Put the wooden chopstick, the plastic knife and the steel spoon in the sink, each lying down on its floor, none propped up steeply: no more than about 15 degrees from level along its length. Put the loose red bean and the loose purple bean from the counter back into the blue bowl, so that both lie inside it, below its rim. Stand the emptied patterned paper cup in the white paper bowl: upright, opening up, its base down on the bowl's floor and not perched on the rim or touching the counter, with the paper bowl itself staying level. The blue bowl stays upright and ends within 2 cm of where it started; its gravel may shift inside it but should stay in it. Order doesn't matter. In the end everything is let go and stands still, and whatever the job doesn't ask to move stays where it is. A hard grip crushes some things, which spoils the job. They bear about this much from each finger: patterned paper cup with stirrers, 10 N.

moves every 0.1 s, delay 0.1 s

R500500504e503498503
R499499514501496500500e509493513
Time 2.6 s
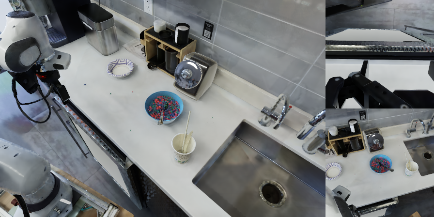C551 R402657389494600498426497567088e383556279

R498498529501492501500e520486528
R498498549502488501500e531479548
R500502566502484502500e540475569
R502511580501482502500e545476589
R504523590500481501500e544482605
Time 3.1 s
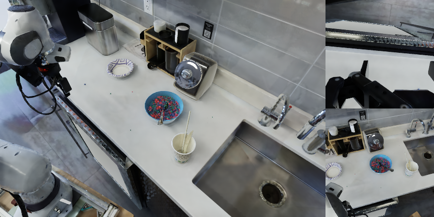C551 R401656401494600501419495559088e389553288

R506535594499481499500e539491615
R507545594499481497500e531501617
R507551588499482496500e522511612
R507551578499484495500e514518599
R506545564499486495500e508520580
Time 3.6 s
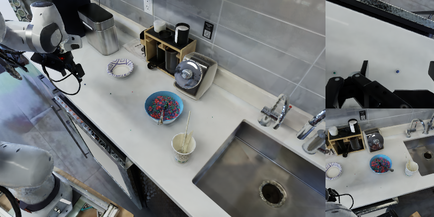C551 R401668430496600501409496540088e400550320

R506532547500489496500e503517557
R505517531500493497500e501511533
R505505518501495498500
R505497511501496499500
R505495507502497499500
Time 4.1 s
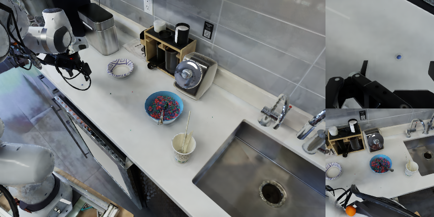C551 R401679443499600499405499532088e401555339

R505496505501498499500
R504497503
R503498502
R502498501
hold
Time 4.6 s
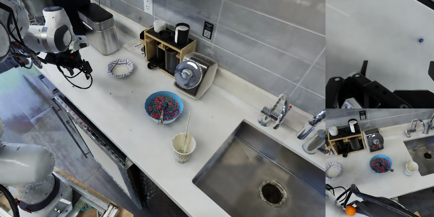C551 R402678444500600500405500531088e401555340

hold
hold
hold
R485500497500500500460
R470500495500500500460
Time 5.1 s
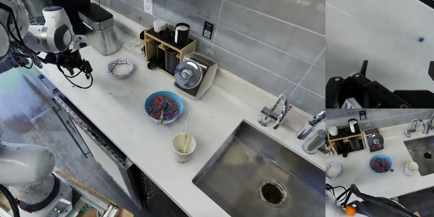C551 R402678444500600500405500530086e401555340

R458500493500500500460
R462511493500501500460
R471520492500502500460
R483527493500503500463
R490529495501504500472
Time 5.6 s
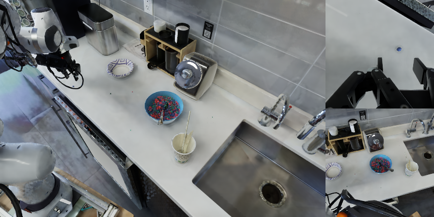C551 R390681443500600500404500527041e399555341

R492526497501504500481
R493522497501504500489
R494518497501503500500
R495515497501503500500
R496514497501503500500
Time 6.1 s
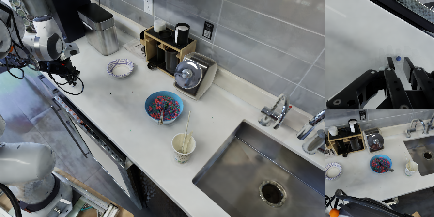C551 R389688442500600500404500527021e398557344

R496513497501503500500
R496513497501503500500
R496511497501503500500
R496509497500503500500
R496506498500504500500
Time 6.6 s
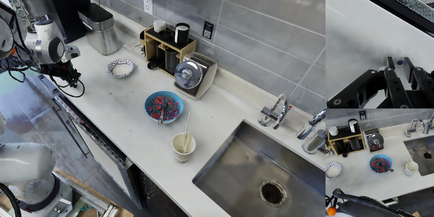C551 R389691442500600500404500527021e398558346

R496504498501504500500
R496504499501503500500
R496503499501503500500
R497503498
R499503497
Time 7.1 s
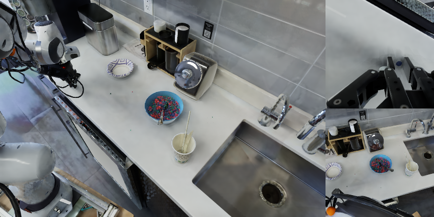C551 R388691442500600500404500528021e398558346

R500503497
R501503497
R501503497
R501503497
R501503497
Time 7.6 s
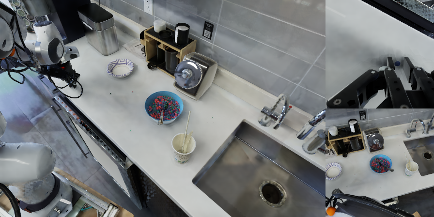C551 R388691442500600501405500530021e398558346

R501503497
R501502497
R501501497
R501501497499500500479
R501501497499500500479
R501500497499500500482
R501500497499500500491
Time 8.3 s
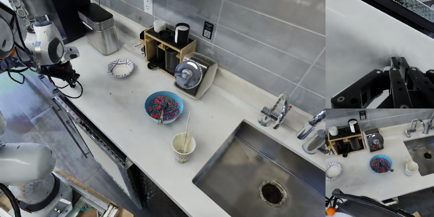C551 R388691442500600501405500530008e398558346

R501500497499500500493
R501500497499500500493
R501500497499500500493
R501500497
R501500497
R501500497
R501500497
R501500497
R501500497
R501500497
R501500497
R501477497
R501453498
R500454501
R498459506
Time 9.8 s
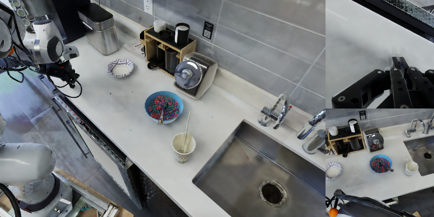C551 R389688440500600498405501530007e398557344

R497473508503499501493
R496485508
R496491508
R496492508
R496492508
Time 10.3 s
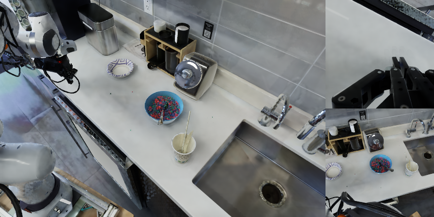C551 R389681440501600499405501530007e398555339

R497492508
R498494506
R499497504
hold
hold
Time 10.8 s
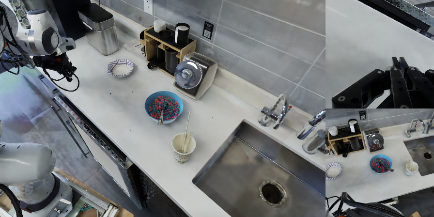C551 R388679442500600501405500530007e398554338

hold
hold
R514500494499504500493
R528498488499507500493
R540497482500510499493
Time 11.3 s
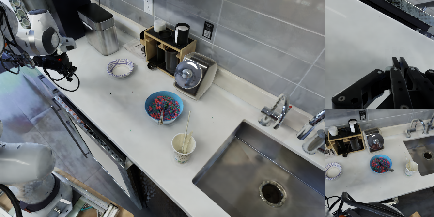C551 R390679441499600500405499531007e399554338

R536496482500509499493
R536495478500509499493
R536494476500510500493
R540494474500511500493
R533495477500509500493
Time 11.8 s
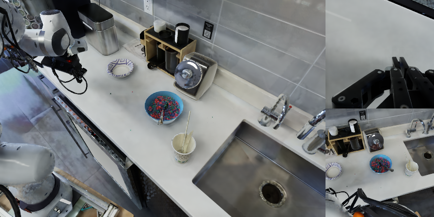C551 R405678437500600500409500542007e401553334

R534495476501509500493
R534495476501510500493
R539495474500511500493
R532496478501509500493
R533495478500509500493
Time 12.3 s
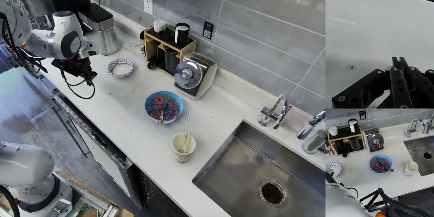C551 R418676431500600500415500552007e403552329

R534494478500508499493
R538494476500509499493
R532495479500507499493
R534494478500507499493
R536493477500507499493
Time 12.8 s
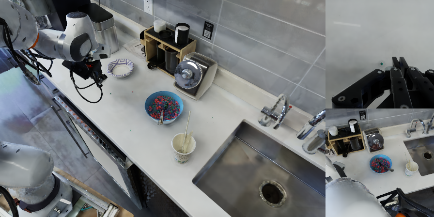C551 R432675426499600500421499561007e405551325

R540492476500507499493
R533494479500506499493
R534493479500505499493
R536493478500505499493
R540491477499506498493
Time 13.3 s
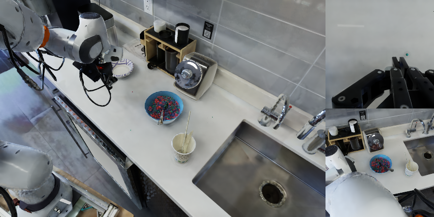C551 R445672420499600501427499568007e407550322

R534492480499504498493
R535491481499504498493
R538489482499504498493
R544488481499504498493
R538490484499503498493
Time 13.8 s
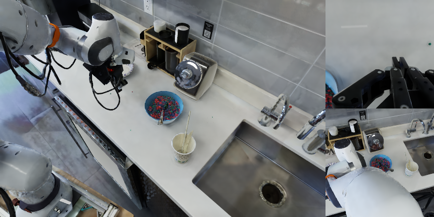C551 R459669413498600502432498573007e408550319

R539491483499503498493
R540492483498503498493
R545492481498504498493
R538494485498503498493
R540500485498504498493
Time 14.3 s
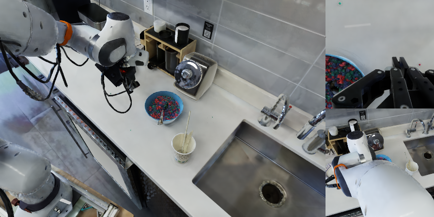C551 R472666408499600502435497576007e410550318

R542506485498504498493
R547510484497505498493
R539511488497504499493
R537518490498504499493
R533522493498504499493
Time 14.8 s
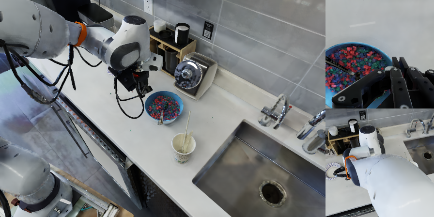C551 R485666402499600502440498580007e413551320

R531525494499504499493
R526520498499503498493
R523521500500503497493
R519520502500503497493
R517519502501503497493
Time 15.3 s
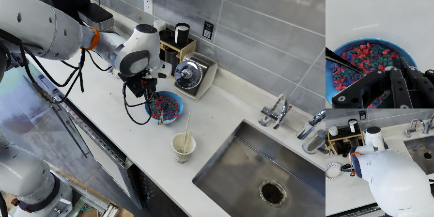C551 R492672398498600500443499582007e416552326

R517518501501502497493
R516514502501502497493
R514513502501501497493
R513513502
R513513502501501497493
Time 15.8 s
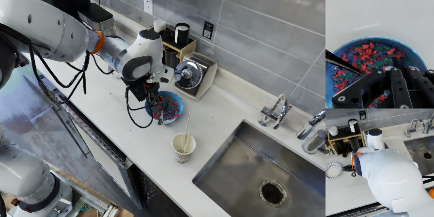C551 R494677398498600500445499583007e418553329

R513514501501502498493
R512513501
R512510502
R511507502500500497493
R511505503500500497493
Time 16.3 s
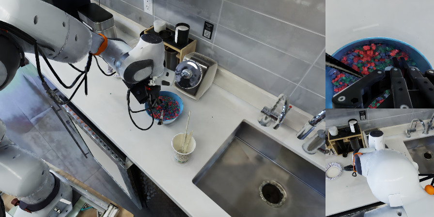C551 R495680397497600500446499584007e419554330

R510505503501500497493
R510505503501500497493
R508505502
R505504501
R502502501
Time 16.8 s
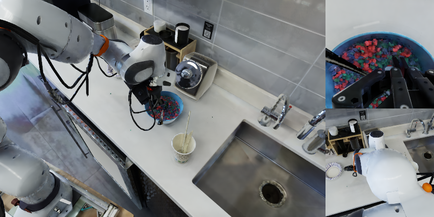C551 R497680398500600501446499584007e419555331

hold
hold
hold
hold
R499500500500500500514
R499500500500500500512
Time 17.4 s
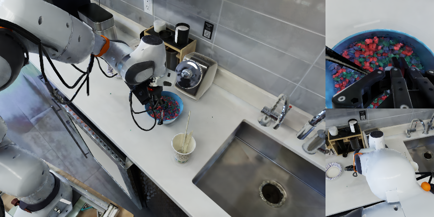C551 R498681398500600501446499584007e419555332

R499500500500500500512
hold
R494481506500497500500
R489462511500494500500
R480463521500488500500
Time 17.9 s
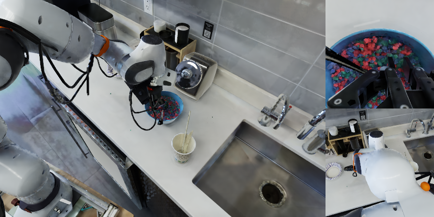C551 R497680399500600501445499583019e419555332

R470469526499482500500
R472481519498484501500
R470493520497483501500
R470499521496481501500
R476500516496484500500
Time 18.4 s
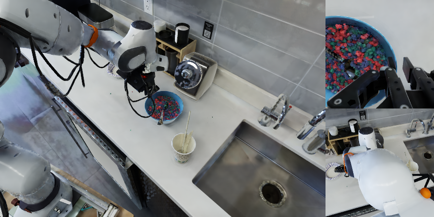C551 R489673410501600504430498572019e416554330

R475502520496483500500
R475503523496481500500
R480503519497484500500
R479503522497484500500
R480503522497484500500
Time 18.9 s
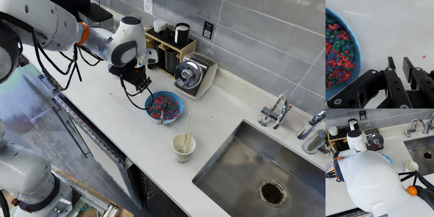C551 R479675419500600503417498555019e415554333

R481503523497485500500
R487502516498489500500
R489502513498491500500
R491501511498491500500
R491500511498492500500
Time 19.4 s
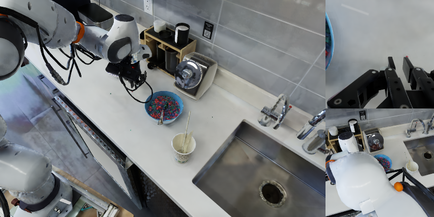C551 R472677427500600502409499541019e414555337

R491499511498493500500
R491499510498494500500
R492499508498494500500
R493500507498495500500
R494500507498495500500
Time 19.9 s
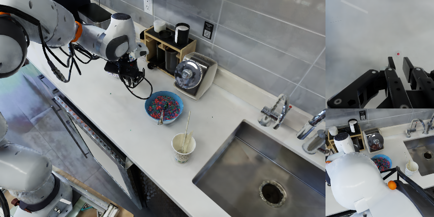C551 R469677430500600502406499534019e414556339

R494499506498495500500
R496499504498496500500
R498498502
R499498500
R499497500
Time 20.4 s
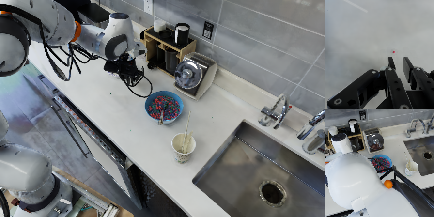C551 R467678432500600502405500530019e414557340

R499497500
R499497500
R500498499
R500498497
R502499497
R502499497
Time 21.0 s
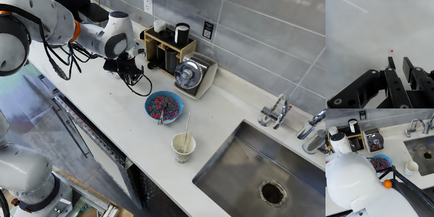C551 R467677433500600501404500529019e414557341

R502500498
hold
hold
hold
hold
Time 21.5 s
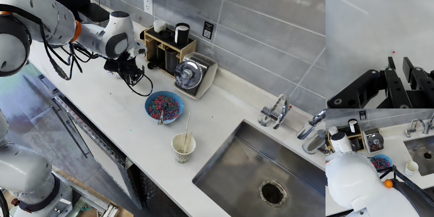C551 R467677432500600500404500529019e414557341

R500511500
R500521500
R500527500
R501529502
R501525503503501499500
R501521503504501499500
R500516503504501500500
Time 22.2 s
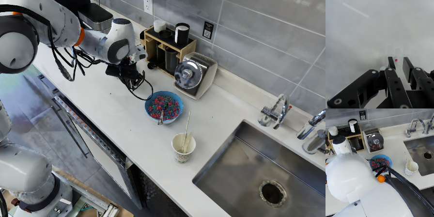C551 R468686431500600497404501529019e415559345

R499513502504501500500
R498512502504501500500
R497511502504501500500
R497512502504501500500
R497510502504501500500
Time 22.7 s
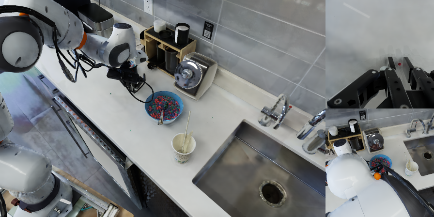C551 R468690431500600496404501529019e416561347

R497507502505501500500
R497504502505501501500
R497503502505502501500
R497503501504501501500
R497503501504501500500
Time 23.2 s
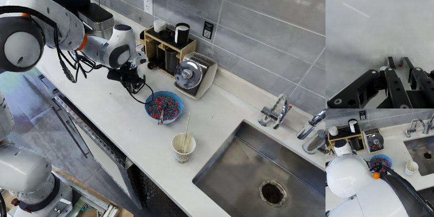C551 R468691432500600497404501529019e416561348

R497503500503500500500
R497503499
R497503498
R497503498
R497503498
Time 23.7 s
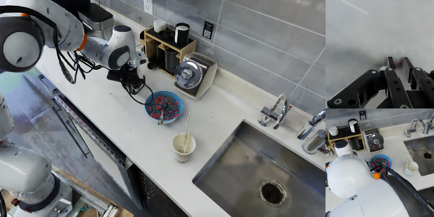C551 R468691432501600500405500530019e416561348

R497503498
R497503498
R497503498
R497502498
R497500498
R497500498500500501481
R497500498500500501481
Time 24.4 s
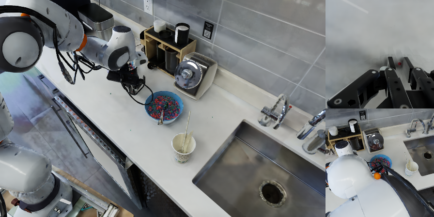C551 R468691432501600501405500530018e416561347

R498500498499500500483
R501500497499500500493
R501500497
R501500497
R501500497
R501500497
R501500497
R501500497
R501500497
R501500497
R501500497
R501500498
hold
R501476499
R501453499
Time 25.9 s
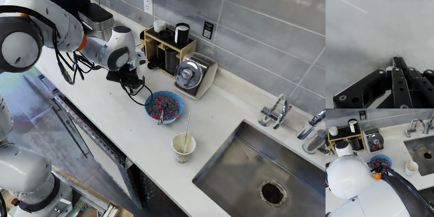C551 R467691432500600501405499530003e416560346

R500453501
R500459505
R499472507
R499484507
R500490507
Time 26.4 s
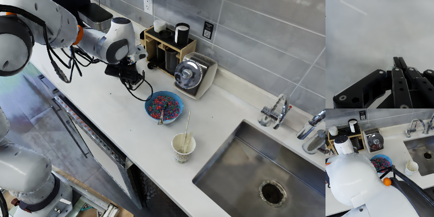C551 R467682430499600500405499530003e415557342

R500491507
R500491507
R501492506
R501493504
R501496502
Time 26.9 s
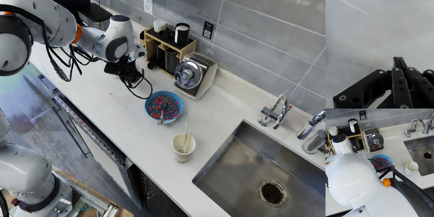C551 R467680431500600500404500529003e414557341

hold
hold
hold
hold
R511495491500501500497
R522489483500503500497
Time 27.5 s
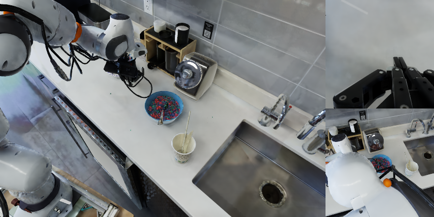C551 R467679432500600500405500530003e414557341

R531483476500505500497
R526484480501504500497
R527484479501503500497
R529485478501503501497
R533485474501502501497
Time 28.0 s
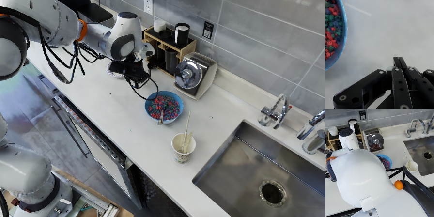C551 R478674424501600500407501538003e415556337

R527488479
R528488479501500501497
R530488478501500501497
R534488476501500501497
R528491481
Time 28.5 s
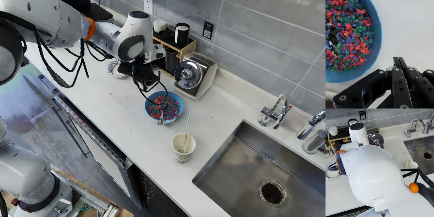C551 R488670416500600500409500542003e417555334

R529492480501499500497
R531492479
R535492476501499501497
R529494481
R531498480
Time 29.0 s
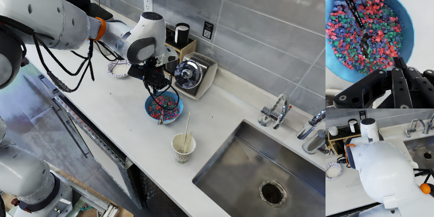C551 R501666406501600500411501545003e419555332

R532503481501498501497
R537507479
R537517481501499501497
R533524485
R527528491
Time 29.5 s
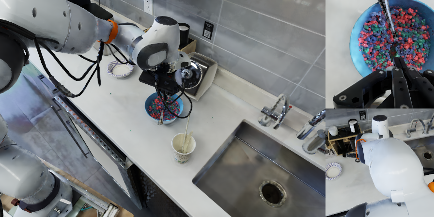C551 R512667397501600499412502547003e422556332

R520523499
R517522504503498500497
R515521507504498499497
R514520507504498499497
R514520506504498499497
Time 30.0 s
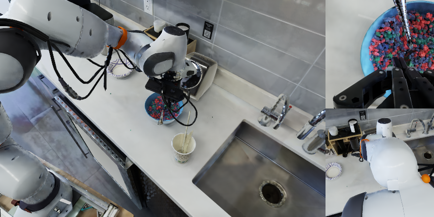C551 R515674394499600497412501547003e425558336

R513517506504498499497
R512515506504498499497
R511515506504498499497
R511515507504498499497
R511516507504498499497
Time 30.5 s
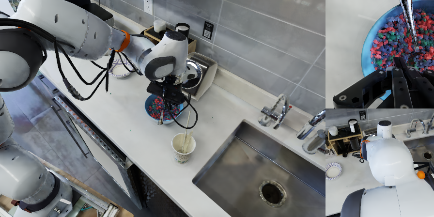C551 R516677394499600497412501547003e426559338

R510515506504498499497
R510512506504498499497
R510510507504498499497
R509508507504498499497
R509507507505498499497
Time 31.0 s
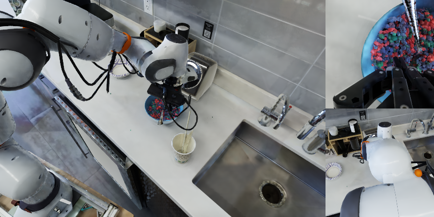C551 R516679394499600496412501548003e427560339

R509507507505498499497
R508507505503498499497
R505505504
R502503503
R500500503
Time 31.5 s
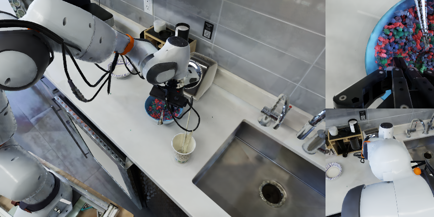C551 R518681395500600500411500546003e428561339

hold
hold
hold
hold
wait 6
R499499499500500500518
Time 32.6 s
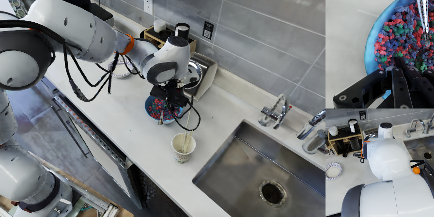C551 R519681396500600500411500546003e428561340

R499499499500500500518
R499499499500500500517
R499499499500500500508
R496480495500499500500
R494461491500497500500
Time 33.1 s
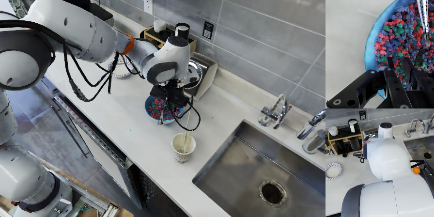C551 R519680396500600501411500546021e427560338

R486451477500492500521
R478448463499487501521
R472458454499484501519
R469470452499483501510
R470481456499485501500
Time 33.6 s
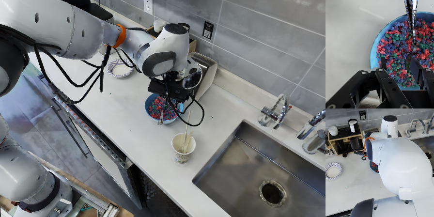C551 R515664387501600502406500533043e421554327

R476490467499489501500
R479493472498490501500
R483494476498491501500
R485494477498492500500
R488494479498493500500
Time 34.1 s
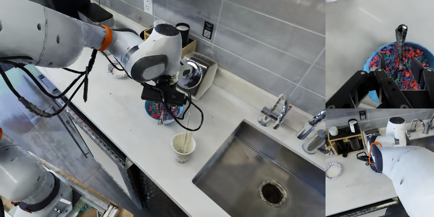C551 R509660379500600502403500522043e415551317

R489495480498494500500
R490495482498495501500
R491496483498496501500
R492496484498496501500
R493496484498496500500
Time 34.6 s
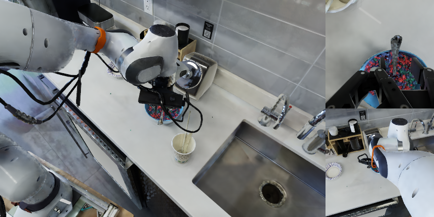C551 R506659375500600502401500516043e413550312

R494497485498496500500
R495498488499497500500
R496499490
R498500491
R499500492
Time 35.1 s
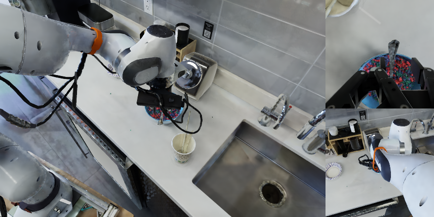C551 R505658373500600502401500513043e411550310

R499500492
R499500493
R499500496
R499499498
hold
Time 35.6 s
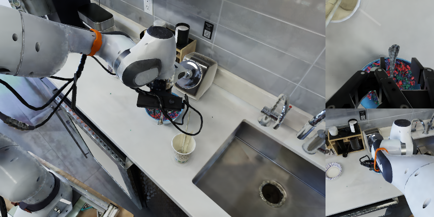C551 R505658371500600501401500513043e411550309

hold
hold
hold
hold
hold
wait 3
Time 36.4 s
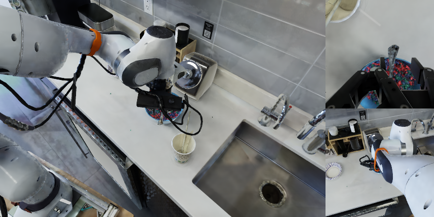C551 R504658371500600501401500512043e411550309

R500513500499502500500
R500524500
R500531500500504500500
R503527502500504499500
R506526505501504498500
R507523507501504498500
R507521507502504498500
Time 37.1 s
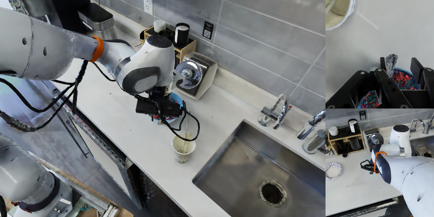C551 R503665369498600499401499513043e412550311

R506520507502504498500
R506516507502504499500
R505515508503504499500
R506514508503504499500
R506515508503503498500
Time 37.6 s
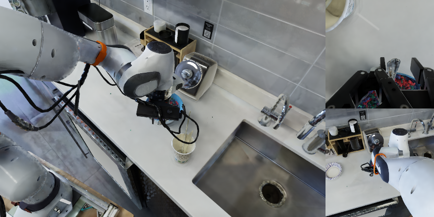C551 R503669369499600498401499513043e414550313

R506516507502503498500
R505514507502503499500
R505511507502503499500
R506509507503503499500
R506507507503503498500
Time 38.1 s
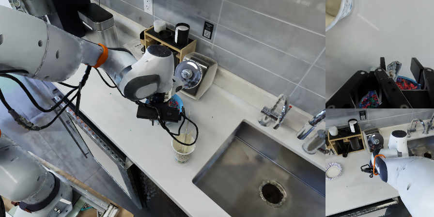C551 R503672369498600498401499514043e415550315

R506506507503503498500
R506506507503502498500
R504506505502502499500
R503504503
R502502502
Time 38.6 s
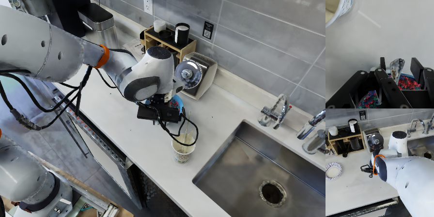C551 R504674371500600500401500516043e415551315

hold
hold
hold
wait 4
R500499500500500500460
R500499500500500500460
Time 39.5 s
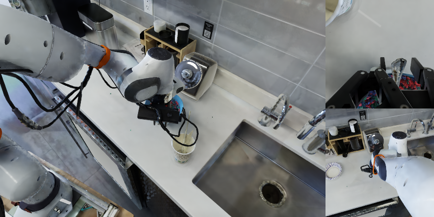C551 R504674371500600501401500516040e416551316

R500499500500500500460
R500499500500500500469
R499499499500500500478
R499499499500500500478
R499499499500500500478
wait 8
R499479497
R498458495
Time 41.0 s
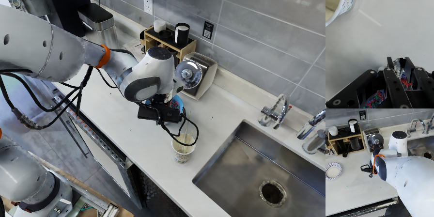C551 R504673371500600501401500516022e414550314

R498439493
R498427491
R498444492
R498467493
R499488495
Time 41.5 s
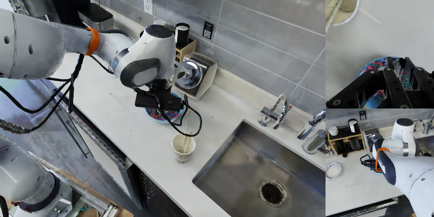C551 R504653370500600504401500515022e409549306

R500500496496501501490
R501504497496501501490
R502504498496501500490
R503503499497501500490
R503502499
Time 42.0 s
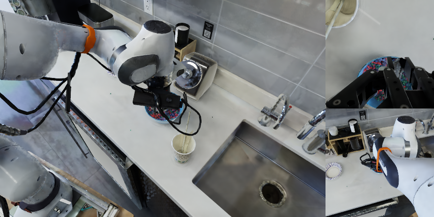C551 R503652369500600502401500516022e408549304

R503500500
R503499500
R502498500
hold
hold
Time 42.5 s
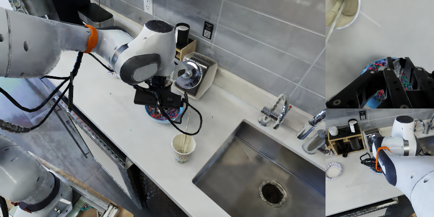C551 R504653369500600501401500517022e409549306

hold
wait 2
R510483490
R522466480503500500490
R533451470504500499490
R539444465506499499490
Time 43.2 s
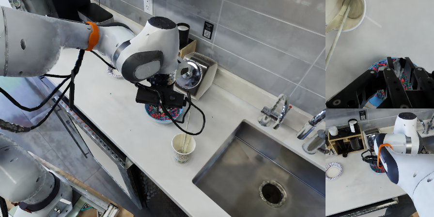C551 R507648366500600500402500518022e409549305

R538452467507498499490
R536463472507498500490
R534473477507498500490
R524485488505497501490
R528496489505497501490
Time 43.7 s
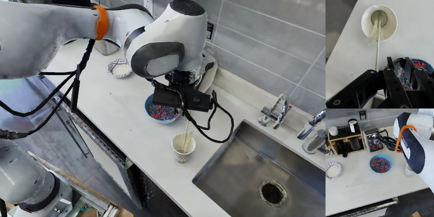C551 R522631352503600506402502520022e410550304

R534504489505498501490
R542508485506498501490
R535508488505498500490
R537514489504498499490
R538519492504498499490
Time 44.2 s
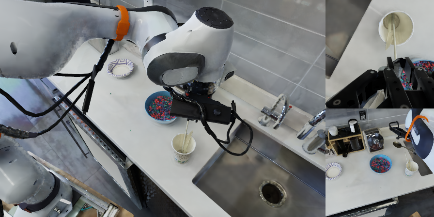C551 R532632346502599510402499521022e416551309

R543524491505498498490
R537520493504498497490
R539524492504498496490
R540527493504498496490
R543531492505499496490
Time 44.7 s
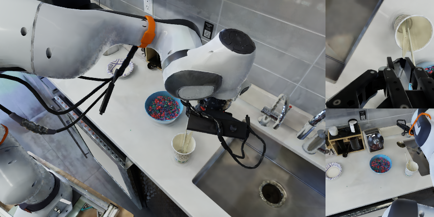C551 R541640343500599513402498520022e424553316

R537525492504499496490
R539526491503499496490
R540527491503498495490
R544529490504499495490
R537523492503499495490
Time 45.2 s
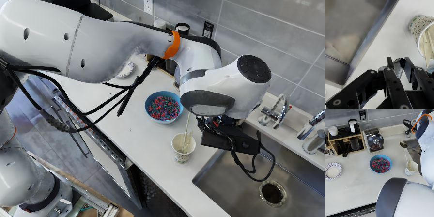C551 R550650340500599517402497521022e433558324

R539525491503499495490
R541527492503498495490
R545530491504498495490
R538524492503499495490
R539526491503499495490
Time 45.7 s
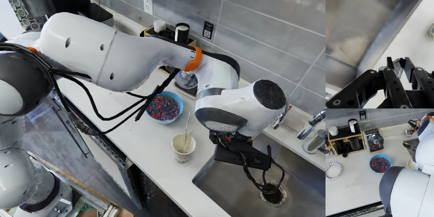C551 R560660336501598520402496521022e443565328

R540527492503499495490
R543530492504499495490
R537524493503499495490
R536528492503499495490
R536530493503498495490
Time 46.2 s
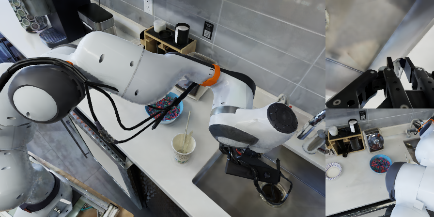C551 R570670333501597523403496522022e454573329

R538534493504498494490
R533526494503499494490
R532530493503499494490
R532533494503499494490
R533538495503499494490
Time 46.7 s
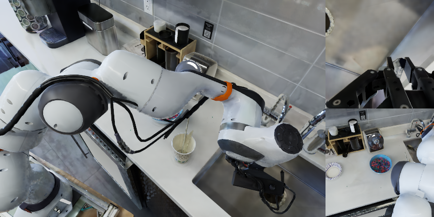C551 R577683330502596526403496522022e463583328

R529530495502499495490
R527533495502499495490
R527536497502499494490
R527541497503499494490
R524532497502499494490
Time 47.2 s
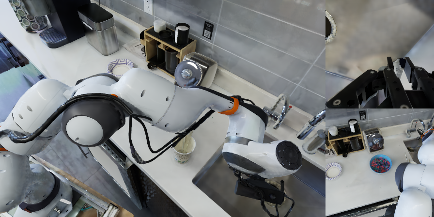C551 R582695329502596528403495523022e469592327

R521535497502499494490
R520537498502499494490
R520541499502499494490
R518544499502499494490
R518542498502499494490
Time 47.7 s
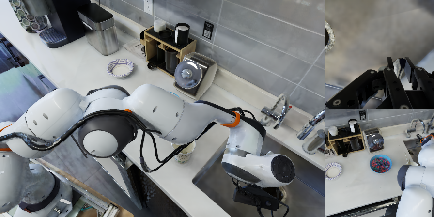C551 R585710329502595530403495523022e474601325

R517536498501499494490
R516522498501499494490
R516517499501499494490
R515513500501499494490
R514513499501499494490
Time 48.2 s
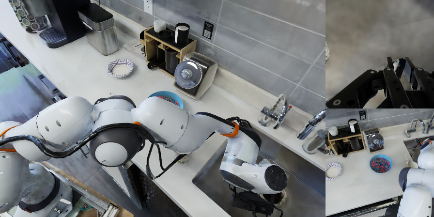C551 R586722328502595531403495523022e477609324

R513513499501500494490
R513510498501500494490
R513509498501499494490
R513509498501499494490
R512509499501499494490
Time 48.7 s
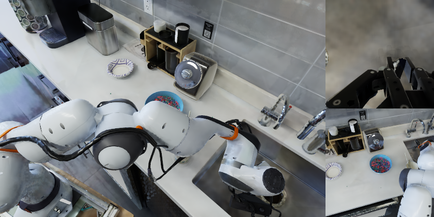C551 R586726329502595531403495523022e478612323

R512510499501499494490
R512509499501499494490
R512506498501499494490
R512503498500499494490
R511501498500499494490
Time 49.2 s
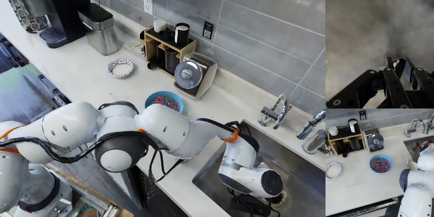C551 R587729329503595532403495523022e478614323

R511500498500499495490
R510500499500499495490
R508501499500500496490
R505502499500500497490
R503501499
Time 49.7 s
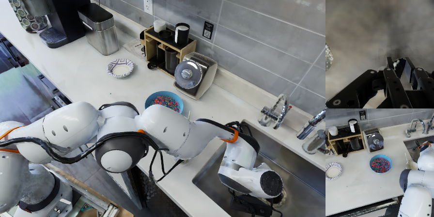C551 R589728328506595532403499522022e478615323

hold
hold
hold
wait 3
R499500500500500500516
R499500500500500500516
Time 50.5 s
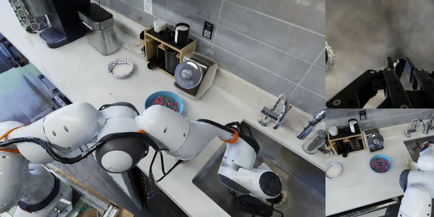C551 R590729328507594532403500522022e478615323

R499500500500500500516
R499500500500500500509
R499475500
R499451500
R498453500
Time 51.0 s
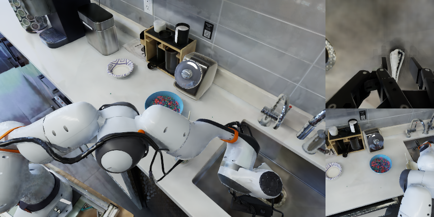C551 R590727328508594532403501522038e478614323

R493463499
R485481497499500504500
R481495496498500506500
R483500496498500505500
R489501498498501504500
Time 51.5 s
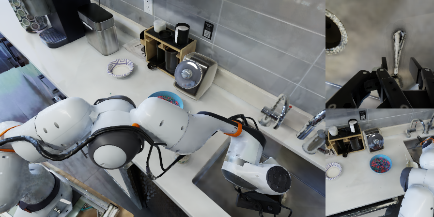C551 R590717328509594533402501522038e476608323

R495499500
R499498501
R502498501
R502498500
R502499499
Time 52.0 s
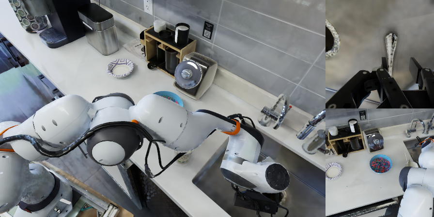C551 R589716328507595532403499523038e476606323

R502500499
R502501500
R502501500
R502501500
R502501500
R502501500
R501497500501500499500e500499498
R500489501503501499500e498491496
R496475502507502499500e493478493
R491457505511504498500e487462489
R482440509515506498500e478444485
R473425516519506497500e468429482
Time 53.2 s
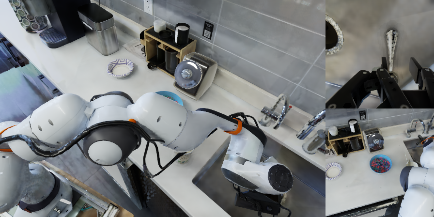C551 R589709328509593536403499526038e473599322

R461413522522506497500e457419481
R449407528523504496500e445413480
R437404533523502495500e433412480
R426405536522500493500e421414480
R417410537520499493500e412420481
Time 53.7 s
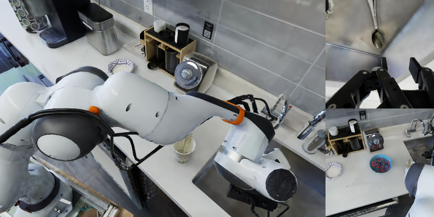C551 R577676336514581556405495532038e458576315

R410417536517498492500e405428483
R407427533515498492500e401439486
R407438529512498492500e401450490
R411451524510498492500e405462493
R419463519507498492500e412472496
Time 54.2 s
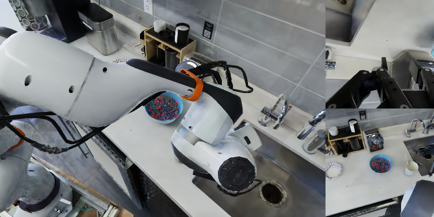C551 R551651347516570570404494528038e432556311

R430473514505499492500e423481498
R445482508504499493500e438488500
R463489503502500494500e455493501
R480495499502501494500e473497501
R493497498501501495500
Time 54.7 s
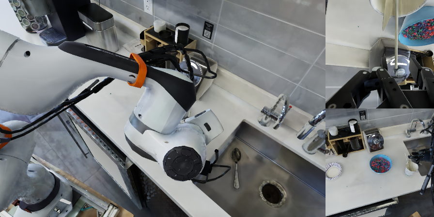C551 R529642353517565574403496525038e410549310

R500499497501501495500
R504499497501501496500
R505499497501502496500
R505498497501502496500
R505499497500501496500
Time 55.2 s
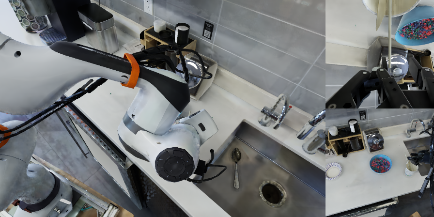C551 R527641353517564574403497525038e407549310

R504500497500501497500
R503500498
hold
hold
hold
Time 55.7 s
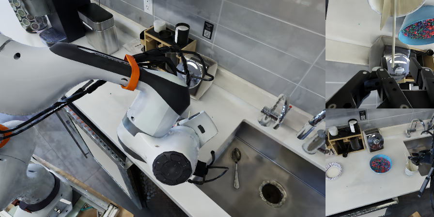C551 R528641352520564575403500526038e407549310

hold
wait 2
R503507509
R505513515
R507517519
R508519520499500500500
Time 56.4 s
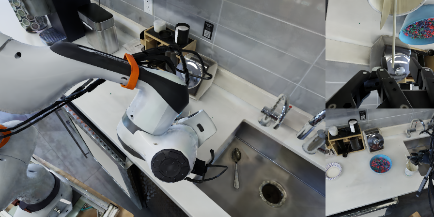C551 R528642354521563574404500527038e407549310

R509518518
R509516515
R508513513
R507510509
R507509509
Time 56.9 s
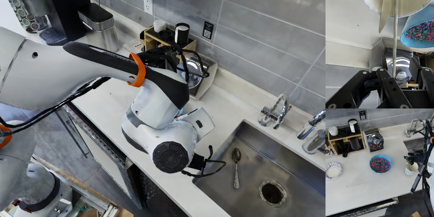C551 R529647359521564574404501527038e410550311

R508509510
R508509511
R508509512
R508508510
R508506507
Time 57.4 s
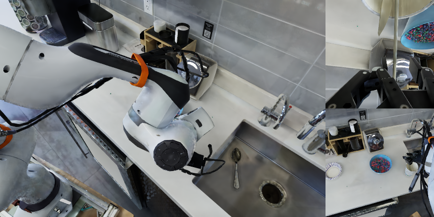C551 R529649361522564574404501528038e411550312

R508504506
R508503505
R508503505
R508503505
R507502505
R506502503
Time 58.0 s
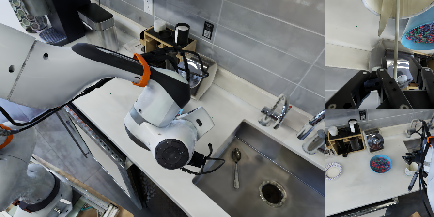C551 R530650362521564574404501527038e413550312

R505501501
R503500499
R501499498
R499498499
R498498500
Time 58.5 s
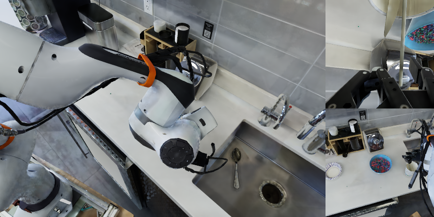C551 R532650363521564574404500527038e415550312

R497498500
R497499500
R497499500
R497499500
R497499500
R497499500
R497499500500500501462
R497499500500500501462
R497499500500500501464
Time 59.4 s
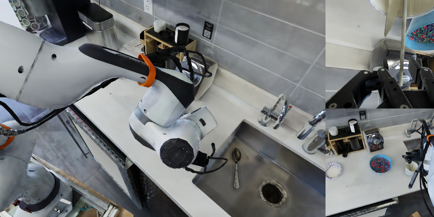C551 R532650363521564574404501527027e415550312

R497499500500500501474
R497499500500500501482
R497500500500500501491
R497500500500500501495
R498500500500500501495
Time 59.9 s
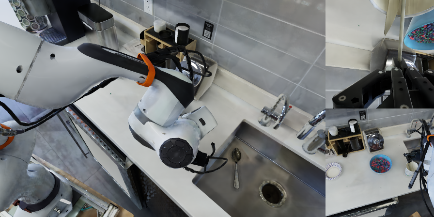C551 R532650363521564574404501527005e414550312

R498500500500500501495
hold
hold
hold
hold
hold
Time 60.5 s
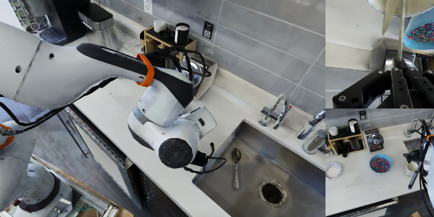C551 R531650363521564574404500527005e414550312

hold
hold
hold
R502482502
R502463505
R504446508
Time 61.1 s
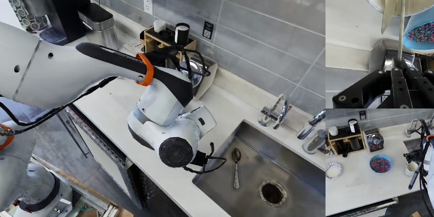C551 R531649363520565574404499527005e413550312

R506436509
R506434510
R506436511
R506439511
R507440511
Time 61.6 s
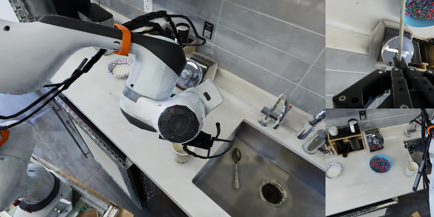C551 R531624366521564574404500527005e403549311

R507459509
R507477507
R507493505
R507501504
R507503503
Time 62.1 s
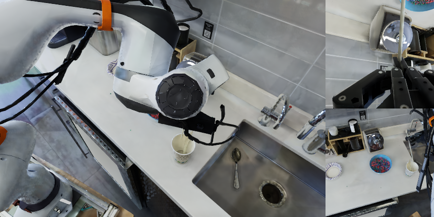C551 R531613368521564574404500527005e400549311

R507502502
R507501500
R505500499
R502499498
hold
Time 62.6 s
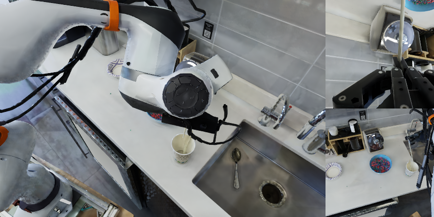C551 R533614368520564574404500527005e402549311

R498499500
R498499500
R498499500
R498499500
R498499500
R498499500
R498499500
R498499499
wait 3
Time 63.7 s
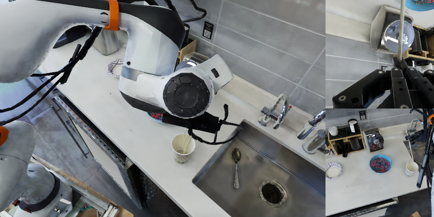C551 R533613368520564574404500527005e402549311

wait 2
R499502500
R507509489497497499495
R515517479493494499495
R523524470489491498495
R524520476492492499495
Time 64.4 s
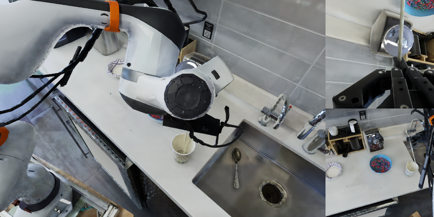C551 R533616364519568571403502524005e404549311

R529522477492491499495
R532524477491490498495
R534528473489488498495
R530522480492491498495
R530525480492491499495
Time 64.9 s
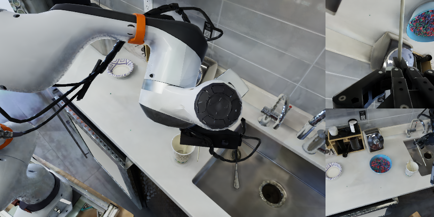C551 R541625354513576563401506513005e414550311

R530528480492490498495
R532532477490489498495
R528526483493491499495
R528528483493492499495
R528532482492491499495
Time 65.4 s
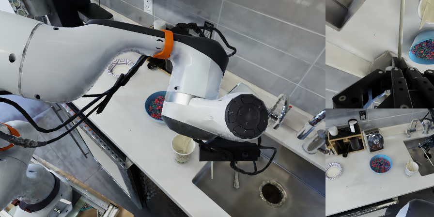C551 R547634347509582557400508504005e424553310

R530536480491490498495
R526529485493492498495
R527532486493493498495
R528535485492492498495
R531540483491492497495
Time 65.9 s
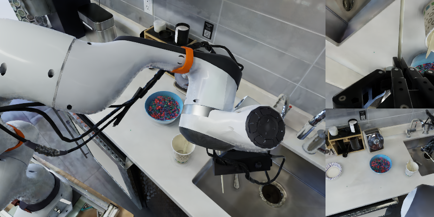C551 R552645340504587549401509494005e433556310

R529533487493494497495
R530536487493494496495
R532538486492493496495
R533542484491492496495
R530535488493494496495
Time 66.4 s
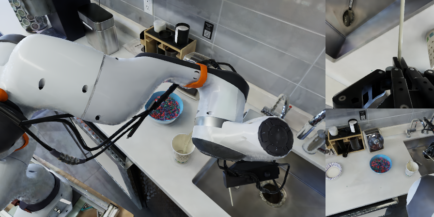C551 R557657334501591542401508485005e442561310

R531537488492494496495
R532539487492493495495
R533543485490492495495
R530536489492493496495
R530538489492493496495
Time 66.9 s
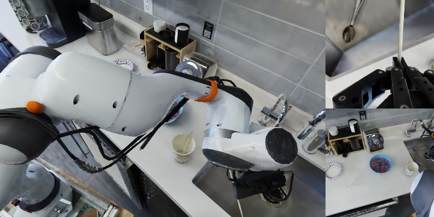C551 R563669328499594534403508477005e450566309

R532540489491492495495
R534544487490492495495
R530537491492493496495
R530539491492493496495
R532540489491492495495
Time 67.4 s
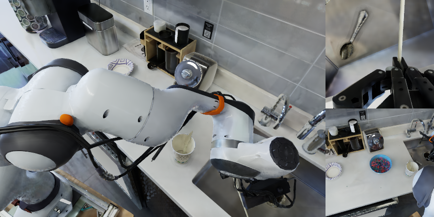C551 R568681322498596526405507469005e458574309

R533544486490491495495
R529537491491493495495
R530540491491493496495
R531541491490492496495
R533545488490491495495
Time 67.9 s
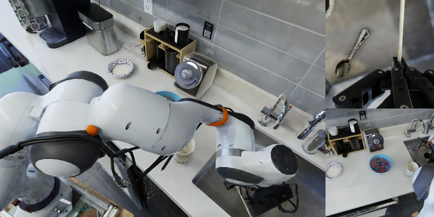C551 R574694316498599517408505461005e465582310

R530538492492492495495
R529541492491492495495
R530543491490491495495
R531546490489490495495
R528538494491492496495
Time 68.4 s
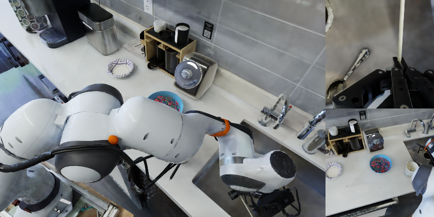C551 R579707310499600508412502453005e471592311

R528539495491492496495
R527537495492492495495
R527536496492492495495
R523528499493493495495
R521526500494494496495
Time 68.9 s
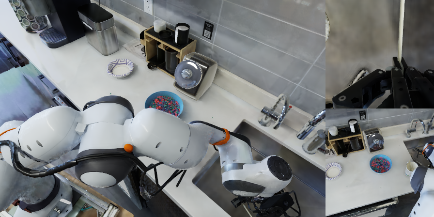C551 R584719306499600501414500448005e476602312

R520523502494494496495
R519521502494494496495
R518520503494494496495
R517517504495495496495
R516516505495495496495
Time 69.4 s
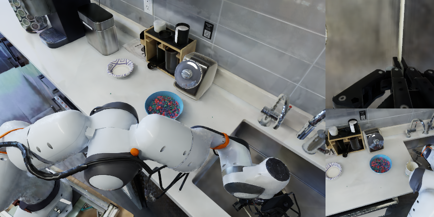C551 R586724305500600497416498446005e478607312

R516516504495495496495
R515517504495495496495
R515517504496495496495
R514516505496495496495
R514513506496495496495
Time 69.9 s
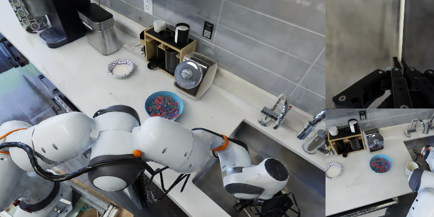C551 R587726304500600495417497444005e478610312

R513510507497496496495
R512508507497496496495
R512507507497496496495
R511507507497496496495
R509507507498497497495
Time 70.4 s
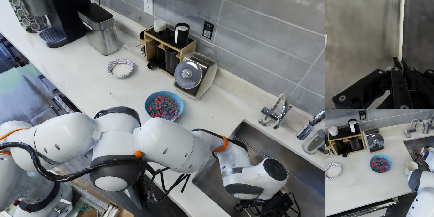C551 R588727304502600494418498443005e479612313

R506506505
R503504502
R502501499
R501499498
R500498499
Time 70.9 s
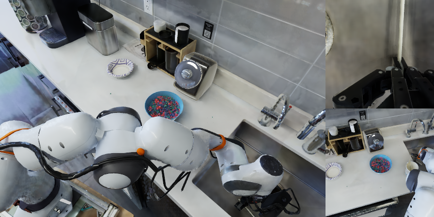C551 R590730306504600492419499441005e479614315

R499498500
R498499501
R498500501
R498500501
R498500501
R498500501
R498500501
R498500501
R498500502
R498500502
R498500502
R498499502
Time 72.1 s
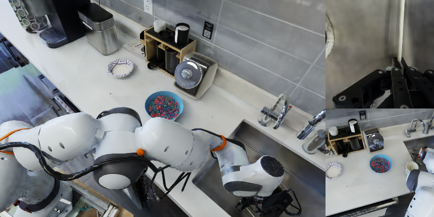C551 R591729305504600492419499441005e479615314

R498499501
R498499500
R498499500
R498499500
R498499500500500501531
R498499500500500501531
R498499500500500500530
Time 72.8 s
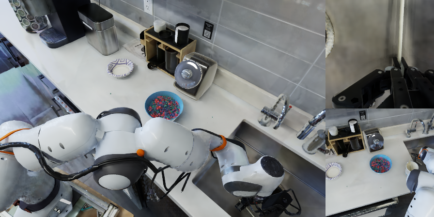C551 R590730305504600493419499441011e479615314

R499498500500500500521
R499498500500500500512
hold
hold
hold
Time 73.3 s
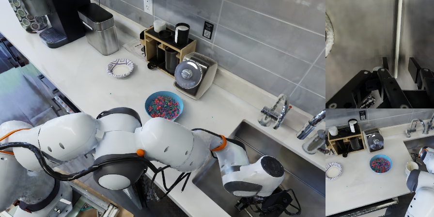C551 R590729305504600493419499441036e479614314

hold
hold
hold
hold
hold
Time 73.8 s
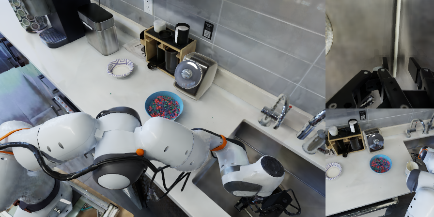C551 R590729305504600493419499441036e478612314

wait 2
R498477502500501500500
R496454504501502500500
R487435509504506500500
R477424515507509500500
R464424520510513501500
R455428523512516501500
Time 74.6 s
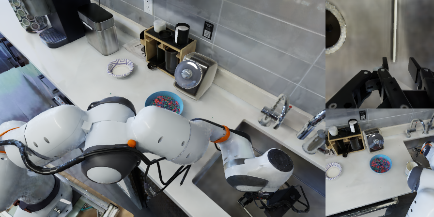C551 R589712308506600498417503445036e475601314

R448435525514520502500
R444439525515522502500
R443444524515523502500
R444447523516524501500
R447450521516524501500
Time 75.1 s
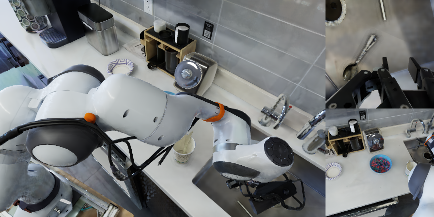C551 R574688317506599516407511465036e460577313

R450452519516524500500
R453454517516525499500
R456456516516525499500
R458457515515526499500
R460457514515526499500
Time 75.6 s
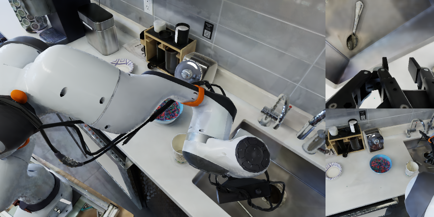C551 R556670327510593536401514493036e441561311

R461456514515526498500
R462455513515526498500
R462454513515526498500
R462453513515526499500
R464457513515526499500
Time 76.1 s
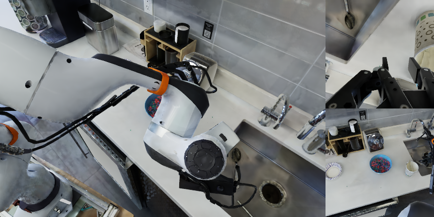C551 R540653336524582553404511525036e417551310

R466461513515526499500
R472474514515526499500
R477485515516526499500
R488500512513522500500
R497509508509517500500
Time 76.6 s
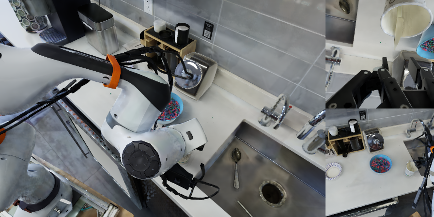C551 R528645342538570560413504550036e398549309

R506512503506513500500
R512510501503510499500
R514508500502507499500
R516507500501506499500
R517507500501506499500
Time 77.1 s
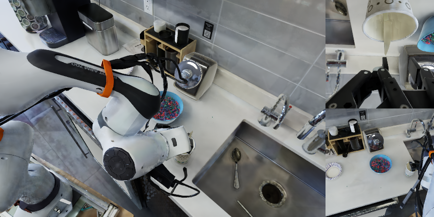C551 R525650345545565561420498560036e396549308

R517507500501506499500
R517508500501505499500
R516506499500504499500
R516503498499503499500
R516500497498503499500
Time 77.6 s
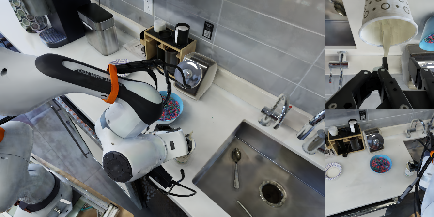C551 R525653346547563562423496563036e398549309

R516498497498503499500
R516498497498503499500
R516497497
R515497498
R513498499
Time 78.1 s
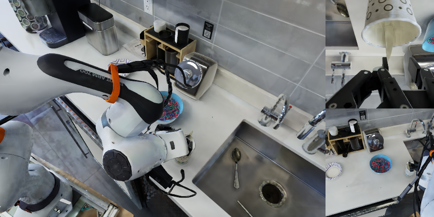C551 R527653346549564560424498565036e399549309

R509499499
R505500499
R502500499
hold
R498499500
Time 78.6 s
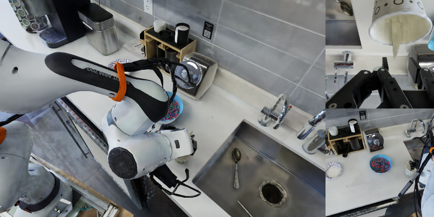C551 R529653346549564559424498565036e401549309

R498498500
R498499500
R498499500
R498499500
R498499501
R498499501
R498499500
R498499500
R498499500
R502505506
R506510510500501500500
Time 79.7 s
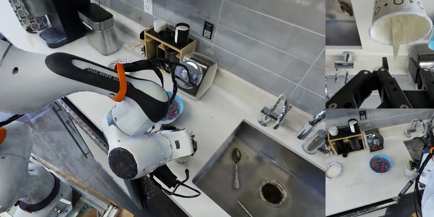C551 R529653346550564559425498566036e402549309

R508514512
R511518512
R513518510
R515517509497499498500
R515515507497499498500
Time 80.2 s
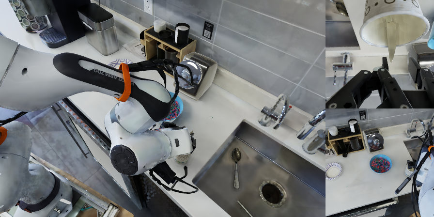C551 R530656350550563559426495567036e405549310

R514514507497499498500
R513513506497499498500
R513513506497499498500
R512512505497499499500
R510510504497499499500
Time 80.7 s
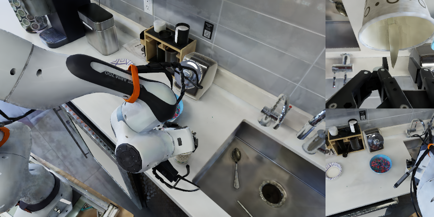C551 R532659352551563559426496568036e409549311

R509508503497499499500
R508506502497499498500
R507506501497499498500
R507506501497499498500
R506506501
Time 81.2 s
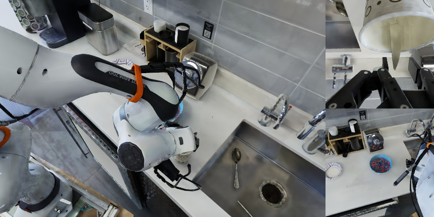C551 R533660353551563558426497568036e410550312

R505505500
R503503499
R502500498
R500499498
R499498498
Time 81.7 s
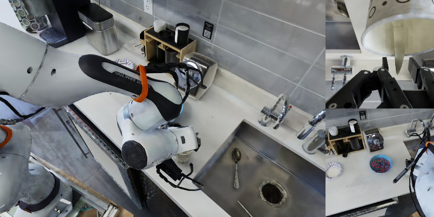C551 R535661353551564558426499567036e413550313

R499498499
R499498499
R498498500
R498498500
R498498501
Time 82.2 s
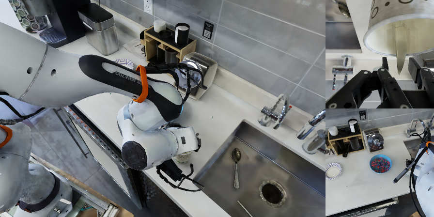C551 R535661353551564557426499567036e413550313

R498498501
R498498500
R498498500501500500464
R498498500501500500464
R498499500501500500467
R498500500501500500476
R498500500501499501485
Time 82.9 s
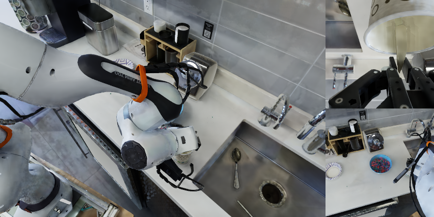C551 R535661353551564557426499567012e413550313

R497501500500499501491
R497501501500499501491
R497501501500499501491
R498501501
R498501501
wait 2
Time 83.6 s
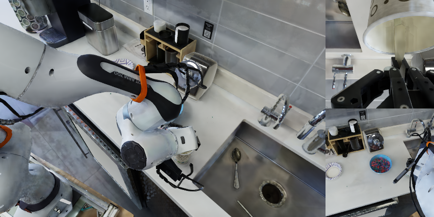C551 R535661353551564558426499567009e412550313

hold
hold
hold
hold
R501478501
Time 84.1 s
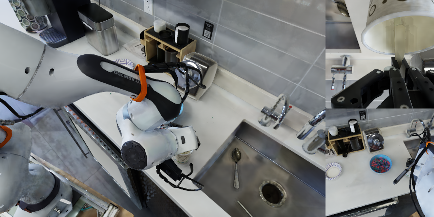C551 R534661353550564558426498567009e411550312

R502455503
R504434505
R505420506
R506416507502501497491
R506417507502501498491
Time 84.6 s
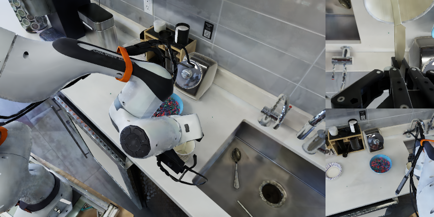C551 R535642354549565558425498566009e402549310

R505442506
R505466504
R505487503
R507497503
R507500503
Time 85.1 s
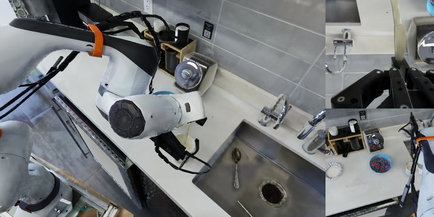C551 R534627354550564558426498567009e393549309

R507499503
R507498502
R507498502
R505498501
R503499501
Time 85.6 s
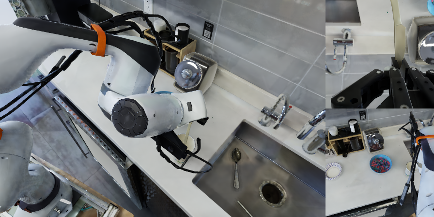C551 R536627355550564558426498567009e394549309

hold
hold
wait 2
R512502493497496499491
R525504486493493499491
R536506480491489499491
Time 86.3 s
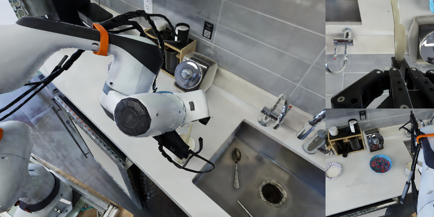C551 R537627355550564558425499566009e396549310

R540517478489487499491
R541528478489486499491
R539536479488485499491
R528529486491488499491
R526530487491488499491
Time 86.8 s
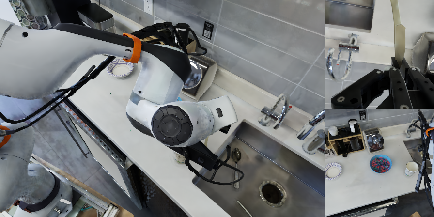C551 R549634347543571555417506556009e410550311

R524531487491487499491
R524535485490485498491
R519527488492488498491
R520530487492488499491
R521533487491487499491
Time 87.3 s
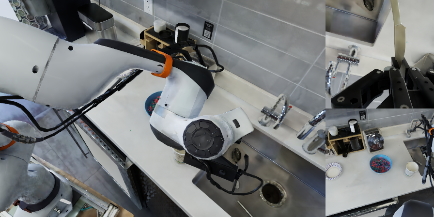C551 R557647342536577552411512544009e425553312

R522537485489485498491
R518529488492488498491
R519531488492487499491
R520533487491486499491
R523537485489485499491
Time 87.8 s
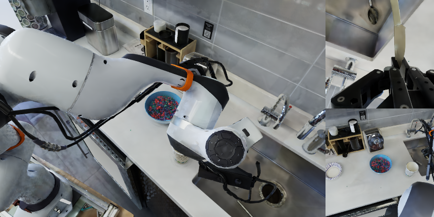C551 R563657339531582548407516532009e435557312

R518529489491488499491
R519532489491488499491
R520533488491486498491
R523537485489485498491
R519529488492488499491
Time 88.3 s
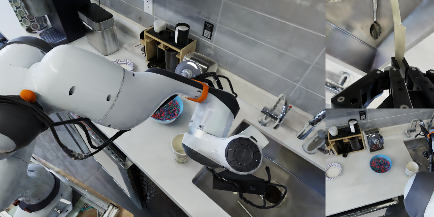C551 R570671334525587542403520516009e446564312

R520532488491487499491
R521533487491486499491
R523537485489485499491
R518529489492488499491
R520531489491487499491
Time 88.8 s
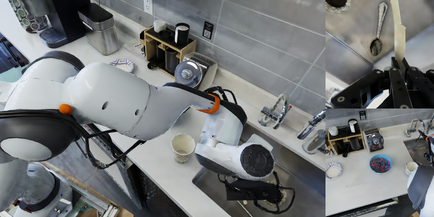C551 R575682329521591536402521504009e455571313

R521533488490486499491
R523537486489484499491
R519529490491487499491
R520532490491487499491
R522533489490486499491
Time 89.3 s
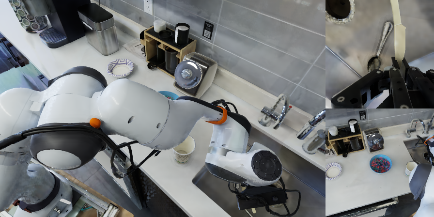C551 R582695324517594528403521489009e465582313

R524537488489485499491
R520529491491487499491
R520532492490486499491
R521534491489485499491
R523537489487484499491
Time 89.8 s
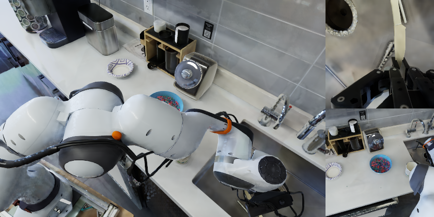C551 R588707319515597521405520475009e472593313

R524539490487483499491
R523537491487484499491
R521532494488485499491
R516520498491488499491
R514515499492489500491
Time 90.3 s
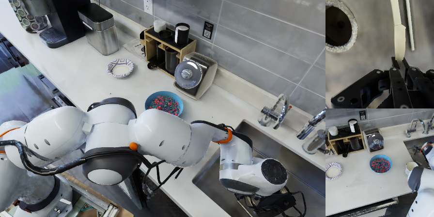C551 R594721314513599511410516460009e477606314

R511512500492489500491
R510511499492489500491
R509511500492490499491
R507508502494491499491
R506507502494491500491
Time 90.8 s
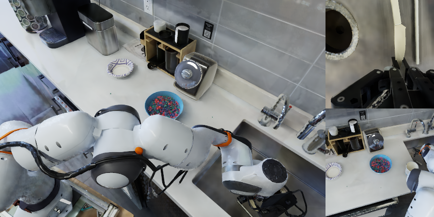C551 R596725313513599507412514454009e479612314

R506506502493491500491
R506507502492490500491
R505508502492490499491
R504506504494491500491
R504503504495493499491
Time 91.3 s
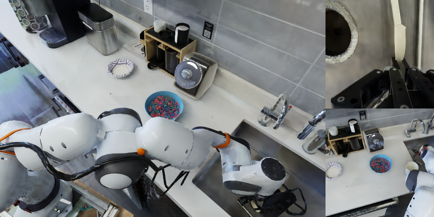C551 R597728312512599503415512449009e479616315

R504500504496494499491
R504498504496494499491
R504498504496495499491
R503498505497495499491
R502499505497496500491
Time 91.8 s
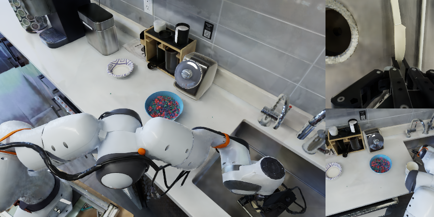C551 R597728312513599501416511446009e480617316

R501500504498497500491
hold
hold
R500500497
R500500498
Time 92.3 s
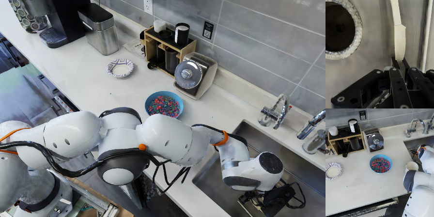C551 R598728313513599499418510443009e479618318

hold
hold
hold
R499500500501500500533
R499500500501500500533
R500500500501500500532
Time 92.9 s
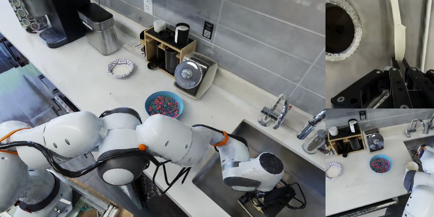C551 R598728312513599499418510443018e479618318

R500500501501500500524
R500500502501500500515
R500500502501500500507
R500500502
R500500502
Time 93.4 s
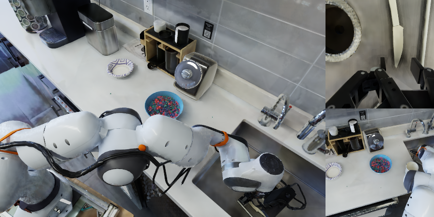C551 R598728312513599499418510443042e479618317

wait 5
R499499500
hold
R495477501502500502500
R490455503504500503500
R475440507509499508540
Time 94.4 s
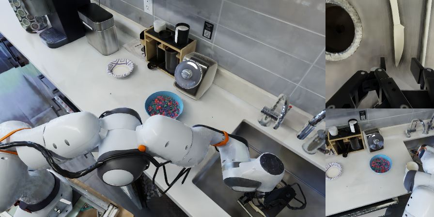C551 R598726313512599500418510443042e479615316

R460433512515499512540
R446438515519498516540
R438445515520498517535
R435453516521498518527
R435457517521498518518
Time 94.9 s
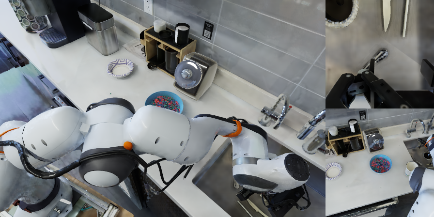C551 R587705316497598518418508443074e476602312

R436460517520498517510
R438460517520498517500
R439459517520499517500
R440459516520499517500
R441459515520499517500
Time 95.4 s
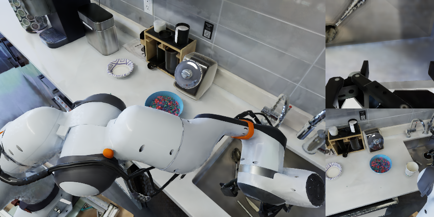C551 R565688322472585544419504441088e471592304

R442459515520499517500
R442459515520499518500
R442459515519499518500
R442459515519499518500
R442458515519499517500
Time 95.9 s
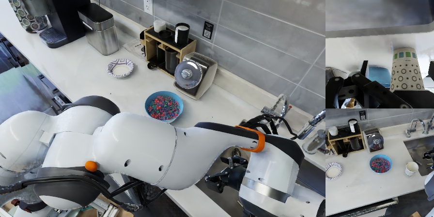C551 R548673327454565561421502439088e468588299

R457471511513500512500
R472484507507501507500
R483495504502502504500
R488499504500502503500
R491501502
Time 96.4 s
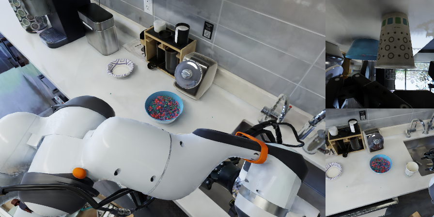C551 R537664330447550568422502438088e466585296

R494502500
R498503499
R501503499
R503504498
R504504499
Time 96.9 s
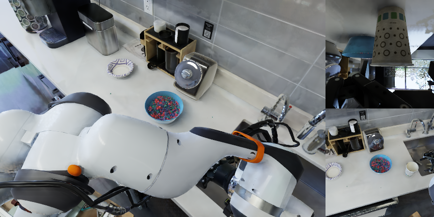C551 R534663330446548569422500438088e464583296

R504503499
R503502500
R503501500
hold
hold
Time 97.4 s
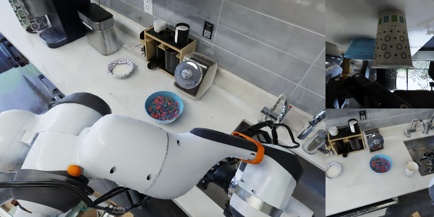C551 R535664330447549569421500439088e464583296

hold
R493507511
R486514520
R483516522
R479516524
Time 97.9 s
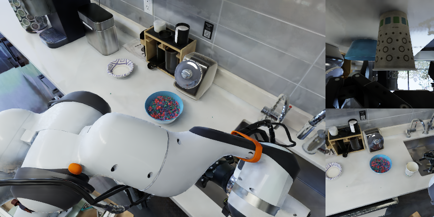C551 R533667333447549569420499440088e464582297

R480513521
R481510518
R483508515
R485506512501499497500
R487505511502498497500
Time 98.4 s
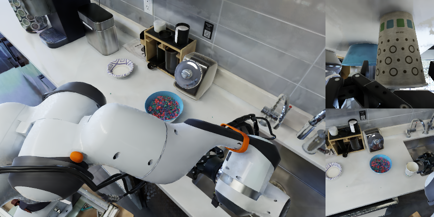C551 R528672340447549569420497440088e462579300

R489504509502498497500
R490504509502498497500
R491504509502498497500
R490504510502498497500
R491503509502498497500
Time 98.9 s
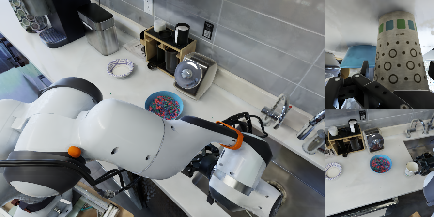C551 R526674342447549569420497440088e461577301

R493502507502498497500
R495500505502498497500
R496499503502498497500
R496499503502497497500
R497499503502497498500
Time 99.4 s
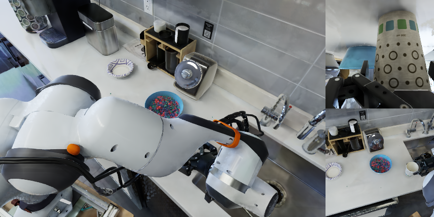C551 R525674343447550569420497440088e460577302

R497500502502498498500
R498500501
hold
hold
hold
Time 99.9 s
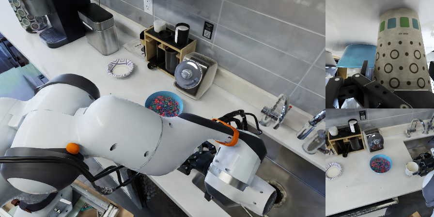C551 R524674344447549569421500439088e460576302

hold
R500500499500500500493
R500500499500500500493
R500500499500500500494
hold
hold
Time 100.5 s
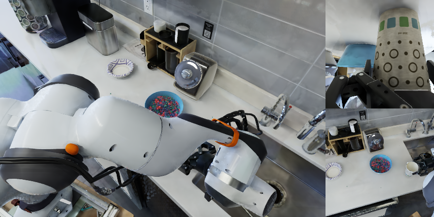C551 R524674344447549569421501439081e460576302

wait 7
R500492500
R500483500
R499459500
R499437500
R497443499
R498458500499500503500
R498478500500501504500
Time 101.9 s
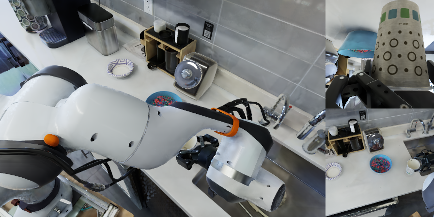C551 R525660344449552568421503438081e455571302

R497492501500500505500
R497497501501500506500
R497498501501500506500
R499498501501500504500
R502498500
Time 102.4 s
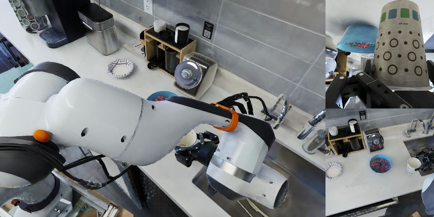C551 R523658344447550568421501438081e454570302

R504498500
R505497500
R505497501
R503498501
R502499501
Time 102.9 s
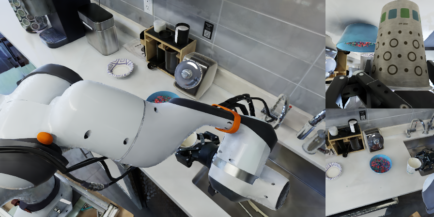C551 R524658343446550568421500438081e454571302

hold
hold
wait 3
R492496513
R485492525
R477488536499498500500
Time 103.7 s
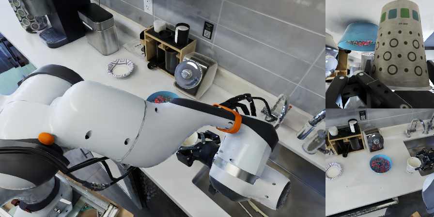C551 R524657345447549569421501439081e454571302

R477490531
R474489533497499499500
R473488534497500498500
R472488537497501498500
R477493528497501497500
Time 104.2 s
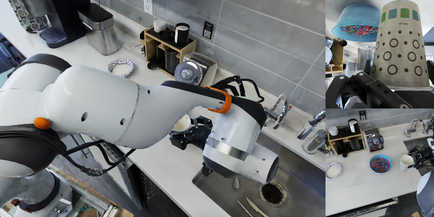C551 R518652357442546567424499435081e451568306

R476494530497501497500
R475494532497501496500
R473493536497501497500
R477496529497502496500
R476495530497502496500
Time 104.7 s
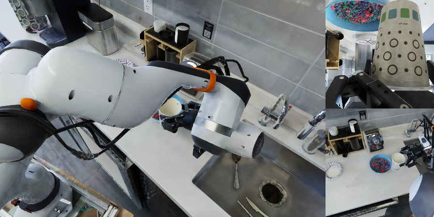C551 R510647370440546566425499433081e446563310

R476494531497502496500
R473492535497501497500
R478495528496501496500
R477496529496501496500
R476496531497502496500
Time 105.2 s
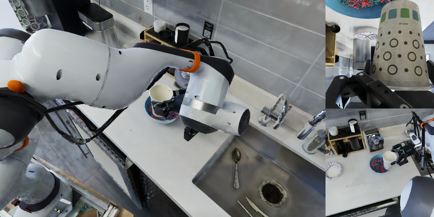C551 R503643382439546565427499432081e440560313

R474495536497502496500
R478498527497502496500
R477499529497502496500
R476500531497502496500
R474500535497502496500
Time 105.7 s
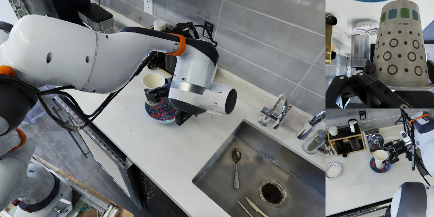C551 R495639395438546564428500431081e435557316

R478502527497502496500
R477503528497501496500
R477504530497502496500
R475505535497502496500
R479506527497502496500
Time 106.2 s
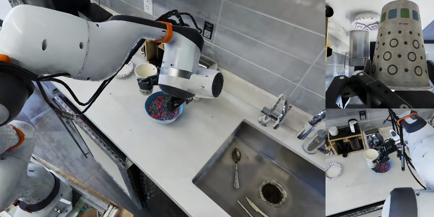C551 R488638407437546563429499429081e432556319

R478507528497502496500
R478508530497502496500
R476509534498502496500
R480509526497502496500
R479511528497502496500
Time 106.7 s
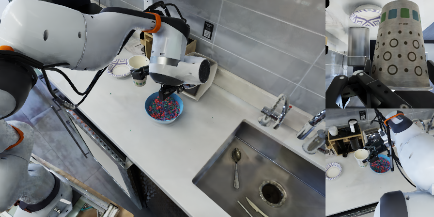C551 R480638419436546561430499428081e430556322

R479513529497502496500
R476515534498502496500
R481514527498502496500
R480516528498502497500
R481517530498502497500
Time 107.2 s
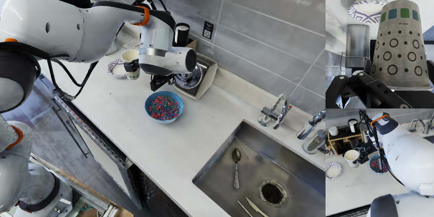C551 R471639431436547561431499427081e429556325

R479518535498502497500
R484517528498502497500
R483517530498501497500
R483516532498501497500
R481516538499501497500
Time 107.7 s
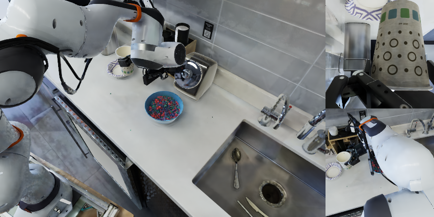C551 R463643443435547560432499427081e429557329

R486514532499501497500
R485515533499501497500
R486517535499501497500
R484519540499501497500
R487517532499501497500
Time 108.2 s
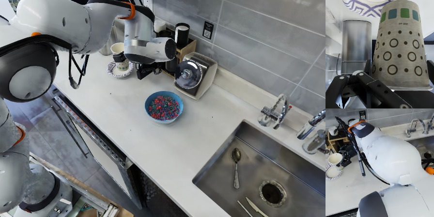C551 R455646454435547559432499426081e431559332

R487521533499501497500
R488525533499501497500
R486530536499501497500
R489525529499501497500
R491530525499501497500
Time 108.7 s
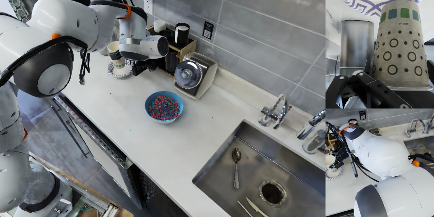C551 R449652465434547559433498426081e435563338

R495531521499501497500
R496532519499501496500
R498526514500501496500
R499525511500500495500
R500523508501500495500
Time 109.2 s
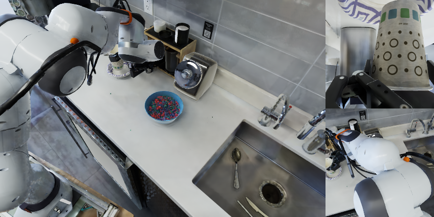C551 R445661471434547558432496426081e439568343

R501523506501500494500
R501522505501499494500
R500519504501499494500
R501517504501499494500
R501517503501499494500
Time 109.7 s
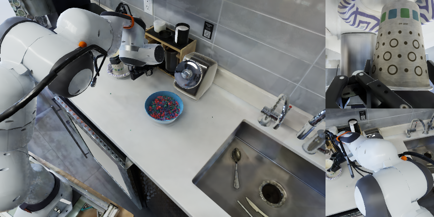C551 R445666473433546559432495427081e442571345

R501518502501499493500
R501519502501499493500
R501518502501499493500
R501515502501499494500
R501512502501499494500
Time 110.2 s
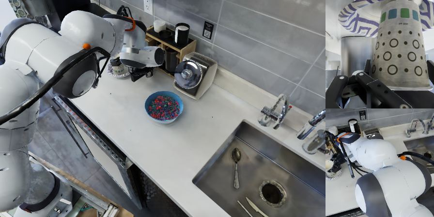C551 R445668473433546559432496426081e443572346

R501510501501499493500
R501509501500499493500
R501509501500499493500
R500508500500499494500
R500507498500499496500
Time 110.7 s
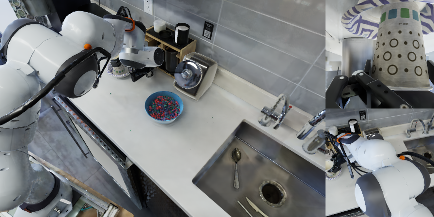C551 R445670474435547559432498426081e443573347

R501505496
R501504495
R501503495
R500502496
R498500498
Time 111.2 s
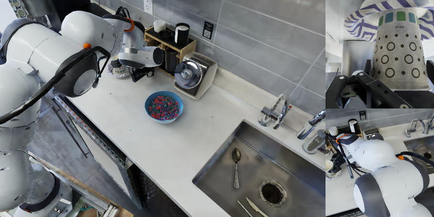C551 R446671474436549559433500426081e442573347

R498499498
R499499499
R499498499
R499498499
R499498499
R499498499
R499498499
R499498499
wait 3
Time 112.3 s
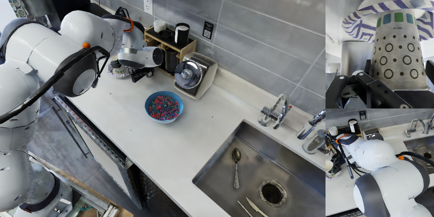C551 R445671473436549558433500426081e442572347

hold
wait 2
R500500501500500500507
R500500501500500500507
R500500501500500500506
hold
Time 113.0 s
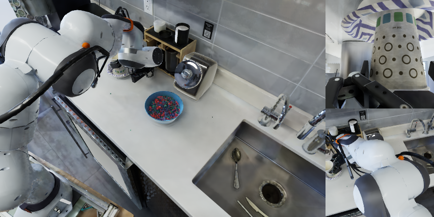C551 R445671473436550558433500426088e442572347

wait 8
R510492492
R520485483
R527479476
R532467467
R534458461
R527446463
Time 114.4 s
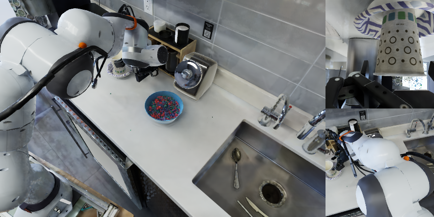C551 R454664468437550560432503427088e441569343

R520438468498499502500
R509453478498499502500
R501471485498499502500
R497489490498499502500
R497500491498498503500
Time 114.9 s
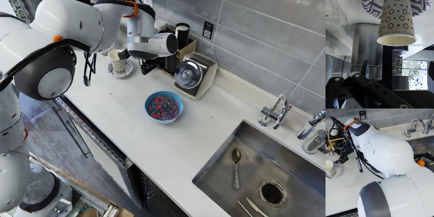C551 R460648462438550560432503427088e436563337

R497503491498498503500
R498502492498498503500
R500500494
R501499496
R501499499
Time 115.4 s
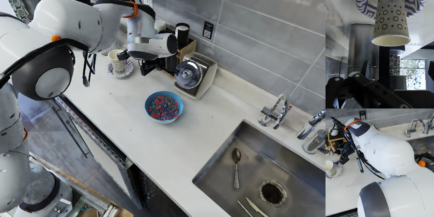C551 R459649460436550558433500426088e436563336

hold
R501499501
R501499501
R501499502
R501499502
R501499502
R501499502
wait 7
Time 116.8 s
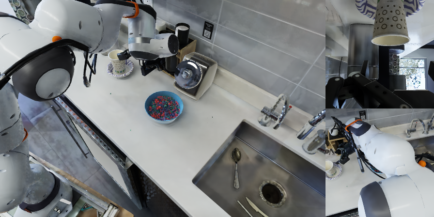C551 R460649460435549558433500426088e436563336

hold
hold
hold
hold
hold
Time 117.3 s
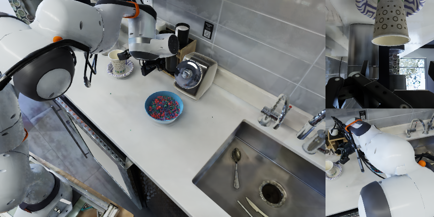C551 R460649460435549558433500426088e437563336

hold
hold
hold
hold
hold
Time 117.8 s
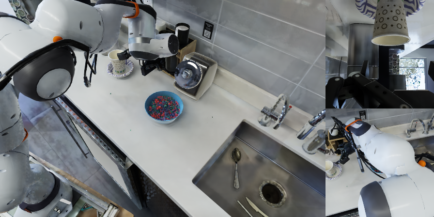C551 R459648460435549558433500426088e437563336

done
